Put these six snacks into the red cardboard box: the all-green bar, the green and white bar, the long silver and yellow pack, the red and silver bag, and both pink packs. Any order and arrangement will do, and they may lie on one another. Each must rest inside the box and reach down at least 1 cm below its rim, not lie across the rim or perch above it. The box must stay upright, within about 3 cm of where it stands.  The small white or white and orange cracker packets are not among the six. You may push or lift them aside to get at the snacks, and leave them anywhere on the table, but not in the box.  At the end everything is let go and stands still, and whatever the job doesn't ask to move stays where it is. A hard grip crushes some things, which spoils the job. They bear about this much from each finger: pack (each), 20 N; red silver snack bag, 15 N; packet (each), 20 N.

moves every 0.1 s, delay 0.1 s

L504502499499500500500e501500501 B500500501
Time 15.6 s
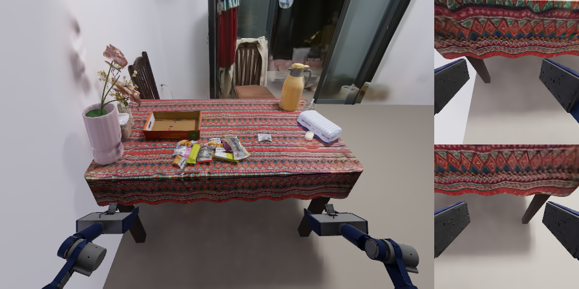C539 R601684369501565576600496501086e603636238 L409684370502565576600497500087e402636239 E500539

L517502498497501499500e506501503
L533506492494503498500e511501505
L547509487491504497500e516501506
L560509481489506497500e521501509
L569505476488507497500e525500510
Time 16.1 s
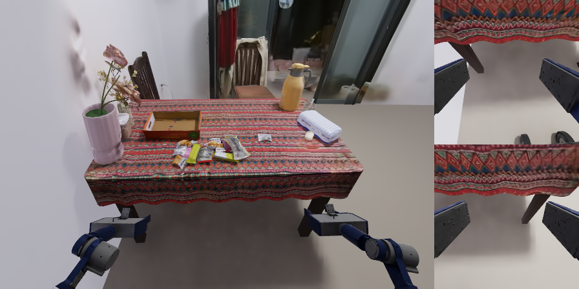C539 R601684369501565576600496501086e603636238 L425690363507575566600494495087e407636241 E500539

L574501470486508498500e528499512
L576494466486510499500e530497514
L574486462487511500500e532496514
L568478460488511502500e533494514
L562471459489511503500e534492515
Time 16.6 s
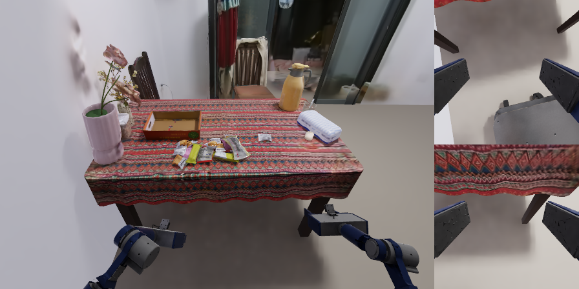C539 R601684369501565576600496501086e603636238 L463689343518590541597491479087e422635247 E500539

L553466461491511504500e533490515
L542465462492510505500e531489514
L535462466494509506500e529488513
L525464471496508506500e526488511
L518467476498507505500e522490508
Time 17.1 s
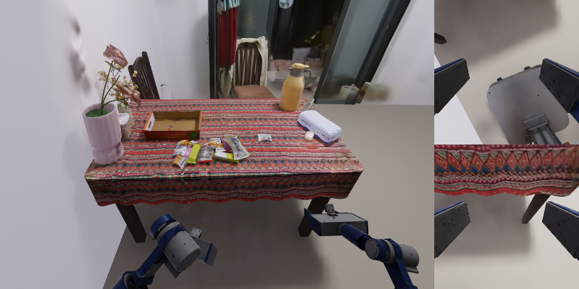C539 R601684369501565576600496501086e603636238 L487672321514597522592495461087e438630254 E500539

L513471481499505504500e517491507
L508478487500503503500e513493506
L504486495500502501500e508496503
L503493500e504498502
L502497502
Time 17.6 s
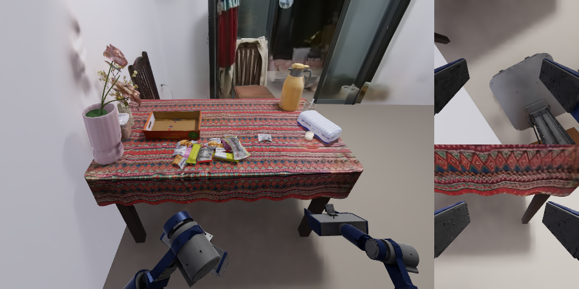C539 R601684369501565576600496501086e603636238 L491661313509598518589500454087e445627256 E500539

L501498503
L501498503
L502497502
L501497502
L500499502
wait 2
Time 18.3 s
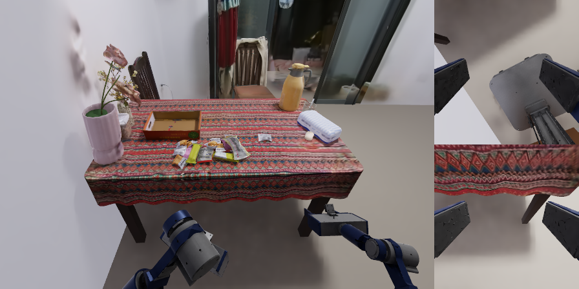C539 R601684369501565576600496501086e603636239 L491661313509598518589500454087e446627257 E500539

hold
R500501499e500500500
R498502497498500503500e500500501
R495503494495501506500e500500504
R493504490492501508500e500500505
R490504487491500510500e500500506
R485502484490500513500e501500506
R480500480488499514500e501500507
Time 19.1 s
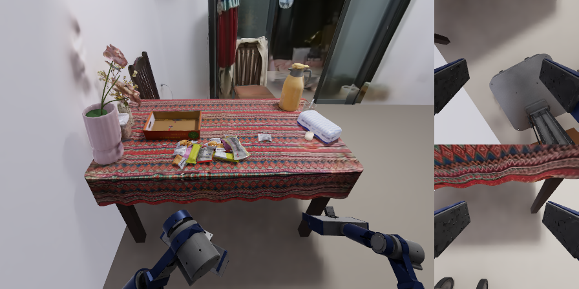C539 R597686364492574567599511500086e603636241 L491660313510598518589500454087e446626257 E500539

R477495477488498515500e500500508
R473491473487496516500e500500508
R469485471487494517500e501500510
R468480467487493517500e501499509
R469476465488492516500e501499509
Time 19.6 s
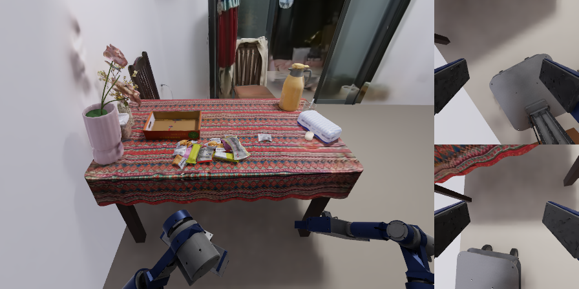C539 R582681349464581546592540501086e603636245 L491660313510598519589500454087e446626257 E500539

R471471462489490515500e501499509
R473469460490488514500e501499509
R477467459491488513500e501499510
R482468460492488511500e501499509
R487470461493487509500e501499509
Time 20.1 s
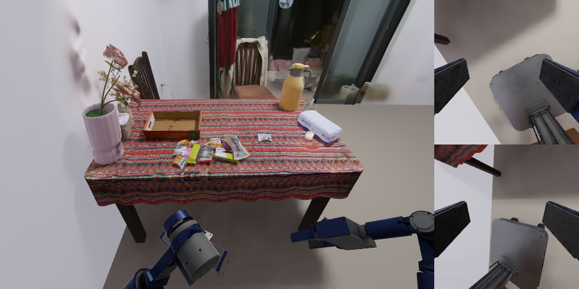C539 R568665328436574520577564508086e604635249 L491660313510598519589500454087e446626257 E500539

R491472464494488508500e501499508
R495476468495490506500e501499506
R498482474496492504500e501499505
R499487481498494503500e500500503
R500493489499496502500e500500502
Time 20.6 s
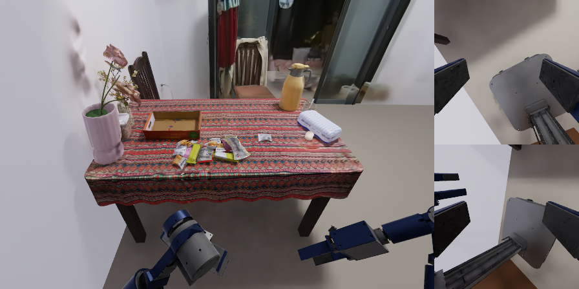C539 R564652311426567500566573515086e604635253 L491660313510598519589500454087e446626257 E500539

R500498496e500500501
hold
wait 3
B505499501
B509498503
B514497504
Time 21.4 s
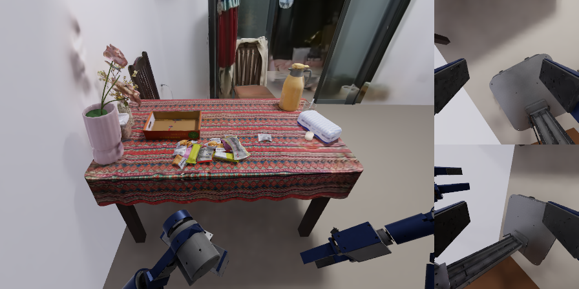C539 R564651310425566497565574516086e604634254 L491660313510598519589500454087e446626257 E500539

B518496504
B519496505
B519496505
B519496505
B519496505
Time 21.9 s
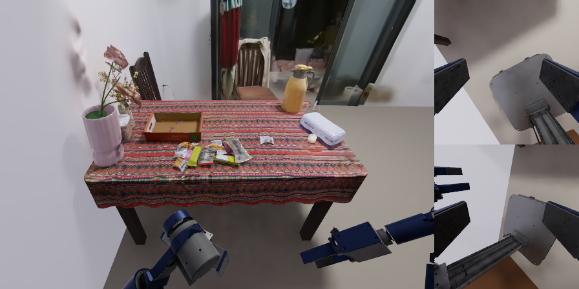C539 R563652310425566498565574516086e603636254 L490662314510598519589500454087e444628257 E500539

B519496505
B519496505
B519496505
B519496505
B519495505
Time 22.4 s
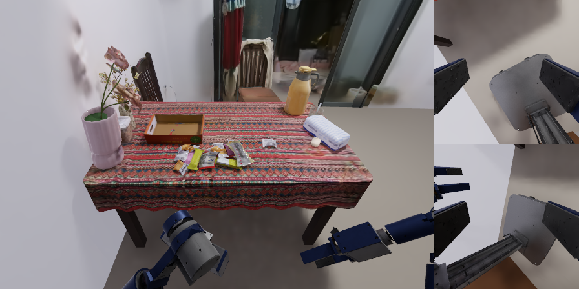C540 R561650311425566497565574517086e601633255 L488659314509598519589500455087e442625257 E500539

B519495505
B519495505
B519496505
B519496505
B519496505
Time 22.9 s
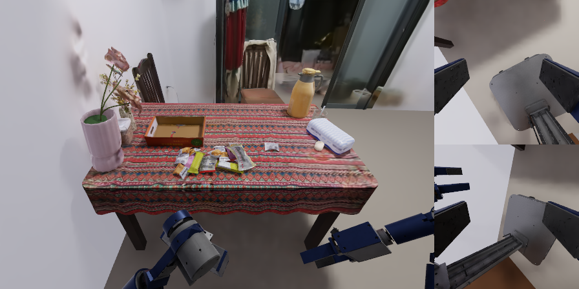C540 R563652308425566497565574516086e603636253 L490662312509598519589500455087e444628255 E500539

B519496505
B519496505
B519496505
B519496505
B519495505
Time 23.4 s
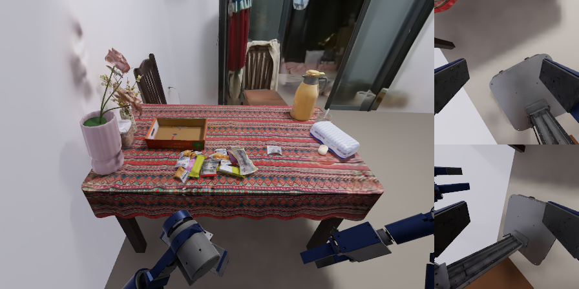C540 R561655309425566497565574516086e601638254 L488664313510598519589500454087e443630257 E500539

B519495505
B519495505
B519496505
B519496505
B519496505
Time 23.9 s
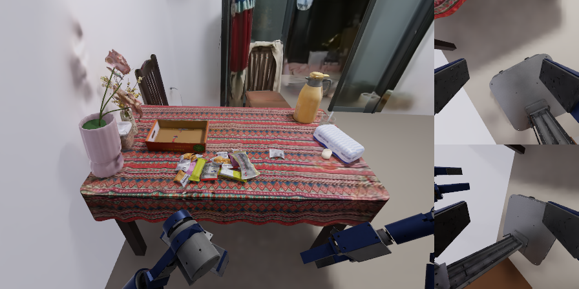C539 R564651310425566498565574516086e604635254 L491661314510598518589500454087e446627258 E500539

B519496505
B519496505
B519496505
B519495505
B518495505
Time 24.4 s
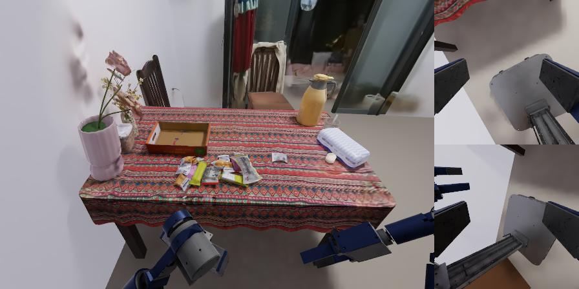C539 R564652310425566498565574516086e604635254 L491661314510598518588500453087e445627258 E500539

B518495505
B519496505
B519496505
B519496505
B519496505
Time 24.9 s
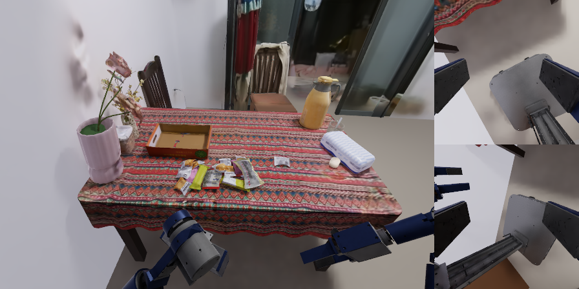C539 R563652308425566498565574516086e603635252 L490662312510598519589500454087e445628255 E500539

B519496505
B519496505
B519495505
B519495505
B519495505
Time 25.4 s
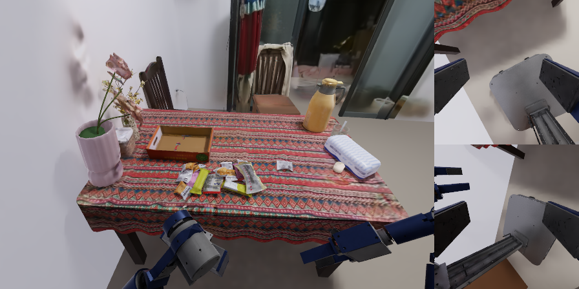C540 R564653308425566497565574516086e604636252 L491662311509598519589500454087e445628255 E500539

B519496505
B519496505
B519496505
B519496505
B519495505
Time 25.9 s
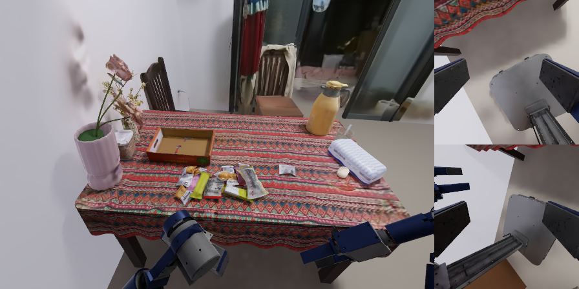C540 R563653310425566497565574516086e604636255 L490662314509598519589500455087e445628257 E500539

B519495505
B519495505
B519496505
B519496505
B518496505
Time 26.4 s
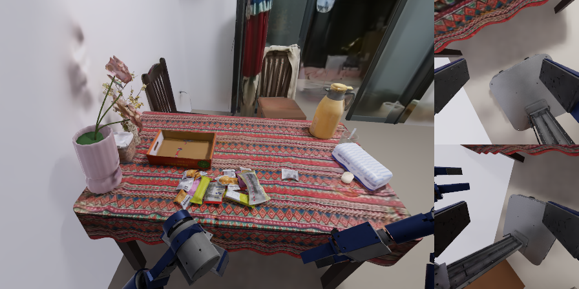C539 R562655311425566498565574515086e601639255 L489665316510598518588500453087e443631260 E500539

B518496505
B518495505
B519495505
B519495505
B519496505
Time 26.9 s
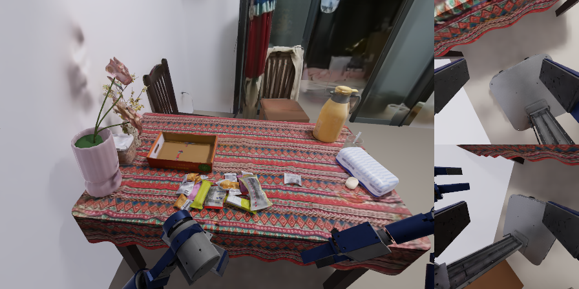C540 R563654312425566497565574516086e603638256 L490664316510598519589500454087e444630259 E500539

B519496505
B519496505
B519496505
B519496505
B519495505
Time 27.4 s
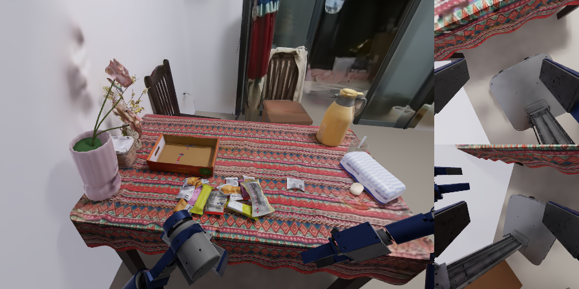C539 R563650311425566497565574516086e603633256 L490659315509598519589500454087e444625258 E500539

B519495505
B519495505
B519496505
B519496505
B519496505
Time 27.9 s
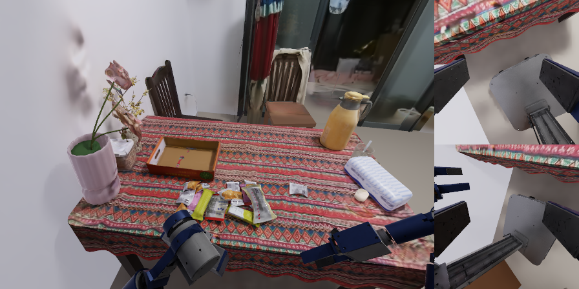C539 R568655310425566498565574516087e608638254 L495664313510598519589500454087e449630257 E500539

B519496505
B519496505
B518495505
B518495505
B518495505
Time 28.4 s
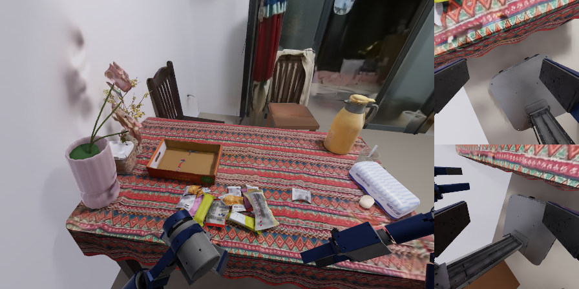C539 R567648312425566497565574516087e607632256 L494658315509598519589500455087e448624258 E500539

B519496505
B519496505
B519496505
B519496505
B519496505
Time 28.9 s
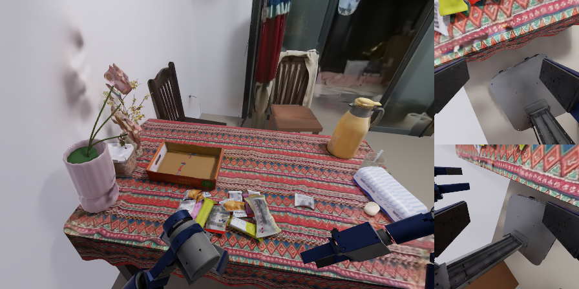C540 R563652308425566498565574516087e603636252 L490662312510598518589500454087e444628256 E500539

B519496505
B519496505
B519496505
B519496505
B519496505
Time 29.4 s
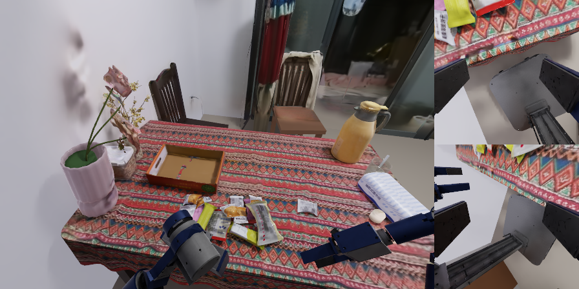C540 R559653307425566497565574516087e600637252 L487663311509598519589500455087e441629254 E500539

B519496505
B519496505
B519496505
B519496505
B519496505
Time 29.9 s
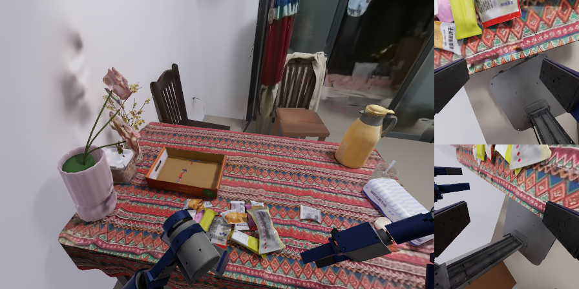C539 R562653309425566498565574516087e602637253 L489663313510598519589500454087e443629256 E500539

B519496505
B519496505
B519497505
B519497505
B519497505
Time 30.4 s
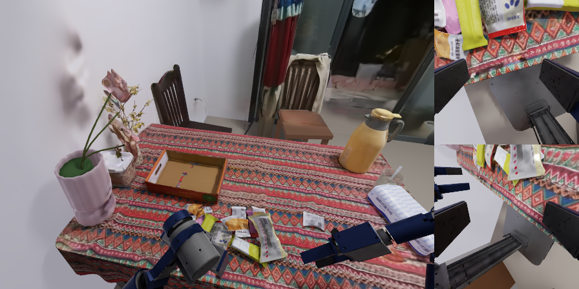C538 R565650311425566497565574517087e606634256 L492660314509598519589500455087e447626257 E500539

B519497505
B519497505
B519497505
B519497505
B519497505
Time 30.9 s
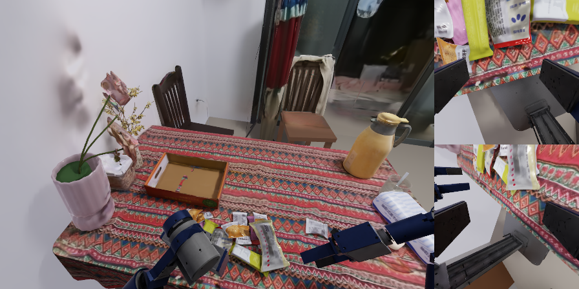C540 R564654310425566498565574516087e604637254 L491663313510598519589500454087e445629257 E500539

B519497505
B519497505
B519497505
B519497505
B519498505
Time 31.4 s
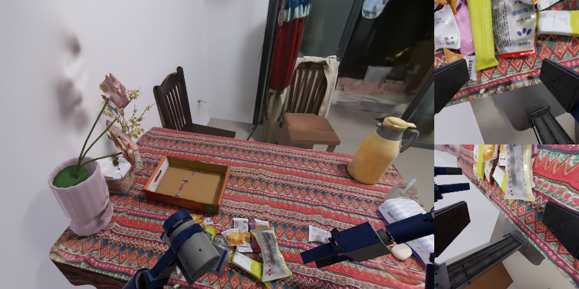C540 R561654307425566497565574516087e601637251 L488663310510598519589500454087e442629254 E500539

B519498505
B519498505
B519497505
B519497505
B519497505
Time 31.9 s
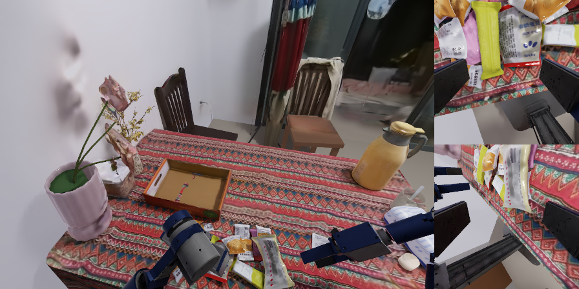C539 R564652309425566497565574516087e604636253 L491662313509598519589500454087e445628256 E500539

B519497505
B519497505
B519497505
B519497505
B519497505
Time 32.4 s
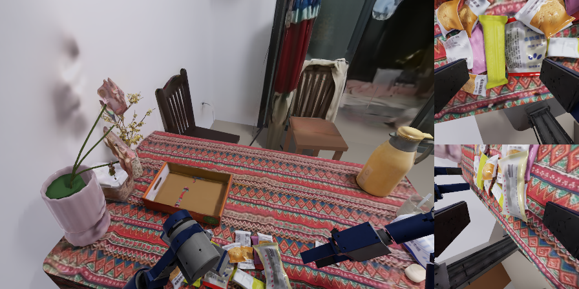C539 R565652310425566497565574516087e605635254 L492661313509598519589500454087e446627257 E500539

B519497505
B519497505
B520498505
B515499504
B510499502
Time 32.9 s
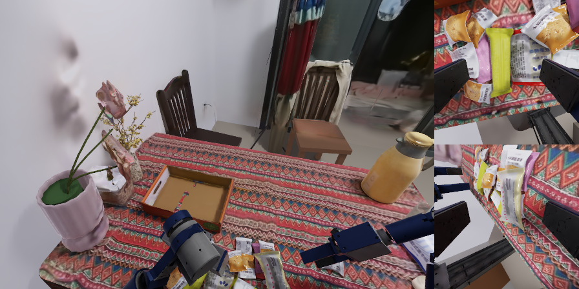C539 R564651310425566498565574516087e604635254 L491661314510598519589500454087e445627257 E500539

B505500501
hold
hold
hold
R497505499500500501495 L499503495499500501495
R495509497500500502495 L498505491498500502495
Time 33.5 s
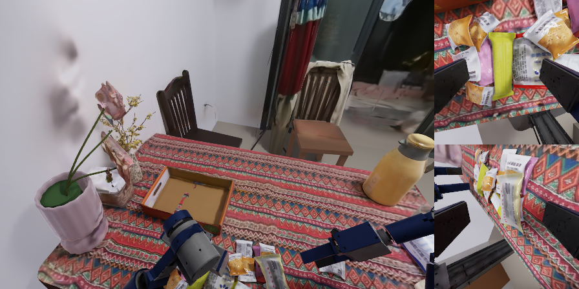C540 R567650308425566498565574516085e607634251 L494660312509598518589500454085e448626255 E500539

R494511496500500502495 L497506490498500502495
R493512496500500502495 L496507489497499501495e506501486
R493511496500499502495 L496507488497499501495e508500484
R494511495500499502495 L497506488497500501495
R494511496500500503495 L497506489497500501495
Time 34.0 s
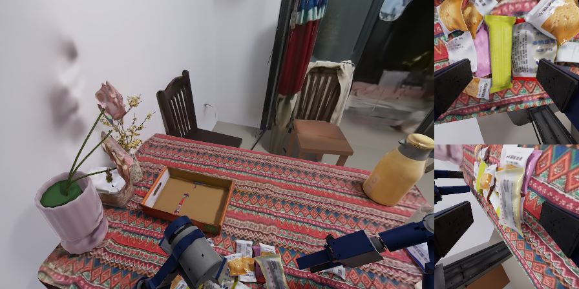C540 R564655306423563497562577517078e605635247 L492663307507599514589500455078e450626250 E500539

R493511496500500503495 L497506489497500502495
R493511496500499502495 L497506488498500502495e506499487
R494511496499499502495 L497507488498500501495e506499485
R494511496499500502495 L497507488497500501495
R493512496500500502495 L497507489497500502500
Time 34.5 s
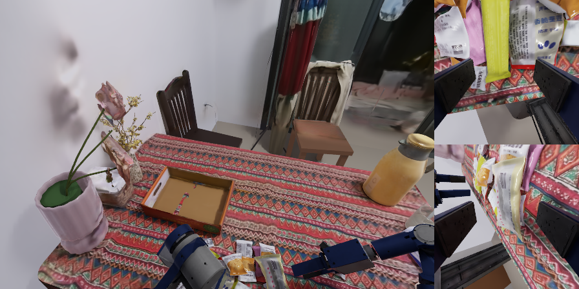C540 R561661304420560497558579517070e603635243 L491666300504599510589501454070e451626245 E500539

R492511497500500502495 L497506489497499502500
R492510497500500503495 L497506488497499501500
R491509497500499502495 L497507488497500501500e506498486
R490509498500500500495 L496507489497500502500e507497486
R490509499500500500495 L497506489497500502500
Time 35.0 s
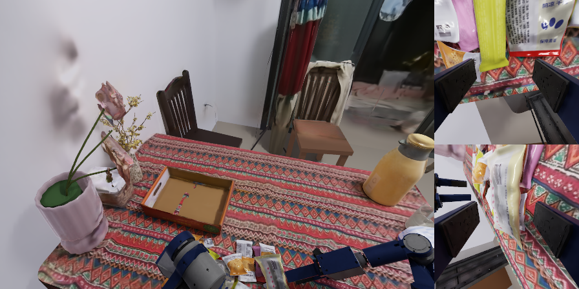C540 R556667303418557496555581517062e601636239 L489669294501600504589501455068e452626241 E500539

R489508499500500500495 L497506489497500501500
R489508499 L497506489497500501500
R489508499 L497507489497500502500
R489507499 L497509489497500502500e505497488
R490507499 L497509490497499501500e506497487
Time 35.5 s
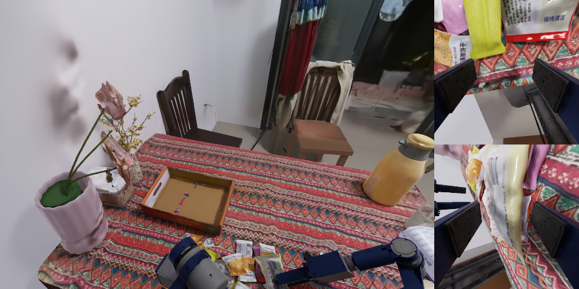C540 R551671302418557497556581518058e598636237 L488672289498600499589501455068e453626237 E500539

R495504499500500500495 L498510493
R499501500500500500495 L498512495500500500500
R500500500500500500495 L499513497
R500500500500500500495 L499513499501500500500e499500489
R500500500500500500495 L497510504502500499500e500500490
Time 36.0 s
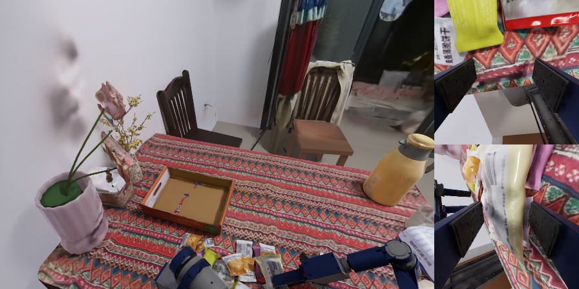C540 R549673302418557497556581517052e596636237 L487678286498600498589501455068e452626233 E500539

R500501500500500500495 L495507506502500499500
R500501500500500500495 L493503509502500499500
R500500500500500500495 L492501510502500499500
R500500500500500500495 L493500511503500499500
R500500500500500500495 L495500512503500499500
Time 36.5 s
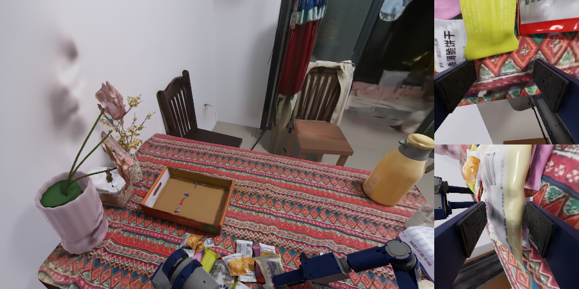C540 R549673302418557497556581518044e596636237 L484681289500600501589501455068e451627231 E500539

R500500500500500500495 L500499512504500500500e505498499
R500500500500500500495 L504498512504500501500e508496498
R500500500500500500495 L506498510504500501500
R500500500500500500495 L507498510504500502500
R500500500500500500495 L504499506502500501495
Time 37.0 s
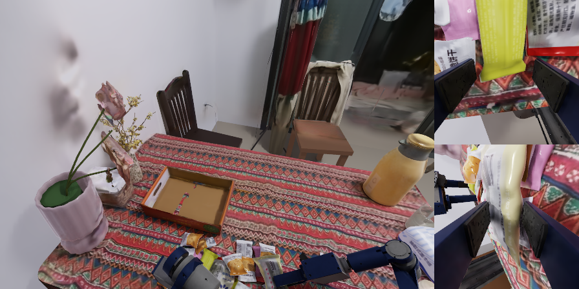C540 R549673302418557497556581518036e596636237 L484680295499600508589505455068e452626231 E500539

R500500500500500500495 L501499502501500500495
R500500500500500500495 L500500500500500500495
R500501500500500500495 L500500500500500500495
R500501500500500500495 L500500500500500500495
R500500500500500500495 L500500500500500500495
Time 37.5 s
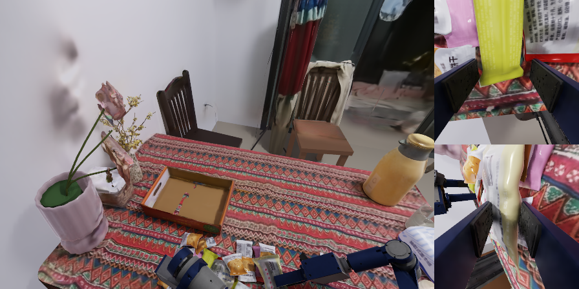C540 R549673302418557497556581518030e596636237 L485680297498600509589506455061e452626232 E500539

R500500500500500500495 L500500500500500500495
R500500500500500500495 L500500500500500500495
R500500500500500500495 L500500500500500500495
R500500500500500500507 L500500500500500500495
L500500500500500500495
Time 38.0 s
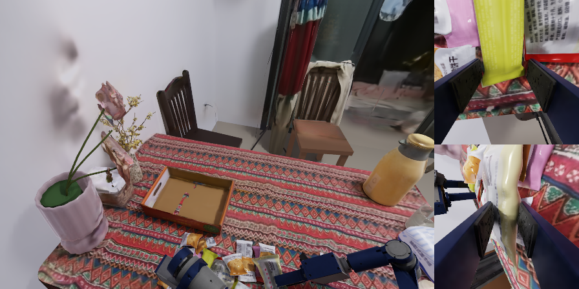C540 R549673302418557497556581518027e596636237 L485680297498600509589506455053e452626232 E500539

L500500500500500500495
L500500500500500500495
L500501500500500500495
L500501500500500500495
L500500500500500500495
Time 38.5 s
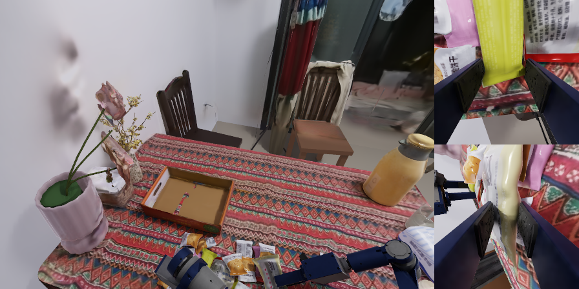C540 R549673302418557497556581518027e596636237 L485680296498600509589506455048e452626232 E500539

L500500500500500500507
R500497500 L500495500
R500493500 L500490500
R500492500 L500488500
R500492500 L500488500e511494497
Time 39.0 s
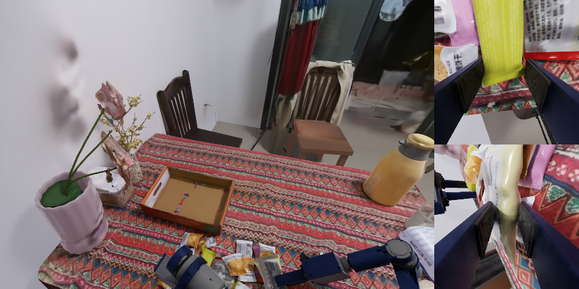C540 R549671302418557496556581518027e596636237 L485678296498600509589506455048e453626232 E500539

R500491500 L500488501e512493497
R500491500 L500488501
R499491500 L499488504
R499491501 L499488505500500498500
R499492501 L499489506499500497500
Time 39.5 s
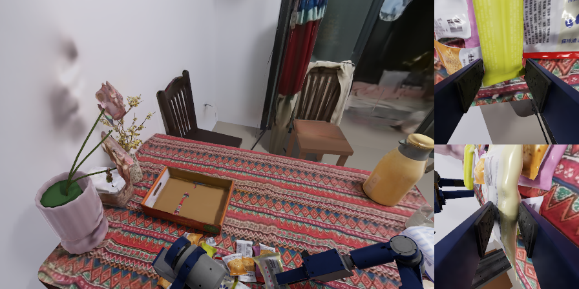C540 R548667302418557496556581517027e596636237 L485671297499600509589505455048e457623233 E500539

R499492501500502500500 L498490507499500497500
R499492502500504500500 L498490508499500497500e509494505
R498492503500505500500 L498490508499500497500e510493504
R497491504500510500500 L499490508
R496490506500515500500 L499491508500500498500
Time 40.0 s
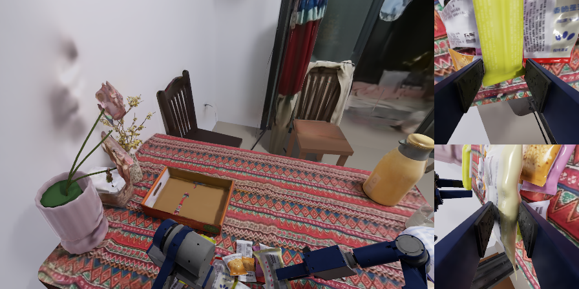C540 R548662303418557502557581513027e593636236 L484665301504600507589500455048e461621236 E500539

R497494503500509500500e487499488 L499495505e498501508
R496494504500509500500 L499494505499500498500
R495492507500513500500 L498492507499500497500
R496495503500508501500e486498488 L499494505e498501508
R496495503500509501500 L499494504
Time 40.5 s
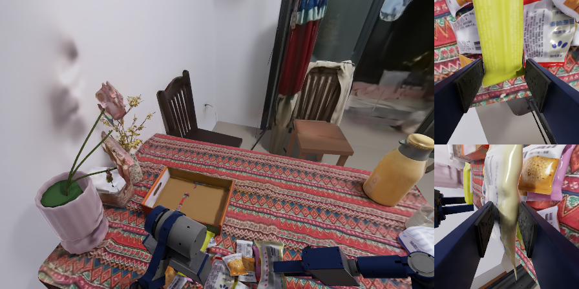C539 R541658308420557520558581501027e579635230 L479662307508599506589496455048e457620243 E500539

R496492506500514500500 L498492507499500498500
R497494503500509500500 L499494505
L500498502
hold
hold
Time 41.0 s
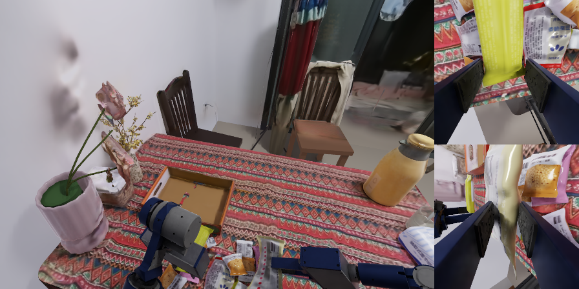C539 R540655310424557530558581493026e573633225 L478660309510599505589494455048e457620247 E500539

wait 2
L501500503501500501500e499501502
L504501512502499502500e496502510
L506502524503497503500e492502521
L506502535505496504500e488502532
L505502543505494505500e485500539
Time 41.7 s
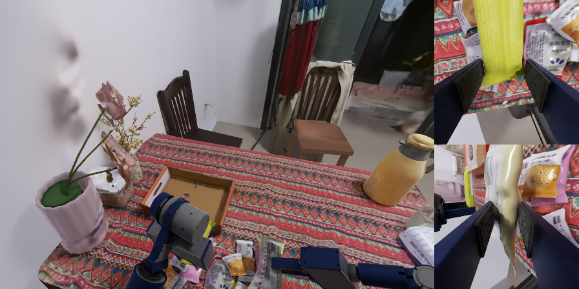C539 R540655310424557530558581493026e573633225 L481660316507599509591498458048e455620253 E500539

L500503549505492506500e483495547
L493502555505489507500e481490552
L486500556504485507500e480484554
L479497559504482506500e479478555
L473493557504480504500e479474551
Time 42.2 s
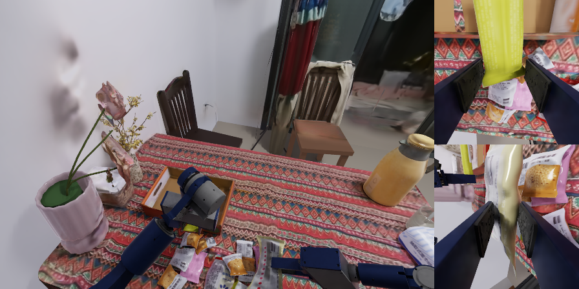C539 R540655310424557530558581493026e573633225 L478661343492598517597512479048e445615278 E500539

L470488552504480503500e480471546
L469486546503480502500e483470539
L472485539502482501500e486471532
L478487528502486500500e489478523
L487491515502492500500e493488512
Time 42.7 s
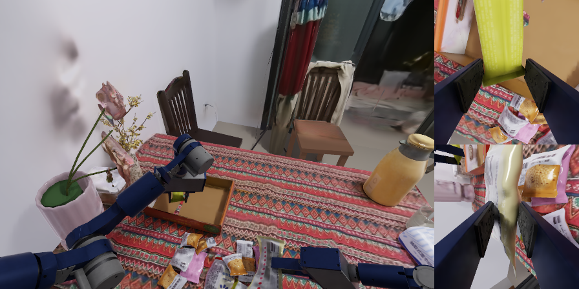C539 R540655310424557530558581493026e573633225 L463656367481597516597516515048e437601299 E500539

L495496506501497500500e498495505
hold
hold
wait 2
L500506500
L500512500
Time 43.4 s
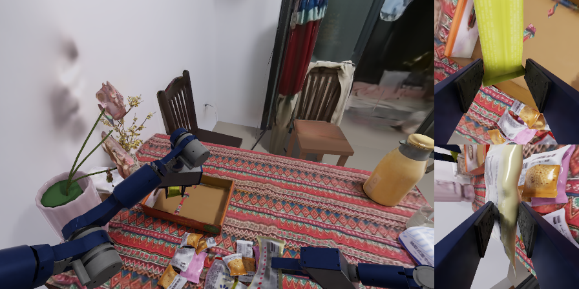C539 R540655310424557530558581493026e573633225 L461655370481597517597516520048e435599302 E500539

L500514500
L499513500
L499513500
L500514500
L500513499
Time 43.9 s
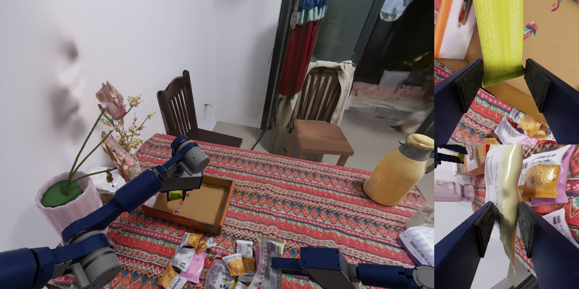C539 R540655310424557530558581493026e573633225 L461661370481597517597515521048e434600301 E500539

L500513499
L500514500
L500514500
L500513500
L500513500
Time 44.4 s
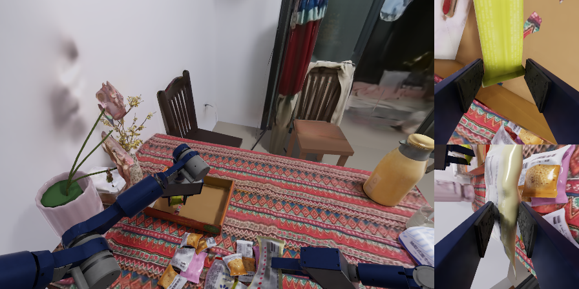C539 R540655310424557530558581493026e573633225 L461668370481597517597515521048e434602300 E500539

L500514500
L500514500
L500513500
L500512500
L500506499500499500514
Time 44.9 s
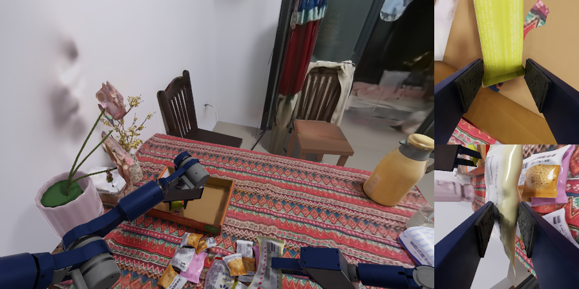C539 R540655310424557530558581493026e573633225 L461675370481597517597515521048e434603299 E500539

L500500500500499500510
L500493500
L500489500
L500488500
L500487500
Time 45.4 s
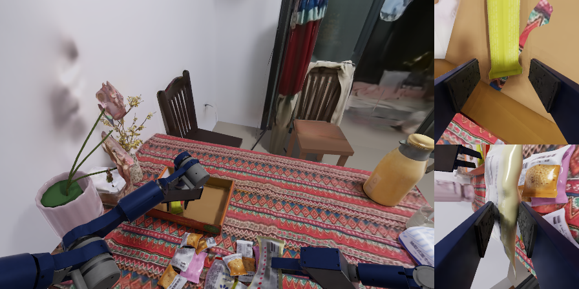C539 R540655310424557530558581493026e573633225 L460674369480597516596516522059e434603299 E500539

L500487500
L500487500
L501488499500502500500
L502488498
L504488496500507500500
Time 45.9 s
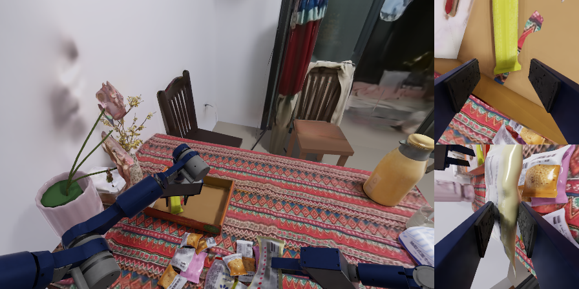C539 R540655310424557530558581493026e573633225 L460667369481597517597516520059e434602299 E500539

L505489495500512500500
L506490495500512500528
L505491494499512500528
L506491494500513500508
L506491493500512500500
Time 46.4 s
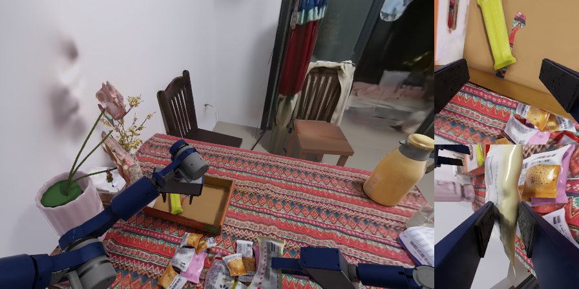C539 R540655310424557530558581493026e573633225 L464660367485597521599516499086e432604299 E500539

L506491493500512500500
L506491494500512500500
L506491494500512500500
L506491494500512500500
L505491493500512500500
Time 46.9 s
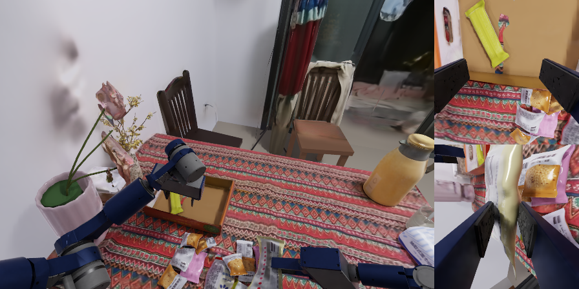C539 R540655310424557530558581493026e573633225 L467655364490597524596516476086e429606298 E500539

L506491494500512500500
L503495497500507500500
hold
hold
hold
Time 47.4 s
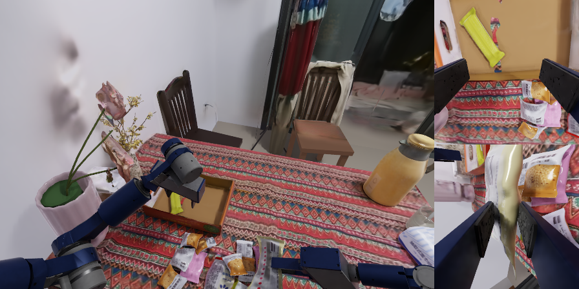C539 R540655310424557530558581493026e573633225 L469652362493597525592516464086e428608297 E500539

hold
L504505492499500500500e502503497
L513517471496501500500e507513486
L523530444492502500500e513524472
L531535422490502498500e517530459
L536533408489502497500e519532449
L537527400487502496500e521529444
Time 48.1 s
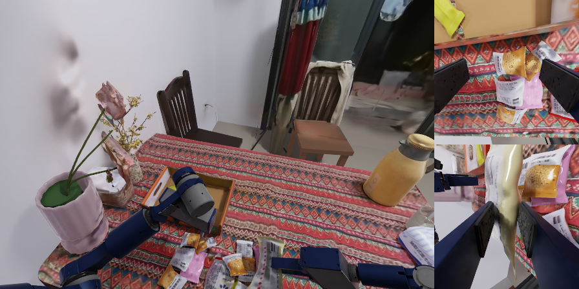C539 R540655310424557530558581493026e573633225 L479664335495599513591510460086e433617285 E500539

L533516405488500494500e519522444
L528507415489499494500e517516447
L520501435491499496500e514509460
L512498460494499497500e509504475
L505499484e503502490
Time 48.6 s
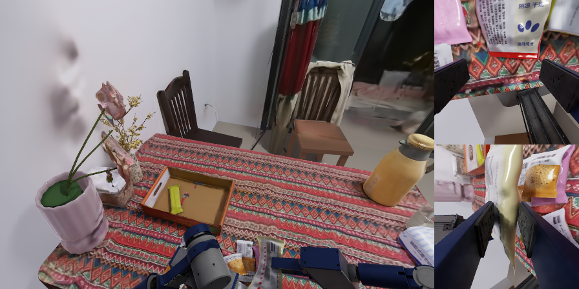C539 R540655310424557530558581493026e573633225 L493669293503600495591495459086e442626260 E500539

L501500497
hold
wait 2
R499500505e500501504
R495501518501502503500e497501510
R490501535502505505500e494501518
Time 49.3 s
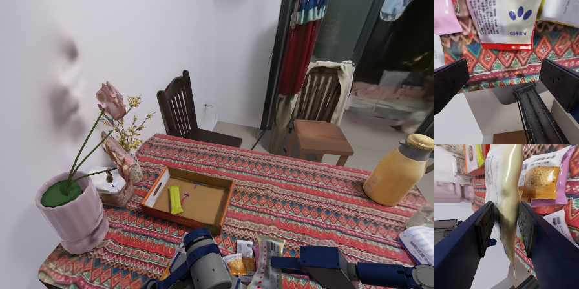C539 R540656312423556531557582493026e572633227 L494669291504600493591494460086e442626258 E500539

R484501549502506506500e491500527
R477501561502506507500e489499536
R469501567502506507500e487496541
R461501567502505506500e486493542
R452501565501503505500e485490544
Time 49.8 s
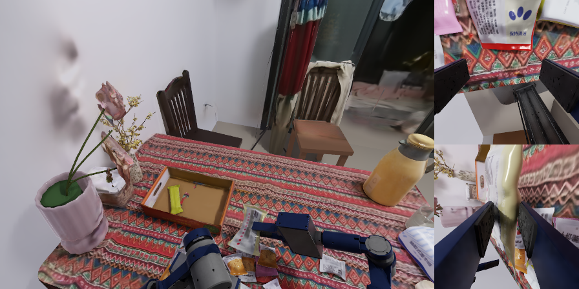C539 R528657341422546541546588489026e567632242 L494669291504600493591494460086e442626258 E500539

R445499559502501502500e485486544
R442496554503500499500e485484543
R441497544503498497500e487482539
R443494536504497496500e488481536
R449494527505497495500e489481530
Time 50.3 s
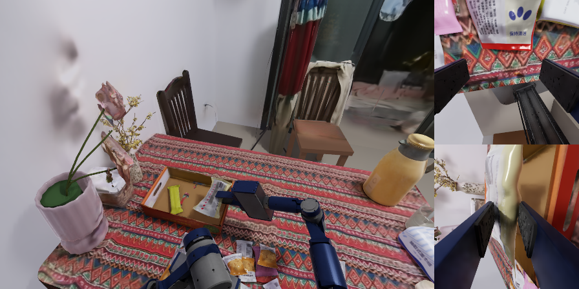C539 R499657370422544544546588493026e560624264 L494669291504600493591494460086e442626258 E500539

R458494519505497495500e491483524
R470496512504497496500e493487517
R482497507502498497500e496492511
R493499502e499497504
hold
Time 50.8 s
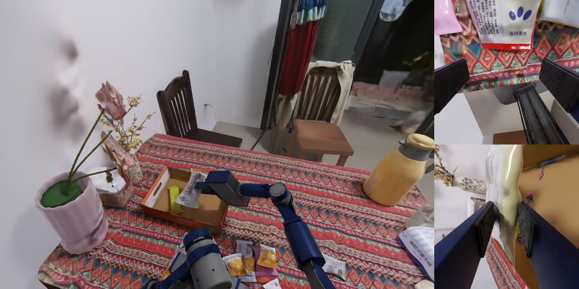C539 R482655378423547543553585501026e556618274 L494669291504600493591494460086e442626258 E500539

hold
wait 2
R500503500499500498500 L500505499
R501506500498501496500 L500511498501499501500
R501507500498501496500 L500512498
R500507500498501496500 L500512498502500500500e504503482
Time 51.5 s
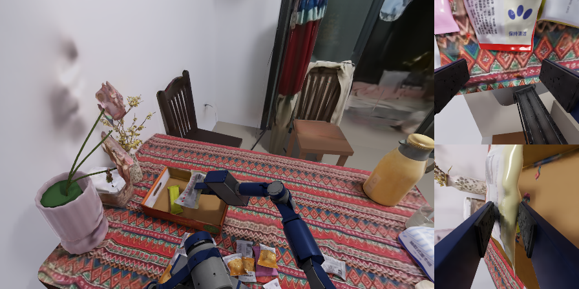C539 R482657378425551542556583499026e556617275 L494671290504600494592494461086e442627257 E500539

R500507500498501496500 L500513497e505502478
R499506500498500496500 L501513496501499501500
R500507500498500495500 L501512498502499501500
R500507500498501495500 L501512498
R500507500498501496500 L502510503e508498488
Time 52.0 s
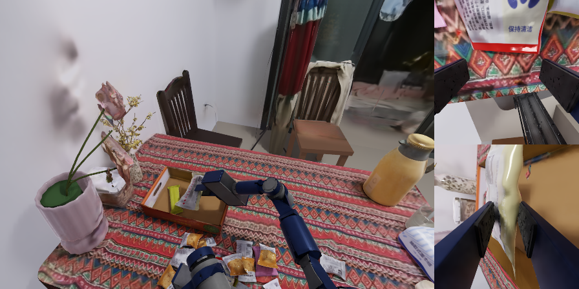C539 R482660378430559541562578494026e555615277 L495678289503600497592496461086e442628251 E500539

R500507500498500496500 L503506509e514495490
R500507500497501495500 L504503510
R500507500497501495500 L505500511
R500506500498500496500 L505500511
R500506500498500496500 L505500511e512493500
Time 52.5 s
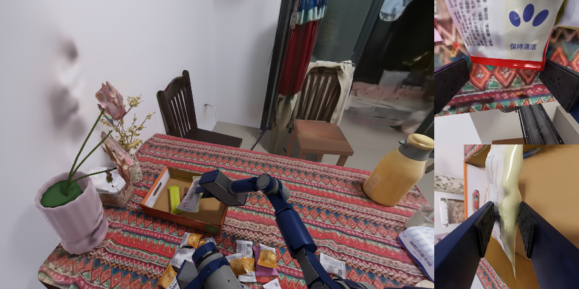C539 R482664378436566539568572490026e553612279 L496681293503600497592496461086e446627249 E500539

R500507500498501495500 L503502506e511495494
R500507500498501495500 L501504502
R500507500498500496500 L500505500500499501495
R501507500498501496500 L500505500501500501495
R500506500497501495500 L500503500500500500495e505498492
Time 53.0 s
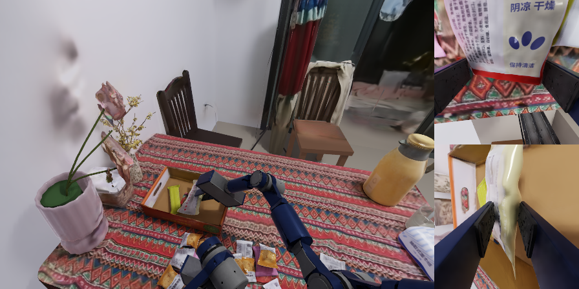C539 R482668378442573537574566486026e552609282 L498682296502600498593497462083e449625249 E500539

R500506500497500495500 L500501500500500500495e507497491
R500507500498500496500 L501500499500500500495
R500506500498501496500 L500500499500500500495
R500506499498501496500 L500500500500500500495
R500506500498501496500 L500500500500500500495
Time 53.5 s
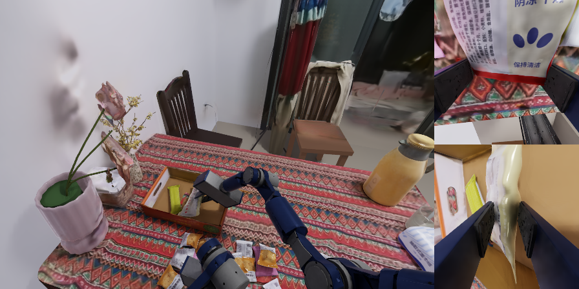C539 R482671377449579534579559481026e551605285 L497682296502600499593498462078e450624246 E500539

R501503500499500498540 L499496497499500498495e505498491
R500499500500499499540 L497491495499500497507e505498487
R502498499500500500522 L495492492499500497500
R503497497500500500505 L494495491499500498500
R503495498 L493497491499500498500
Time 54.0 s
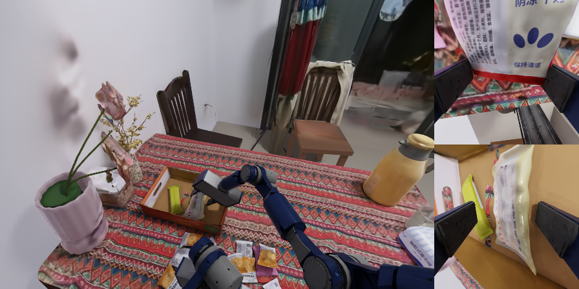C539 R483671378451581533580557481069e551604287 L496680294506600497592493462077e451624242 E500539

R503495498 L492498491
R503495498 L492499490499500499500e500500485
R503496497 L493499490e501499483
R503496497 L493498490500499498500
R503495498 L492497490
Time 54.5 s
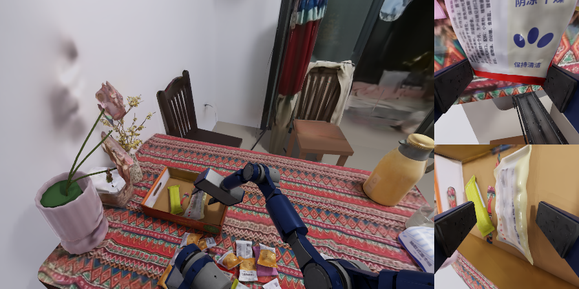C539 R484668377451581533580557481070e550606285 L492678288509599495592490462077e450625236 E500539

R503495498 L493494492499500499500
R503496497500500499500 L495491494498500498500
R503496497 L497489497e509495495
R504495498500499498500 L499488499e512493497
R504495497501499496500 L500487501499500499500
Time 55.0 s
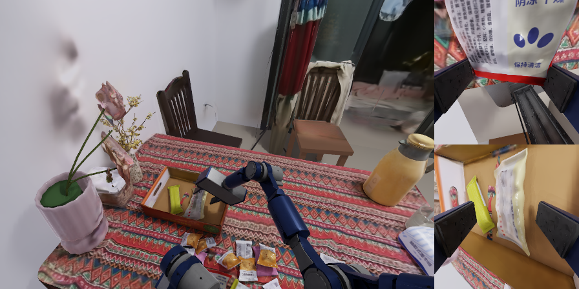C539 R486666375452581533581555481070e550607283 L490674285512599494592487462077e450625233 E500539

R502498498e499501498 L500493501e501500506
R501497499501499497500 L500493501
R501499499e499499500 L499495501e499501505
hold
Re500500499 Le497502504
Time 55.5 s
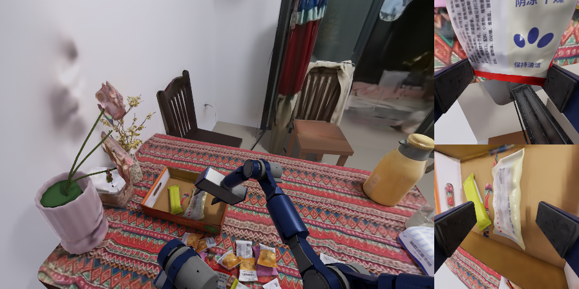C539 R487665374456583533584551483070e550607283 L490670285513599492591485462077e451624234 E500539

R502498499501499498500 L499496502499496500500
R502498498e499500499 L499496502499496500500e500501505
R501498498500500497500 L500495502500496499500
Re499498501 L499496502e497502504
R501499500501499498500 L499496502500497500500
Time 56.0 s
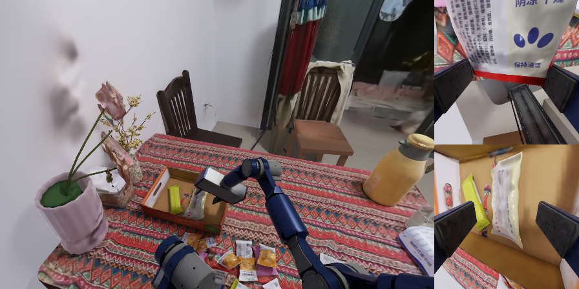C539 R488663374459585534586548484070e549607283 L490669286514599492593485467077e451624236 E500539

Re500500500 L499498501e497502505
Re499500500 Le493505507
R502496497501499495500 L499496503500493500500
R503496497501499495500e498498500 L499496504500493500500e499501504
Re499499500 Le494504507
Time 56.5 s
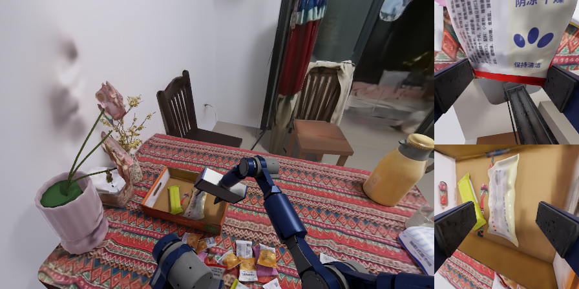C539 R489663373463586534589544486070e549606283 L489667287514599493595485474077e449625238 E500539

R503496498501498495500 L498496503500494500500
R503496498501498495500e498497501 L498496503500494500500e500500503
R503493497502498493500 L499494505500491500500
R503496497502499494500 L499496504500493500500
hold
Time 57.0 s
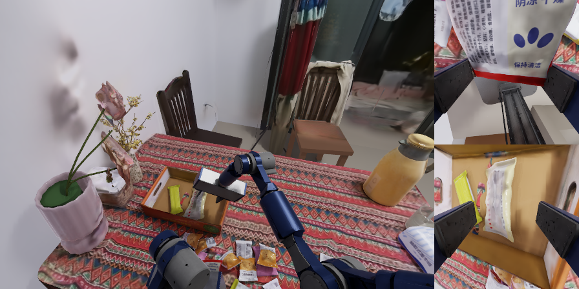C539 R490660371469589535593536489070e548605283 L489665288515599495598485485077e449625239 E500539

hold
hold
hold
R502496498 L498497504
R504493495 L497494509
R504492494 L497493510
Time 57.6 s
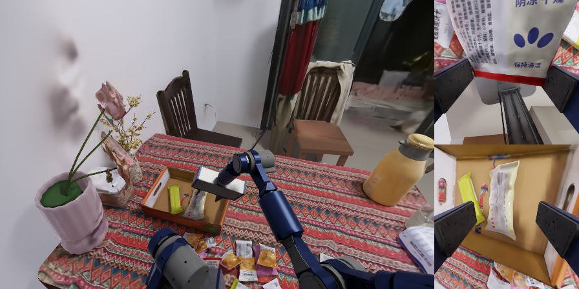C539 R490658371470588536593536489070e547605282 L488664290515599495598485486077e450625240 E500539

R504492494 L497493510
R505492494 L496493511
R505493493 L497493511e508494507
R502496496 L499496506e507495502
hold
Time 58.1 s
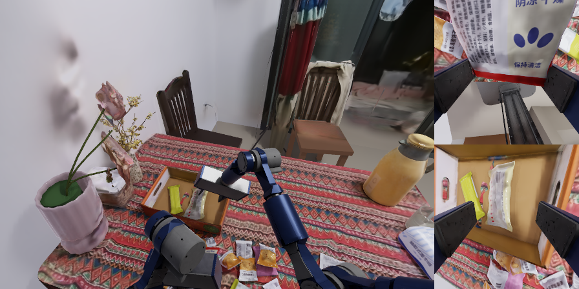C539 R493654368470589536593536489070e548607280 L487660295515599495598484486077e452623245 E500539

hold
hold
R506503496499500499500e502503499
R522509487497499496500e506509494
R541515475495498491500e510516488
R555519462493499488500e514522482
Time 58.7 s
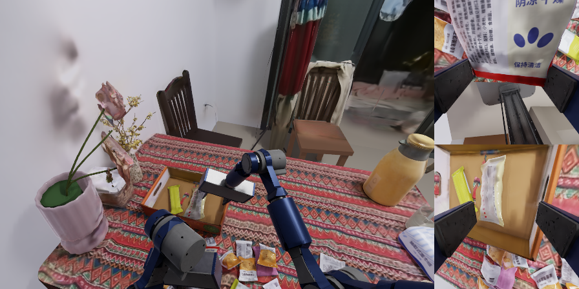C539 R499656364474591533594531489070e549610278 L487660295515599495598484486077e453623245 E500539

R562520451491499487500e517525477
R565518442490498486500e518526473
R560513438490498487500e518524472
R551509441491498490500e517520474
R538505452492499493500e513515478
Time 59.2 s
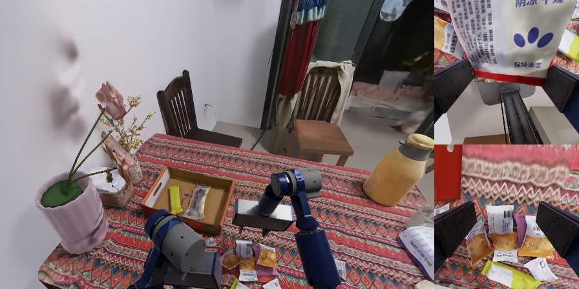C539 R531664335495599516599507490070e557621266 L487660295515599495598484486077e453623245 E500539

R521502471495500496500e507508488
R508501489e503503495
R502501498
hold
hold
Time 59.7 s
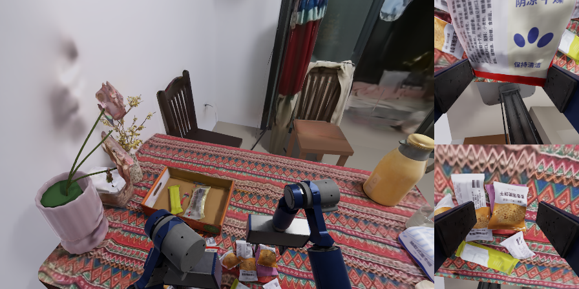C539 R539665324501600510599500490070e561625261 L487660295515599495598484486077e453623246 E500539

hold
L499501506501500501500e499500504
L496504521503499504500e496501514
L492506542507497506500e493500528
L487506560509496508500e490498538
L482504573510494509500e488494548
L477498584511492509500e486489554
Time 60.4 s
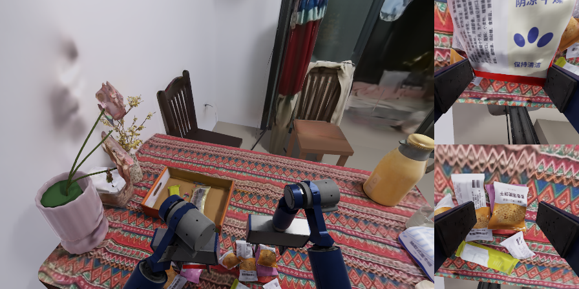C539 R539665324501600510599500490070e561625261 L483663316505600506599496490077e450621258 E500539

L472492588511491508500e486483555
L470485587511490506500e486478553
L470480579510490504500e486476548
L473480565508491503500e488476539
L479482548506493502500e491480529
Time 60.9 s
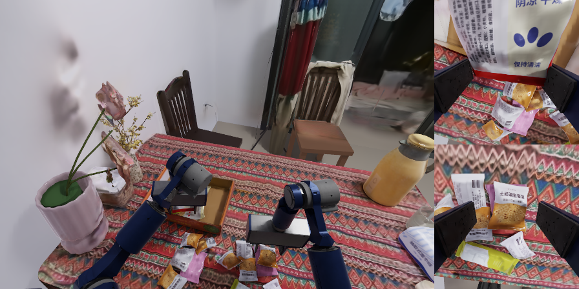C539 R539665324501600510599500490070e561625261 L468657359491597523599508508077e443613284 E500539

L488487528504496500500e495488516
L495495511e498495506
hold
hold
hold
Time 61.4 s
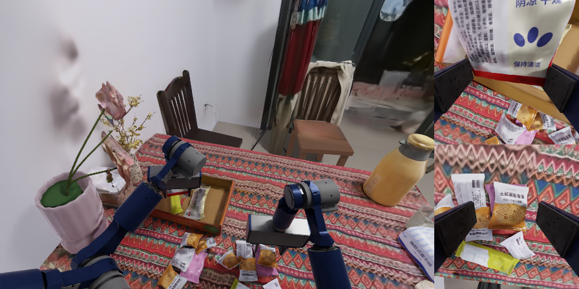C539 R539665324501600510599500490070e561625261 L464653369489595527599508513077e441608291 E500539

hold
R500505500500502500500 L500502500499500500500
R501510500500503500500 L500505500498500501500
R502512500500504500500 L500506500
R502512500500505500500 L501505500498500501500
R501512500 L501506500
R501512500 L500505500498500501500
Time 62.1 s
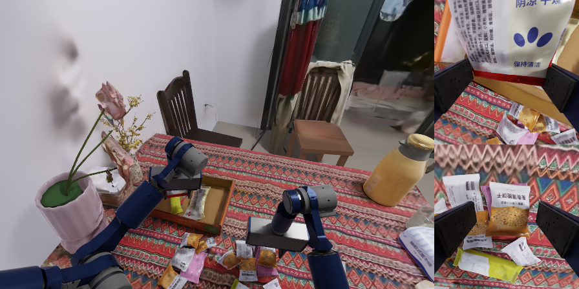C539 R540670325501599510599501484070e561626258 L463656369487596525599510513077e441606292 E500539

R501512500 L500505500497500501500
R500512499 L501505500
R500506499500500500495 L500505500498500500500
R500502500500500500495 L500506500498500501500
R500500500500500500495 L500506501498500501500
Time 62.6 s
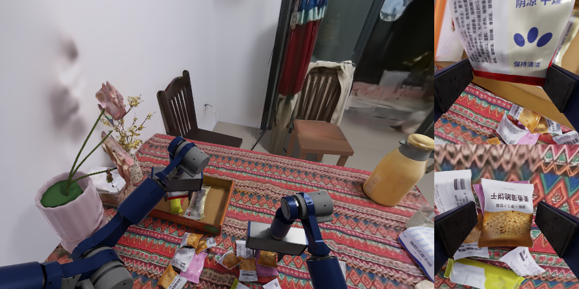C539 R540675324501600510599500484067e562627256 L463659369486597520598512513077e441604294 E500539

R500500500500500500495 L500506500
R500500500500500500495 L500505500498500501500
R500500500500500500495 L500506500
R500500500500500500495 L500504501
R500500500500500500495 L499505501
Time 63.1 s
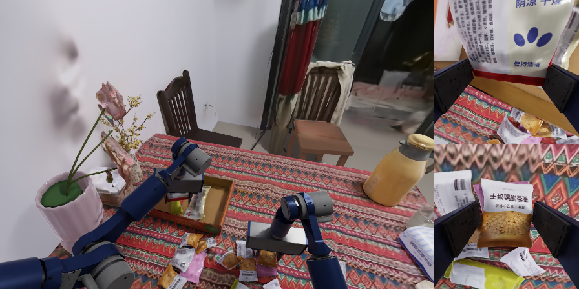C539 R540675325501599510599500484060e562627256 L463662369484597518598514512077e442602295 E500539

R500500500500500500495 L499506500499500500500
R500500500500500500495 L499506500
R500501500500500500495 L498505501
R500501500500500500495 L498505500
R500500500500500500495 L498506500
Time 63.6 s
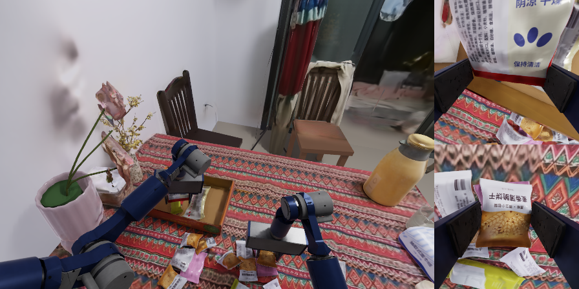C539 R540675325501599510599500484055e562627256 L463664370484597517598514512077e441602295 E500539

R500500500500500500507 L498506501
R503496500 L497506501
R506492499 L498505500
R509494498 L498505500
R511497498 L498506500
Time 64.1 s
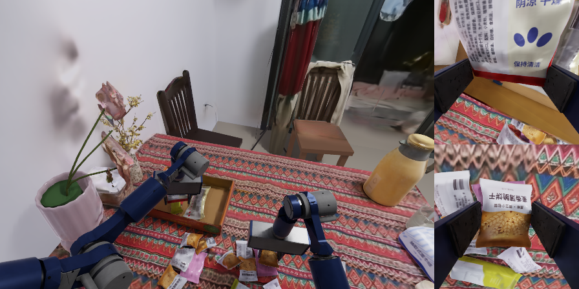C539 R542674324501599510599500484055e562627256 L462666370484597517598514512077e440603295 E500539

R512499498 L497506500
R512500499 L498506501
R512501498 L498505501
R512501498 L498505500
R512501498 L498506500
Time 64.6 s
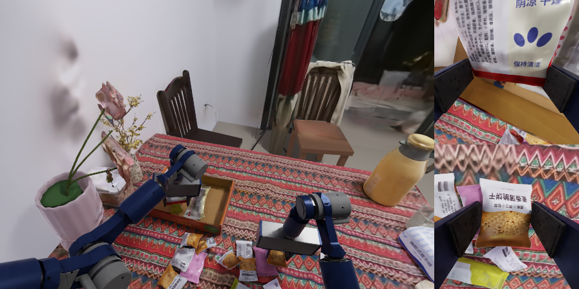C539 R548673324501599510599500484055e566629256 L460669371484597517598514512077e439604295 E500539

R512500498 L498505500
R512500498 L498505501
R512501498 L498505501
R512501498 L499502500500500500514
R512501498 L500500500500500500510
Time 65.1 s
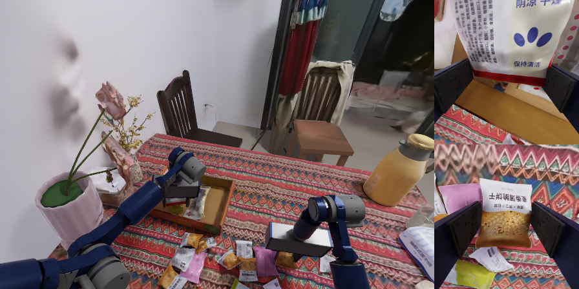C539 R554673322501599510599500483055e569630255 L459672371484597517598514512080e439604295 E500539

R512503498 L500497500
R512504498 L500495499
R511506499 L501495499
R510507499 L501496500
R509508499 L500495500
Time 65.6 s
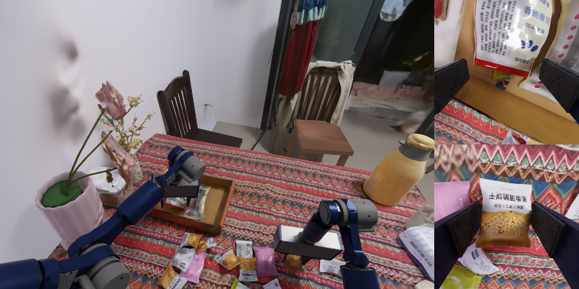C539 R561675321501600510599500483055e573631253 L459671370484597517598514513086e439604295 E500539

R508509499 L501495499
R504505499500500500531 L501495499
R501500499500500500531 L501494500
R500493500500500500511 L501495500
R500489500 L501495499
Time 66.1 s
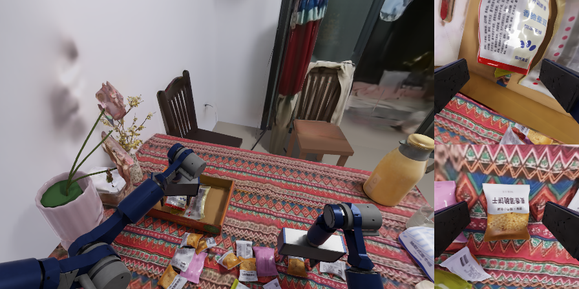C539 R563677321501600510599500483086e575632252 L459668370484597516598514513086e439604295 E500539

R499488501 L502495499
R497488501 L502495499
R493492502 L502495498501501500500
R490495504500499500500 L502495498
R488498504499498500500 L502496498501502500500
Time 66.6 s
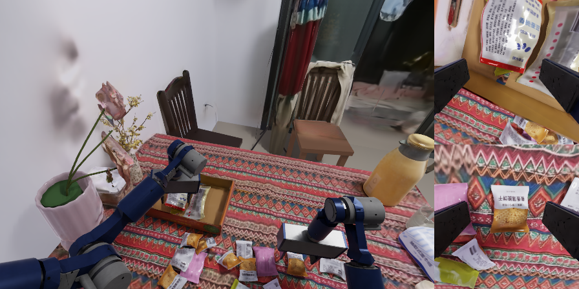C539 R562672321501599510599500484086e573631255 L460664370484597518598513512086e440604295 E500539

R487499504 L502496498
R488499505500498500500 L502497497501501499500
R488499505 L502496497502502499500
R488499504499499500500 L502497497
R488499504499498500500 L503497497502501500500
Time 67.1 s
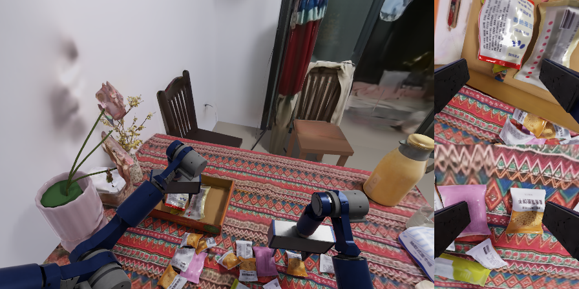C539 R555671323501600508599500487086e570630258 L462662369486597521599512509086e440606293 E500539

R487499504 L503496497502502500500
R487499504 L502497497
R493500503 L501498498
R494500503500499500500 L501498498501501499500
R492500503500498500500 L502498498
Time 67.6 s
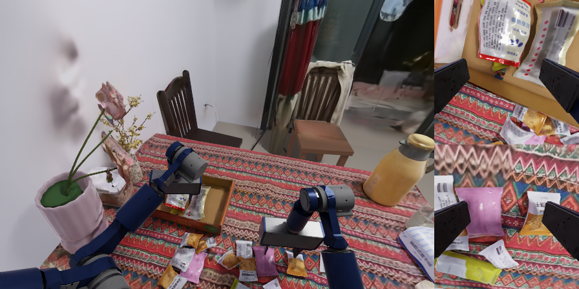C539 R550671325501600508599500489086e567628260 L463660368487596523599512508086e440608291 E500539

R492499502 L502498499501501500500
R493499502 L503496498502502500500
R493500503499499500500 L503495497502502499500
R493500502 L503496496502502499500
R494499502 L502497497
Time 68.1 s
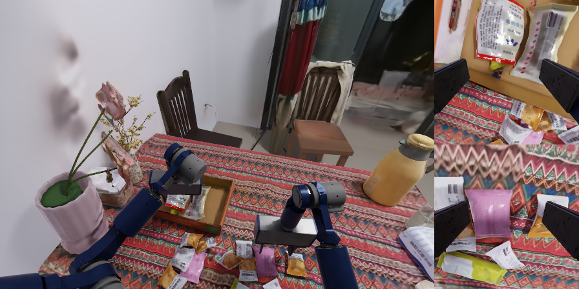C539 R546671326501600507600500491086e565627262 L465658367489596527599510505086e440610289 E500539

R495500502 L502497497501501500500
R495500502500499500500 L503496497502501500500
R496499502 L502497497502501500500
R496500502 L502498498501502499500
R496500501 L502498498
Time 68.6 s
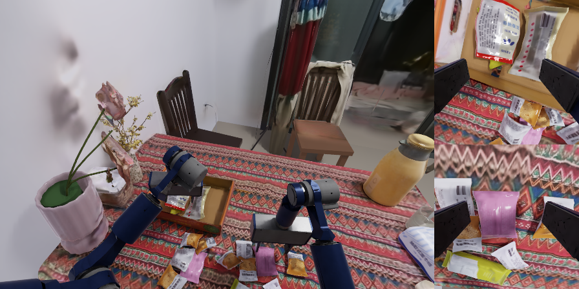C539 R543671327501600507600500492086e564626263 L466656366490595530600509503086e440612287 E500539

R496500501 L501497498501501500500
R496500502500499500500 L502497498
R496499502 L502498498501501500500
R496499501 L502497498502501499500
R496500501 L502497497
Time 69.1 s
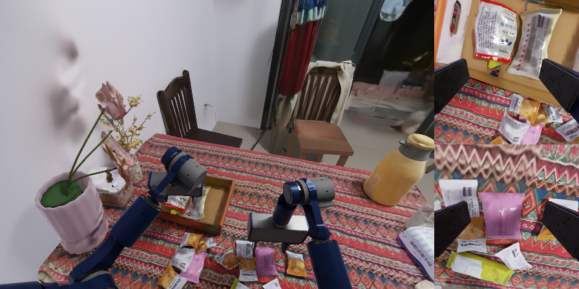C539 R541670328501600507600500493086e563625264 L467654365492594532600508502086e440613286 E500539

R496500502499499500500 L502498497501502500500
R496500502 L502497498
R497500501
hold
hold
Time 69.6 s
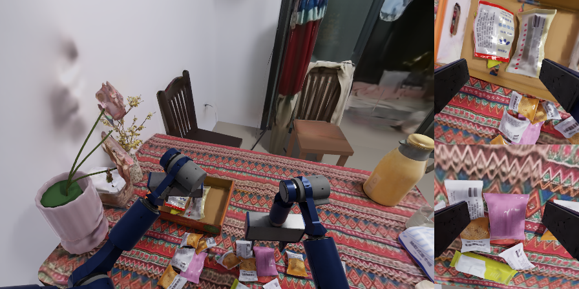C539 R539670329501600506600500494086e561624265 L467653364493594534600508500086e439615284 E500539

hold
L505506490499500499500e498506494
L518519462496500496500e496517481
L532532426492501493500e493527465
L540538397487503492500e492532453
L540534384484504491500e493528449
L533522395486504492500e494521455
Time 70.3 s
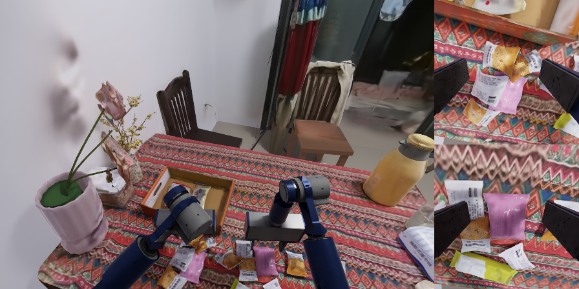C539 R539670329501600506600500494086e561624265 L481665329503598521600497497086e437624271 E500539

L519511430490503495500e496512470
L507505471495501498500e499504487
L501501495
hold
hold
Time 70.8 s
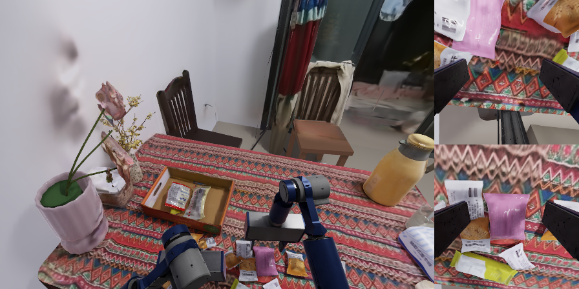C539 R539670329501600506600500494086e561624265 L488670304510599508599491495086e435629259 E500539

hold
R501502505 L501505496499504502500
R501503510499500500500 L501509493498509505500
R500504512 L501510492498510506500
R500504513498500501500 L502509492498509505500e512497493
R501504513 L502510494498508504500e514498489
R501504513499500500500 L502511494498506504500
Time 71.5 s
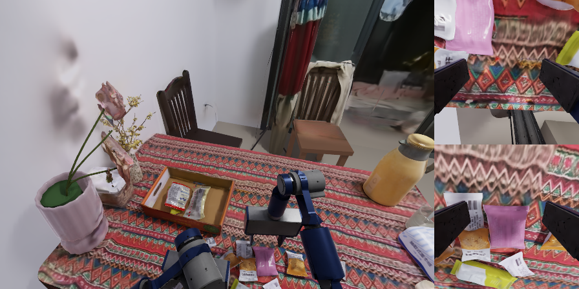C539 R540672334500600504600500493086e561622270 L489674302503600504598498480086e437628259 E500539

R500504512498500500500 L501513496499504502500
R500504512 L500513499
R500504513498500500500 L496511501e503502486
R500504512 L493509501e505502484
R501506510 L491505501
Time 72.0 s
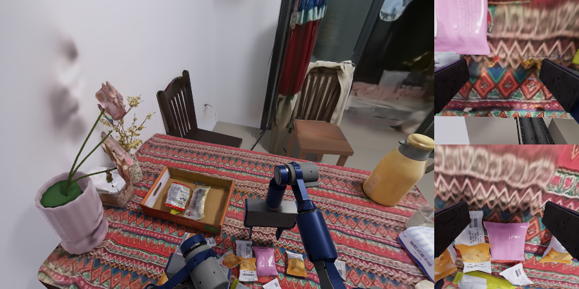C539 R540675341500600500600500493086e561618276 L488680301500600503597501475086e439629255 E500539

R500508507 L488502502
R500511503 L487501503
R500512500 L487500503e500502492
R500510495 L488500502e502501490
R500508491 L488500501
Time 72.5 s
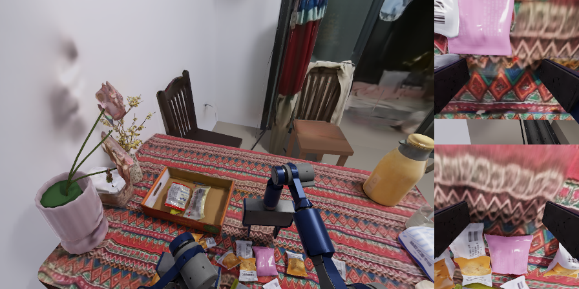C539 R539679343500600501600500494086e561618277 L482681302500600503597501475086e437630252 E500539

R500505489 L487500503
R500502487 L487501503
R500500487 L491501506
R500500487 L494500508499500500500e505498502
R500501486 L499500510498500500500e510495505
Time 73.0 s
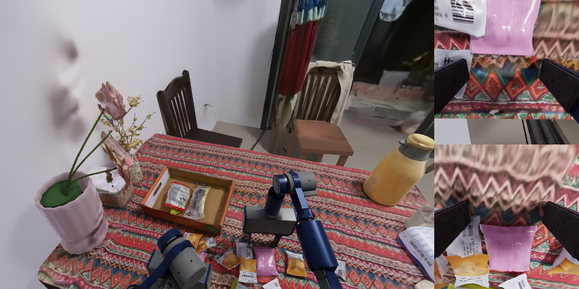C539 R539681337500600501600501494086e561621272 L476681304501600502597500476086e435631251 E500539

R500501486 L504500511
R500500487 L505500512499500501500
R500500486 L505500512498500501500
R500501487 L503502507
R500501488 L502503502
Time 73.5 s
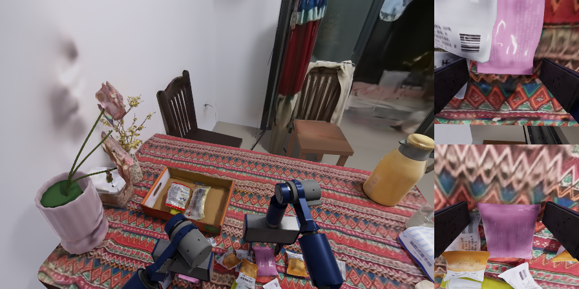C539 R539681330499600501600501494086e562624266 L477681310499600499597501477086e439628256 E500539

R500502493 L501504500500500500495
R500505497 L500505500500500500495
R500505500499500500495 L500503500500500500495
R500505500499500500495 L500501500500500500495
R500503499500500500495 L500501500500501500495
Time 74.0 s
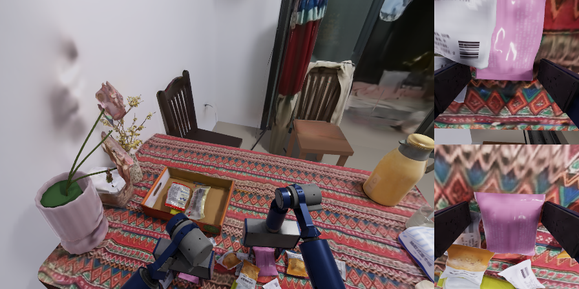C539 R538682328499600501600501494083e562625264 L478682311499600500597501477080e439628257 E500539

R501501499500500500495 L500501499500501500495
R501501499499500500495 L501501499500500499495
R501501500499500500495 L501501499500500499495
R501501500500500499495 L500501499500500500495
R501501499500500499495 L500500500500500500495
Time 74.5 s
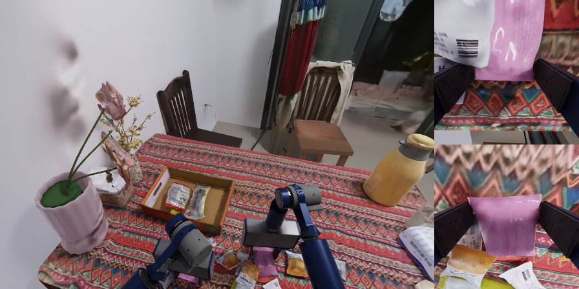C539 R538682328499600501600501493076e562625264 L478682311500600500597500476073e439628256 E500539

R501500499500500500495 L500500500500500500495
R501500499500500500495 L500500500500500500495
R501499500500500500495 L500500500500500500495
R500496500500500500495 L500500500500500500495
R500495500500500500507 L500500500500500500495
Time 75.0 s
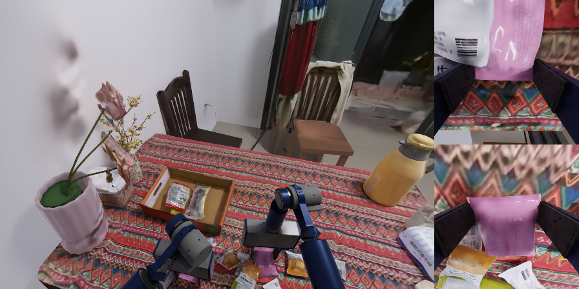C539 R538682328499600500600501493073e562625264 L478683311500600500597500476065e439628256 E500539

R500495500 L500500500500500500495
R500495500 L500499495500500500495
R499494501 L501497490501500500495
R499494501 L502497488501500500495
R500495500 L501497488501500500495
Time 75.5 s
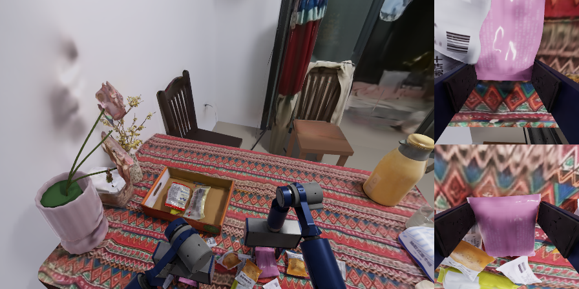C539 R539680327500600499600500493073e562625264 L478682308500600500597500476060e439629254 E500539

R500495501 L501496488502500499495
R499494501 L501496488502500499495
R499494500 L500493490501500500507
R499495500 L500490493e509498491
R500495501 L501488496e511496493
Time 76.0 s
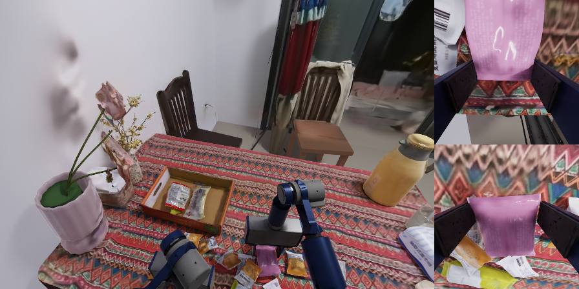C539 R540678327500600499600500493073e562624265 L478679302500600503597501476059e438630249 E500539

R500494501 L501487498
R499494500 L499487500
R499494500 L499488500
R499495501 L497488500500497500500
R498495502 L495488500500494500500e511495496
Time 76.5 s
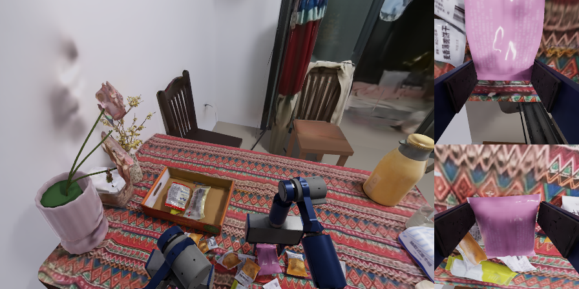C539 R540675327500600499600500493073e561624266 L478673300500600502597501477059e442629248 E500539

R498494501 L494489500500493500500e511495494
R498494501500499500500 L493489500500492500500
R498495501 L492490500500492500500
R498495502499499500500 L492490500500492500500
R498495502 L492490500500492500500
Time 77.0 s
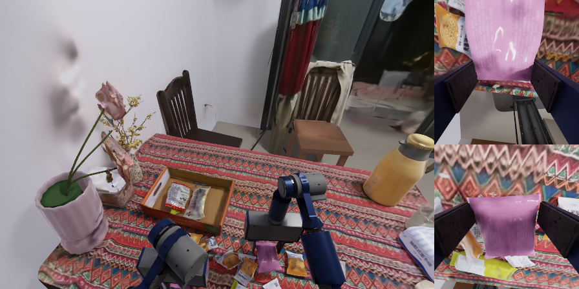C539 R539672328500600499600500494073e561623267 L474667301499600503599501490059e446627247 E500539

R497495502499499499500 L492490500500492500500
R498497501 L496495500500496500500
R498497502 L496495500500496500500e507497495
R498496502499500500500 L494493500500494500500e509496495
R498497501 L495494499500495500500
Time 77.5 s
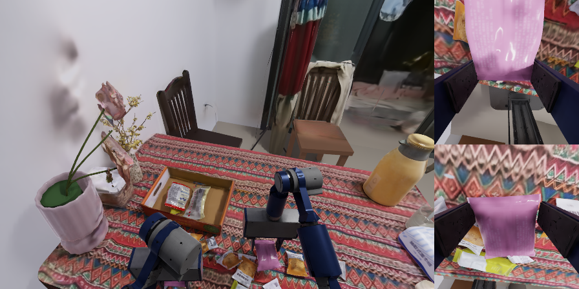C539 R538670329501600497600499496073e560621270 L471662301499600503600501501059e448625246 E500539

R496494503498498499500 L494493500500494500500
R494490505497497498500 L492491500500492500500
R492488506497497498500 L492490500500492500500
R493489505496498498500 L492490500500492500500
R493489506496498498500 L492490500500492500500
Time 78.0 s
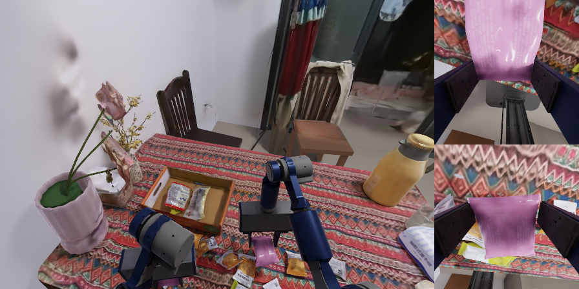C539 R536666330505600491600495500073e557616276 L467658300499600502599501514059e451624246 E500539

R493490506497497499500 L492490500500492500500
R495494504 L495494500500495500500e507496497
R498498501 Le505497495
hold
hold
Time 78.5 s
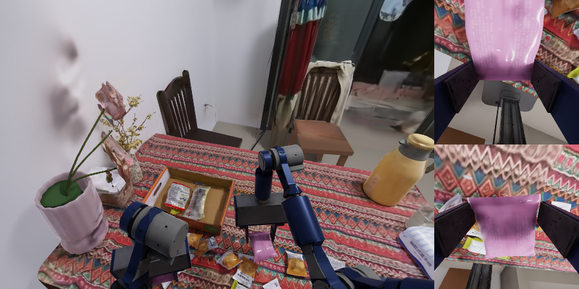C539 R534663332506599488600494503073e555611281 L464655301498600502597501523059e453622246 E500539

hold
R496499505502500500500e499498502
R486498517505499501500e499495506
R472497532510497503500e499490511
R459494542514496505500e500487514
R449491546516496507500e500484516
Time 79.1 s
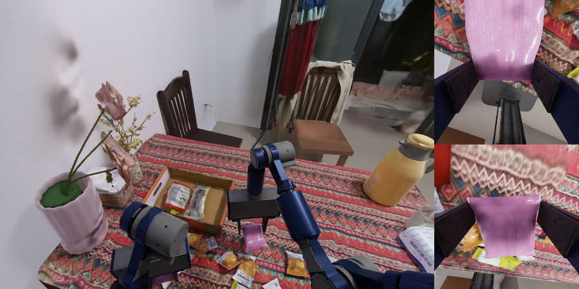C539 R526663342504600498600496505073e555608285 L464655301498600502597501523059e453622246 E500539

R444488547517497509500e499482517
R442486544516498510500e499480518
R445486539515499510500e500478517
R452487531512500509500e500480515
R462488526509500508500e499482512
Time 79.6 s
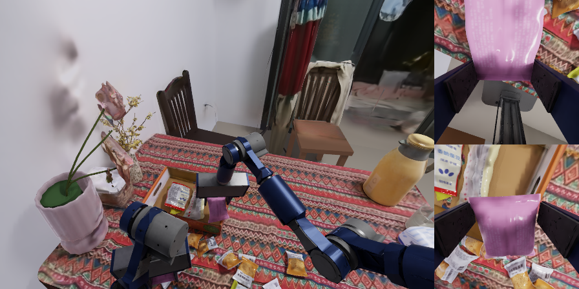C539 R497657365488596527599510509073e555598293 L464655301498600502597501523059e453622246 E500539

R472492519507501507500e499487509
R484494511504501504500e500492505
R495498504e500497502
R498499501
hold
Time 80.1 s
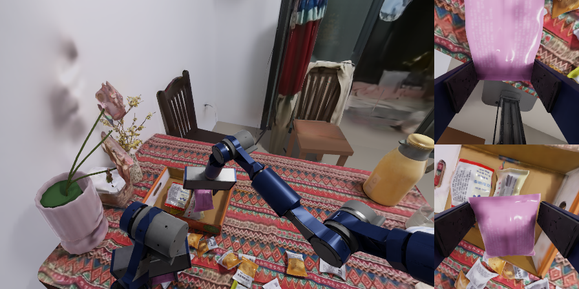C539 R487654371481592535598517510073e554593297 L464655301498600502597501523059e453622246 E500539

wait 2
R501505500
R503510500
R503512500
R503512500499500499500
R503512500
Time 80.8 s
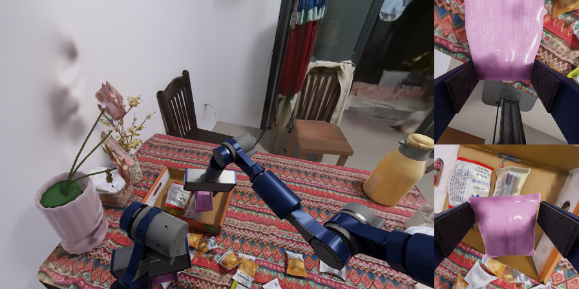C539 R487657371480592535598518510073e555594297 L464655301498600502597501523059e453622246 E500539

R502512500
R501512500
R501513500
R500513500
R500512500
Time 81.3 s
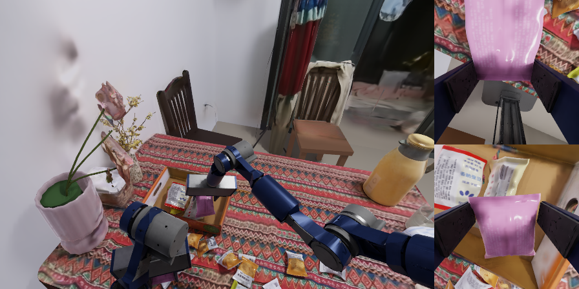C539 R488663372481592534598517510073e555595296 L464655301498600502597501523059e453622246 E500539

R500512500
R500512500
R500505500500500500514
R500500500500500500511
R500494499
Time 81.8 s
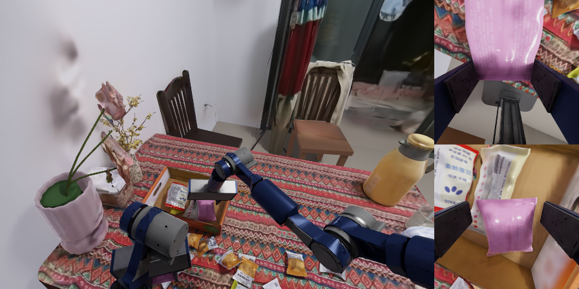C539 R488668372481592534598517509083e555595296 L464655301498600502597501523059e453622246 E500539

R501489499
R503488499501496500500
R504489499503491500500
R506490499504488501495
R507491497505486501495
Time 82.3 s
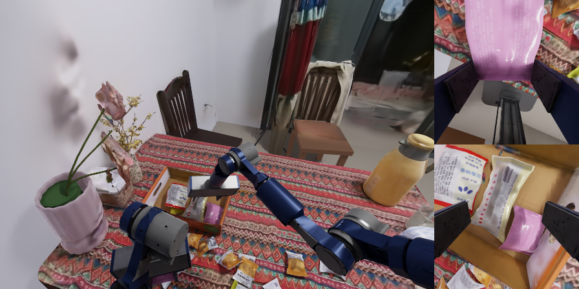C539 R489662371477591535597517519084e559598296 L464655301498600502597501523059e453622246 E500539

R508491497505486501495
R508492497504486500495
R508492497505486500495
R508491497505486501495
R509491497505486501495
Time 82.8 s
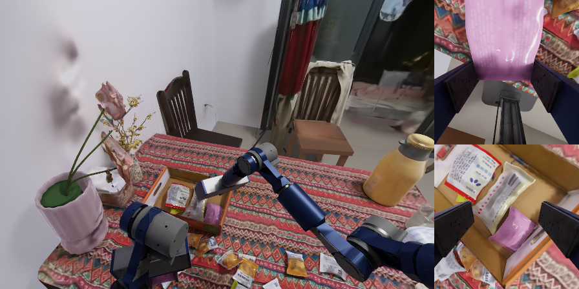C539 R493657370466587536587515546076e570605295 L464655301498600502597501523059e453622246 E500539

R509491498505487500495
R508491497504486500495
R508491497504486501495
R505495498503492501495
R501500500501499500495
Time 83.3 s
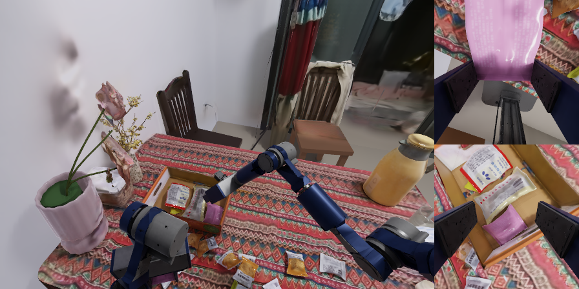C539 R497652368457584533573511568068e580607296 L464655301498600502597501523059e453622246 E500539

R500500500500500500495
hold
hold
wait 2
R501502496500499499500e499502498
R502507485500497497500e499507493
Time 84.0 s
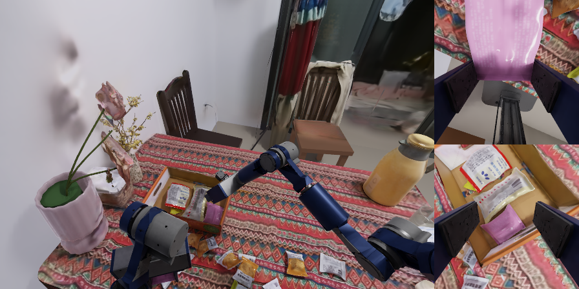C539 R497652368456584534572510568063e581608295 L464655301498600502597501523059e453622246 E500539

R504512470499494495500e498514486
R507516458499491493500e497520479
R511517449499489491500e497524473
R517517441498489490500e496526467
R521514437498489490500e496527461
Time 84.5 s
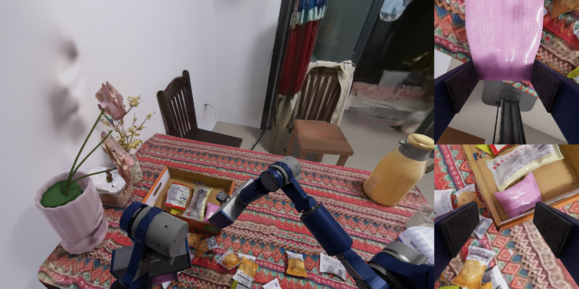C539 R501659348463589526562502579063e580617285 L464655301498600502597501523059e453622246 E500539

R526511435497490490500e496525458
R529508435496492491500e496523456
R531504438496493492500e497519456
R530501442496495493500e497515458
R528500447496497494500e497512461
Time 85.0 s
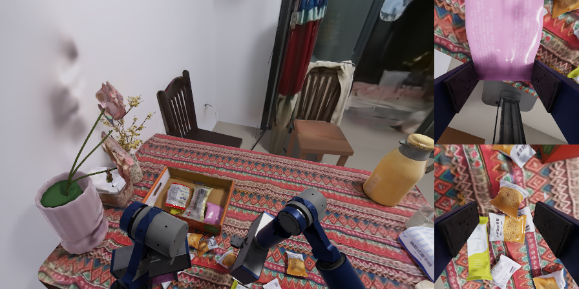C539 R516663314476596515548498588063e578629264 L464655301498600502597501523059e453622246 E500539

R525499455496498495500e498508467
R519498466496499497500e498505476
R511498481497499499500e499502487
R504500493e500501495
hold
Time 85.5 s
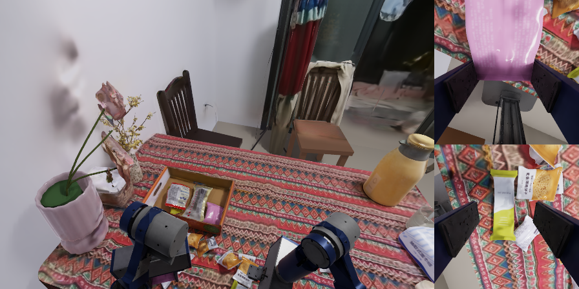C539 R526662296481598509545501590063e577632250 L464655301498600502597501523059e453622246 E500539

hold
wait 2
L501501504501501500500e499501501
L504502515503502502500e497501508
L506502528505504504500e494501519
L508503541506505505500e492500528
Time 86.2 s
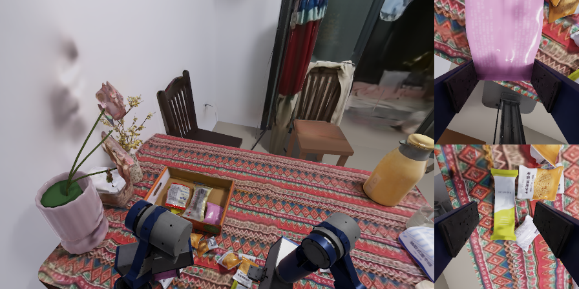C539 R526662296481598508545501590063e577632250 L466655305497600505598502521059e452622249 E500539

L509504551507505506500e490497536
L509505558507505506500e489494542
L506506562506504506500e487490546
L502505564505503506500e487486548
L498504563504501505500e486481549
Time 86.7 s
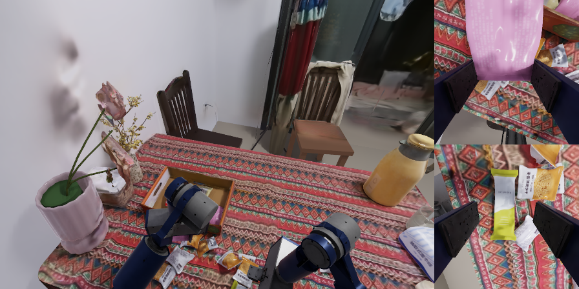C539 R526662296481598508545501590063e577632250 L470659333487598517599511513059e447619269 E500539

L494503559503498503500e486478546
L490500555502496502500e487475542
L488498549501494500500e488474538
L486496542501493499500e488474533
L487496532500494499500e490478525
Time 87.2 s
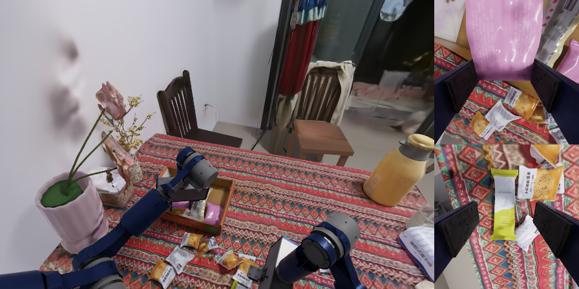C539 R526662296481598508545501590063e577632250 L466660362482597519597514520059e441607292 E500539

L490495525500495499500e493482519
L494496514e496490510
L498497505e498497503
hold
hold
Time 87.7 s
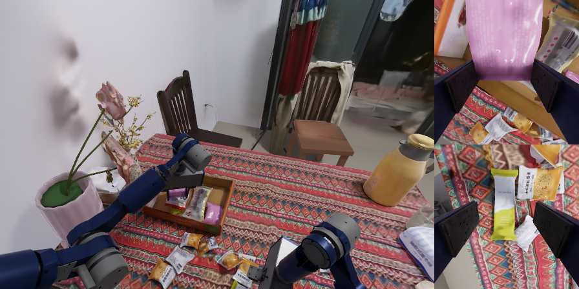C539 R526662296481598508545501590063e577632250 L462659371482597518596513526059e438600299 E500539

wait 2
R500505499 L500503500
R499510499 L500505500
R499512499 L500505500
R500512499 L500504500
R500512499 L500504500
R500513498 L500505500
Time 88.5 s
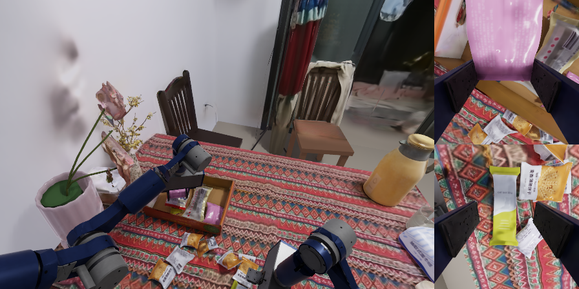C539 R525667296481598509545501589063e579633247 L462660371482597518596513526059e438600299 E500539

R500513498 L501505500
R500513498 L501505500
R500513499 L501505500
R500513499 L501505499
R500512500 L502505499
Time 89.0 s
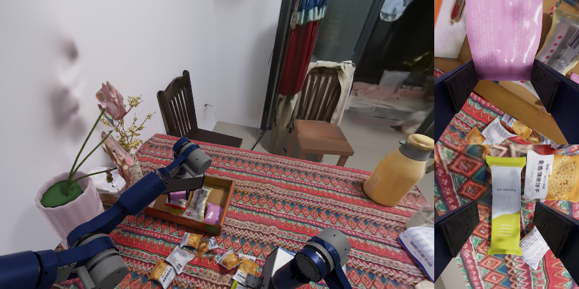C539 R525674295481598509545501589063e581634243 L463663371482597518596513526059e438601299 E500539

R500512500 L502505500
R500512500 L502504500
R501512499 L501504499
R501509499500500499495 L502504499
R500506500500500500495 L502504500
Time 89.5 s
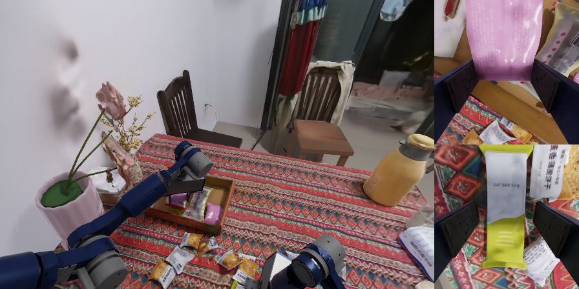C539 R525680295481598509545501589062e583634241 L463665371482597518596513526059e438601298 E500539

R500503501500500500495 L502504500
R500501500500500500495 L502504500
R500500500500500500495 L502504499
R500500500500500500495 L502504499
R500500500500500500495 L502504500
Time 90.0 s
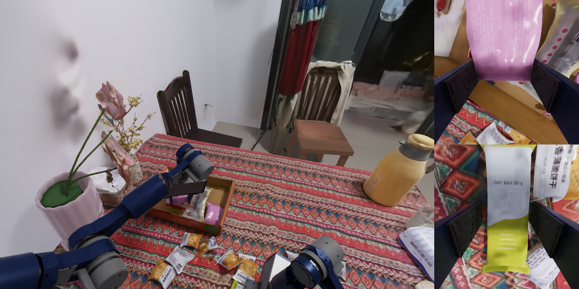C539 R525681295481598509545501589054e584634240 L464668370482597518596513526059e439601298 E500539

R500501500500500500495 L502504500
R500501500500500500495 L501502500500500499514
R500500500500500500495 L500499500500500499511
R500500500500500500495 L499498500
R500500500500500500495 L500497499
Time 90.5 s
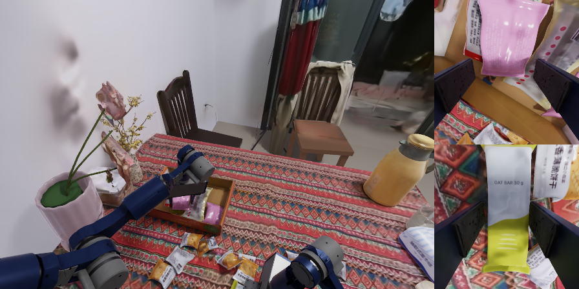C539 R525681295481598509545501589049e584634240 L465668370483597518596512526071e439601298 E500539

R499495500500500500495 L500496499
R500490500500500500507 L500496500
R500487501 L500496500
R499486501 L499496500
R499487500 L500496500501501500500
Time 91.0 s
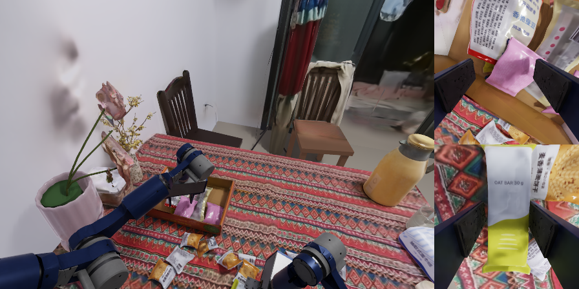C539 R525678295481598508545501590048e583634242 L465667370483597518596512526071e439602298 E500539

R499488501 L501497499502503500500
R498487502500501500500 L501498498501503500500
R498488503501503500500 L501497499501503500500
R499493502 L500498500
R498494503500506500500 L500499499501502500500
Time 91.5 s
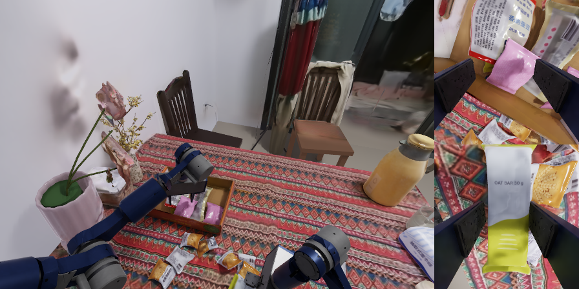C539 R525671295482598509546500589048e579633244 L465664370484597521597511522071e438604296 E500539

R498493504500511500500 L500498499
R498493504500510500500 L500498499501502500500
R498492506500511500500 L503495497503507499500
R496491507500514500500 L505492495505511499500
R495490508500515500500 L505493494506512499500
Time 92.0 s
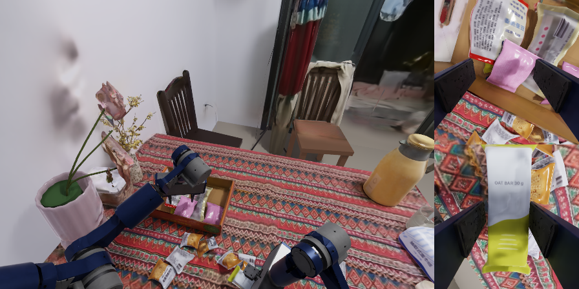C539 R524667298484598513563500578048e574632244 L466662369487596526599509514071e436607294 E500539

R496490508500515500500 L505493494506512499500
R496490508500515500500 L505492494505511498500
R496490507500515501500 L505492494505511499500
R498495504500509500500 L503496497503507500500
hold
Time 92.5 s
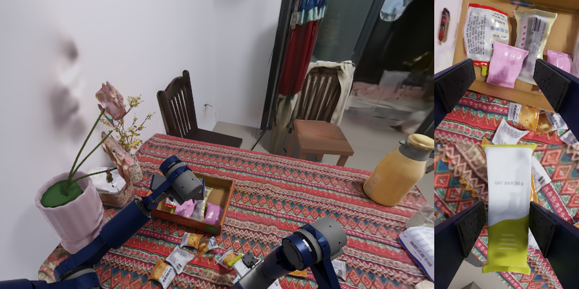C539 R522662302488598517582500558048e565630245 L469657367496593538600507494071e430615289 E500539

hold
hold
hold
L499501495e500503496
L499503483499501501500e501509488
L498506467498503501500e503516478
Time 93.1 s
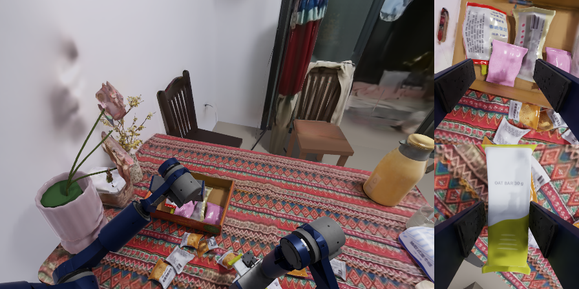C539 R522663302488598517582500557048e565630245 L469658365496593538599507493071e429617286 E500539

L496508452496504501500e504522466
L492509440494503501500e506523459
L488507433493502500500e506522453
L484506427492501499500e506520448
L481505427491499498500e506516448
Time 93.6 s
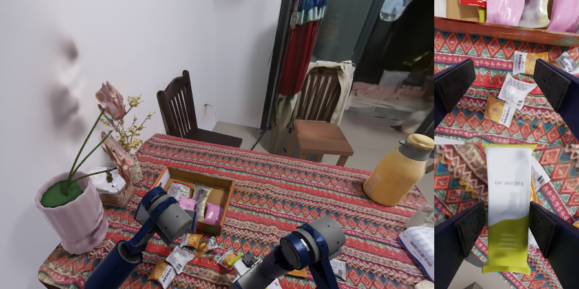C539 R522662302488598517582500557048e565630245 L464660336497596529599508486071e431627268 E500539

L480505430490498497500e506511451
L481504438490498497500e505507458
L485502453492498497500e504503469
L491501471495498498500e503501481
L497501489e501500493
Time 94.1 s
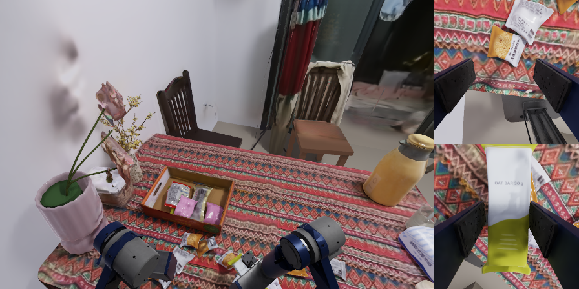C539 R522662302488598517582500557048e565630245 L455662305501599514599501488071e433632246 E500539

L500501497
hold
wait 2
R497500506501501501500e499500502
R490500524503505502500e495497510
R482500547506510504500e490494521
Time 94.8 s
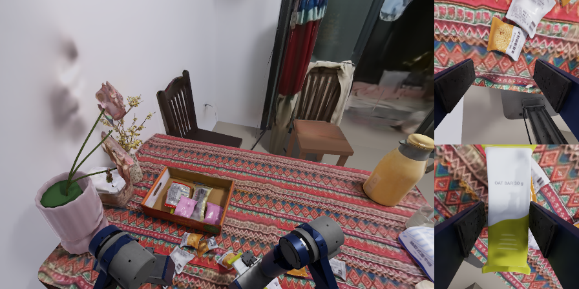C539 R521663304488598518583500556048e564629246 L455662303501599513599501489071e434632245 E500539

R474497567508513506500e487490529
R469494577510515508500e484486533
R465489581510517511500e482483535
R462485580509516513500e482479535
R461480576509515514500e482476534
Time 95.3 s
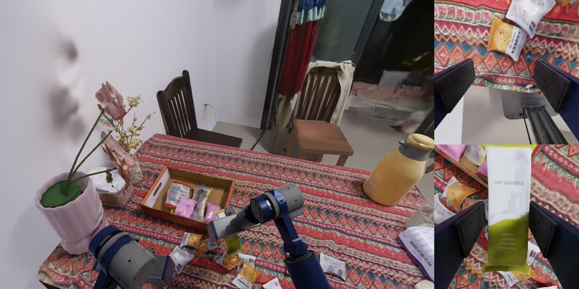C539 R506660342482591537595506531048e557622262 L455662303501599513599501489071e434632244 E500539

R463479565508514514500e483476530
R466479553506511512500e486478525
R474484536504507509500e489482518
R484488521503504506500e494490510
R494496507e498496503
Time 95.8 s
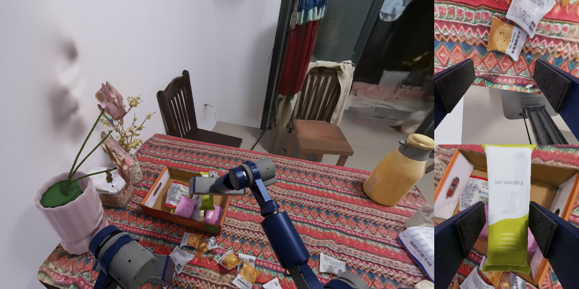C539 R489650371473581553596524513048e549612275 L455662303501599513599501489071e434632244 E500539

R499500502
hold
hold
hold
R500505500498500498500
R500510500495500497500
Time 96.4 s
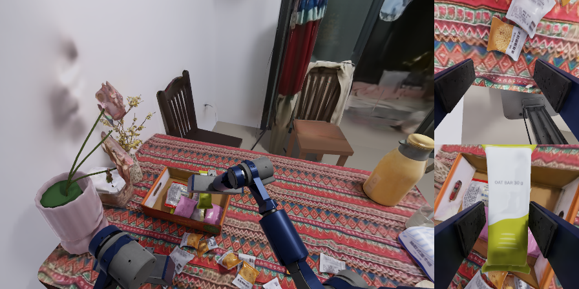C539 R488651372472581552596525512048e549610276 L455662303501599513599501489071e434632244 E500539

R500511500494500496500
R500511500495500496500
R500511499495500496500
R500512499495500496500
R500512500494500496500
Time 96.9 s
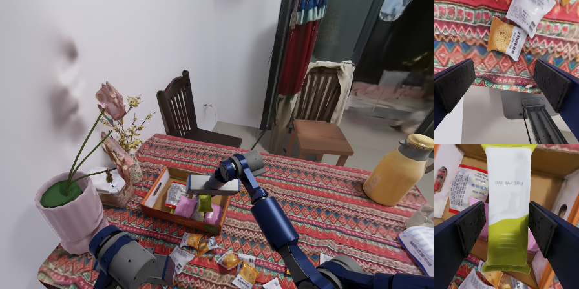C539 R488657371478587544598519510048e546604281 L455662303501599513599501489071e434632244 E500539

R501511500494500496500
R500510501496500496500
R500511500497500497500
R500512499
R500511500
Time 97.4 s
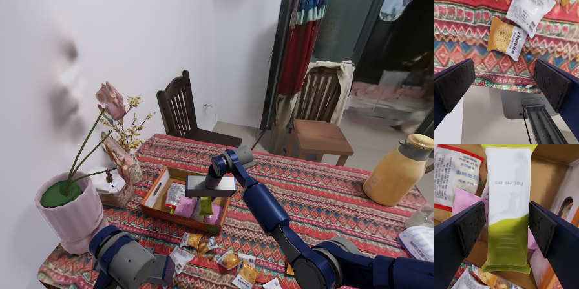C539 R488663371484592536599514509048e544597286 L455662303501599513599501489071e434632244 E500539

R500512500
R500512500
R500511500
R500511500
R500506500500500500514
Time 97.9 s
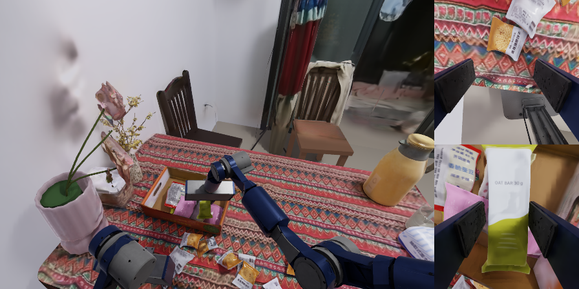C539 R487668371484592536599514509048e544597287 L455662303501599513599501489071e434632244 E500539

R500500500500500500509
R501494500
R501490499
R500489498
R500490498
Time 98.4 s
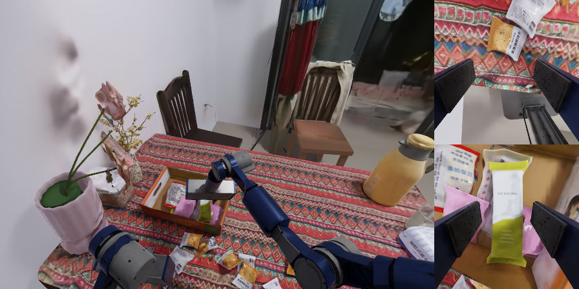C539 R488666371484592537599514508057e544598287 L455662303501599513599501489071e434632244 E500539

R501490497
R502489496
R502489495
R502490495
R502490495
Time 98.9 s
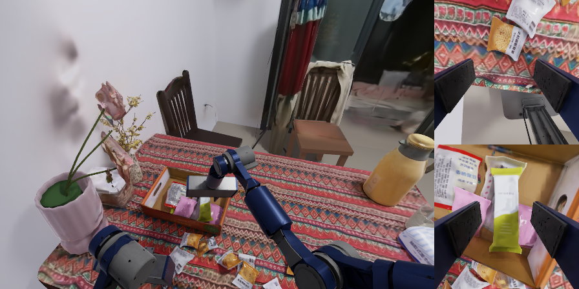C539 R490661370484592537599514508057e544599285 L455662303501599513599501489071e434632244 E500539

R501490496
R501490496
R502489495
R501494497
hold
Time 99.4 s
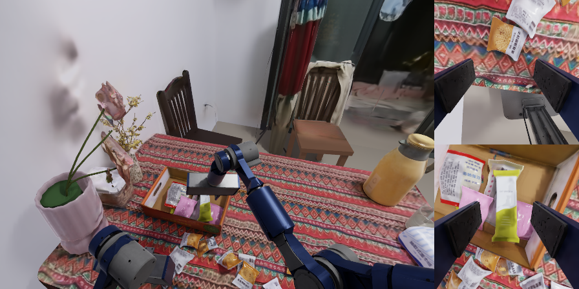C539 R490655368485592537599514508057e544600284 L455662303501599513599501489071e434632244 E500539

hold
hold
hold
hold
hold
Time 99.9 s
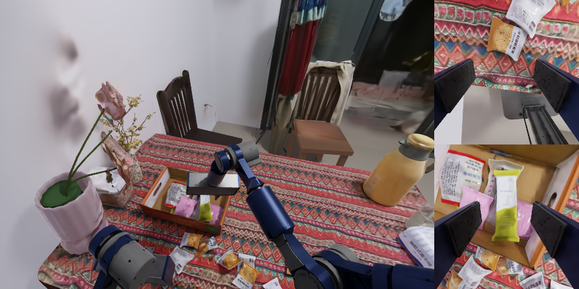C539 R490655367485592536599514508057e544600283 L455662303501599513599501489071e434632244 E500539

hold
hold
hold
hold
hold
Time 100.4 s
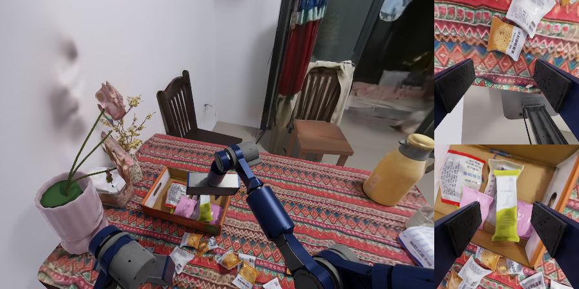C539 R490655367485592536599514508057e544600283 L455662303501599513599501489071e434632244 E500539

hold
hold
hold
hold
hold
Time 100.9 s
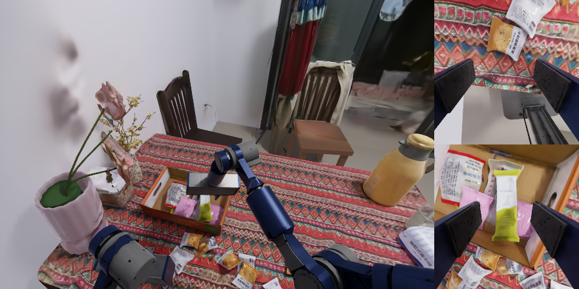C539 R490655367485592536599514508057e544600283 L455662303501599513599501489071e434632244 E500539

done
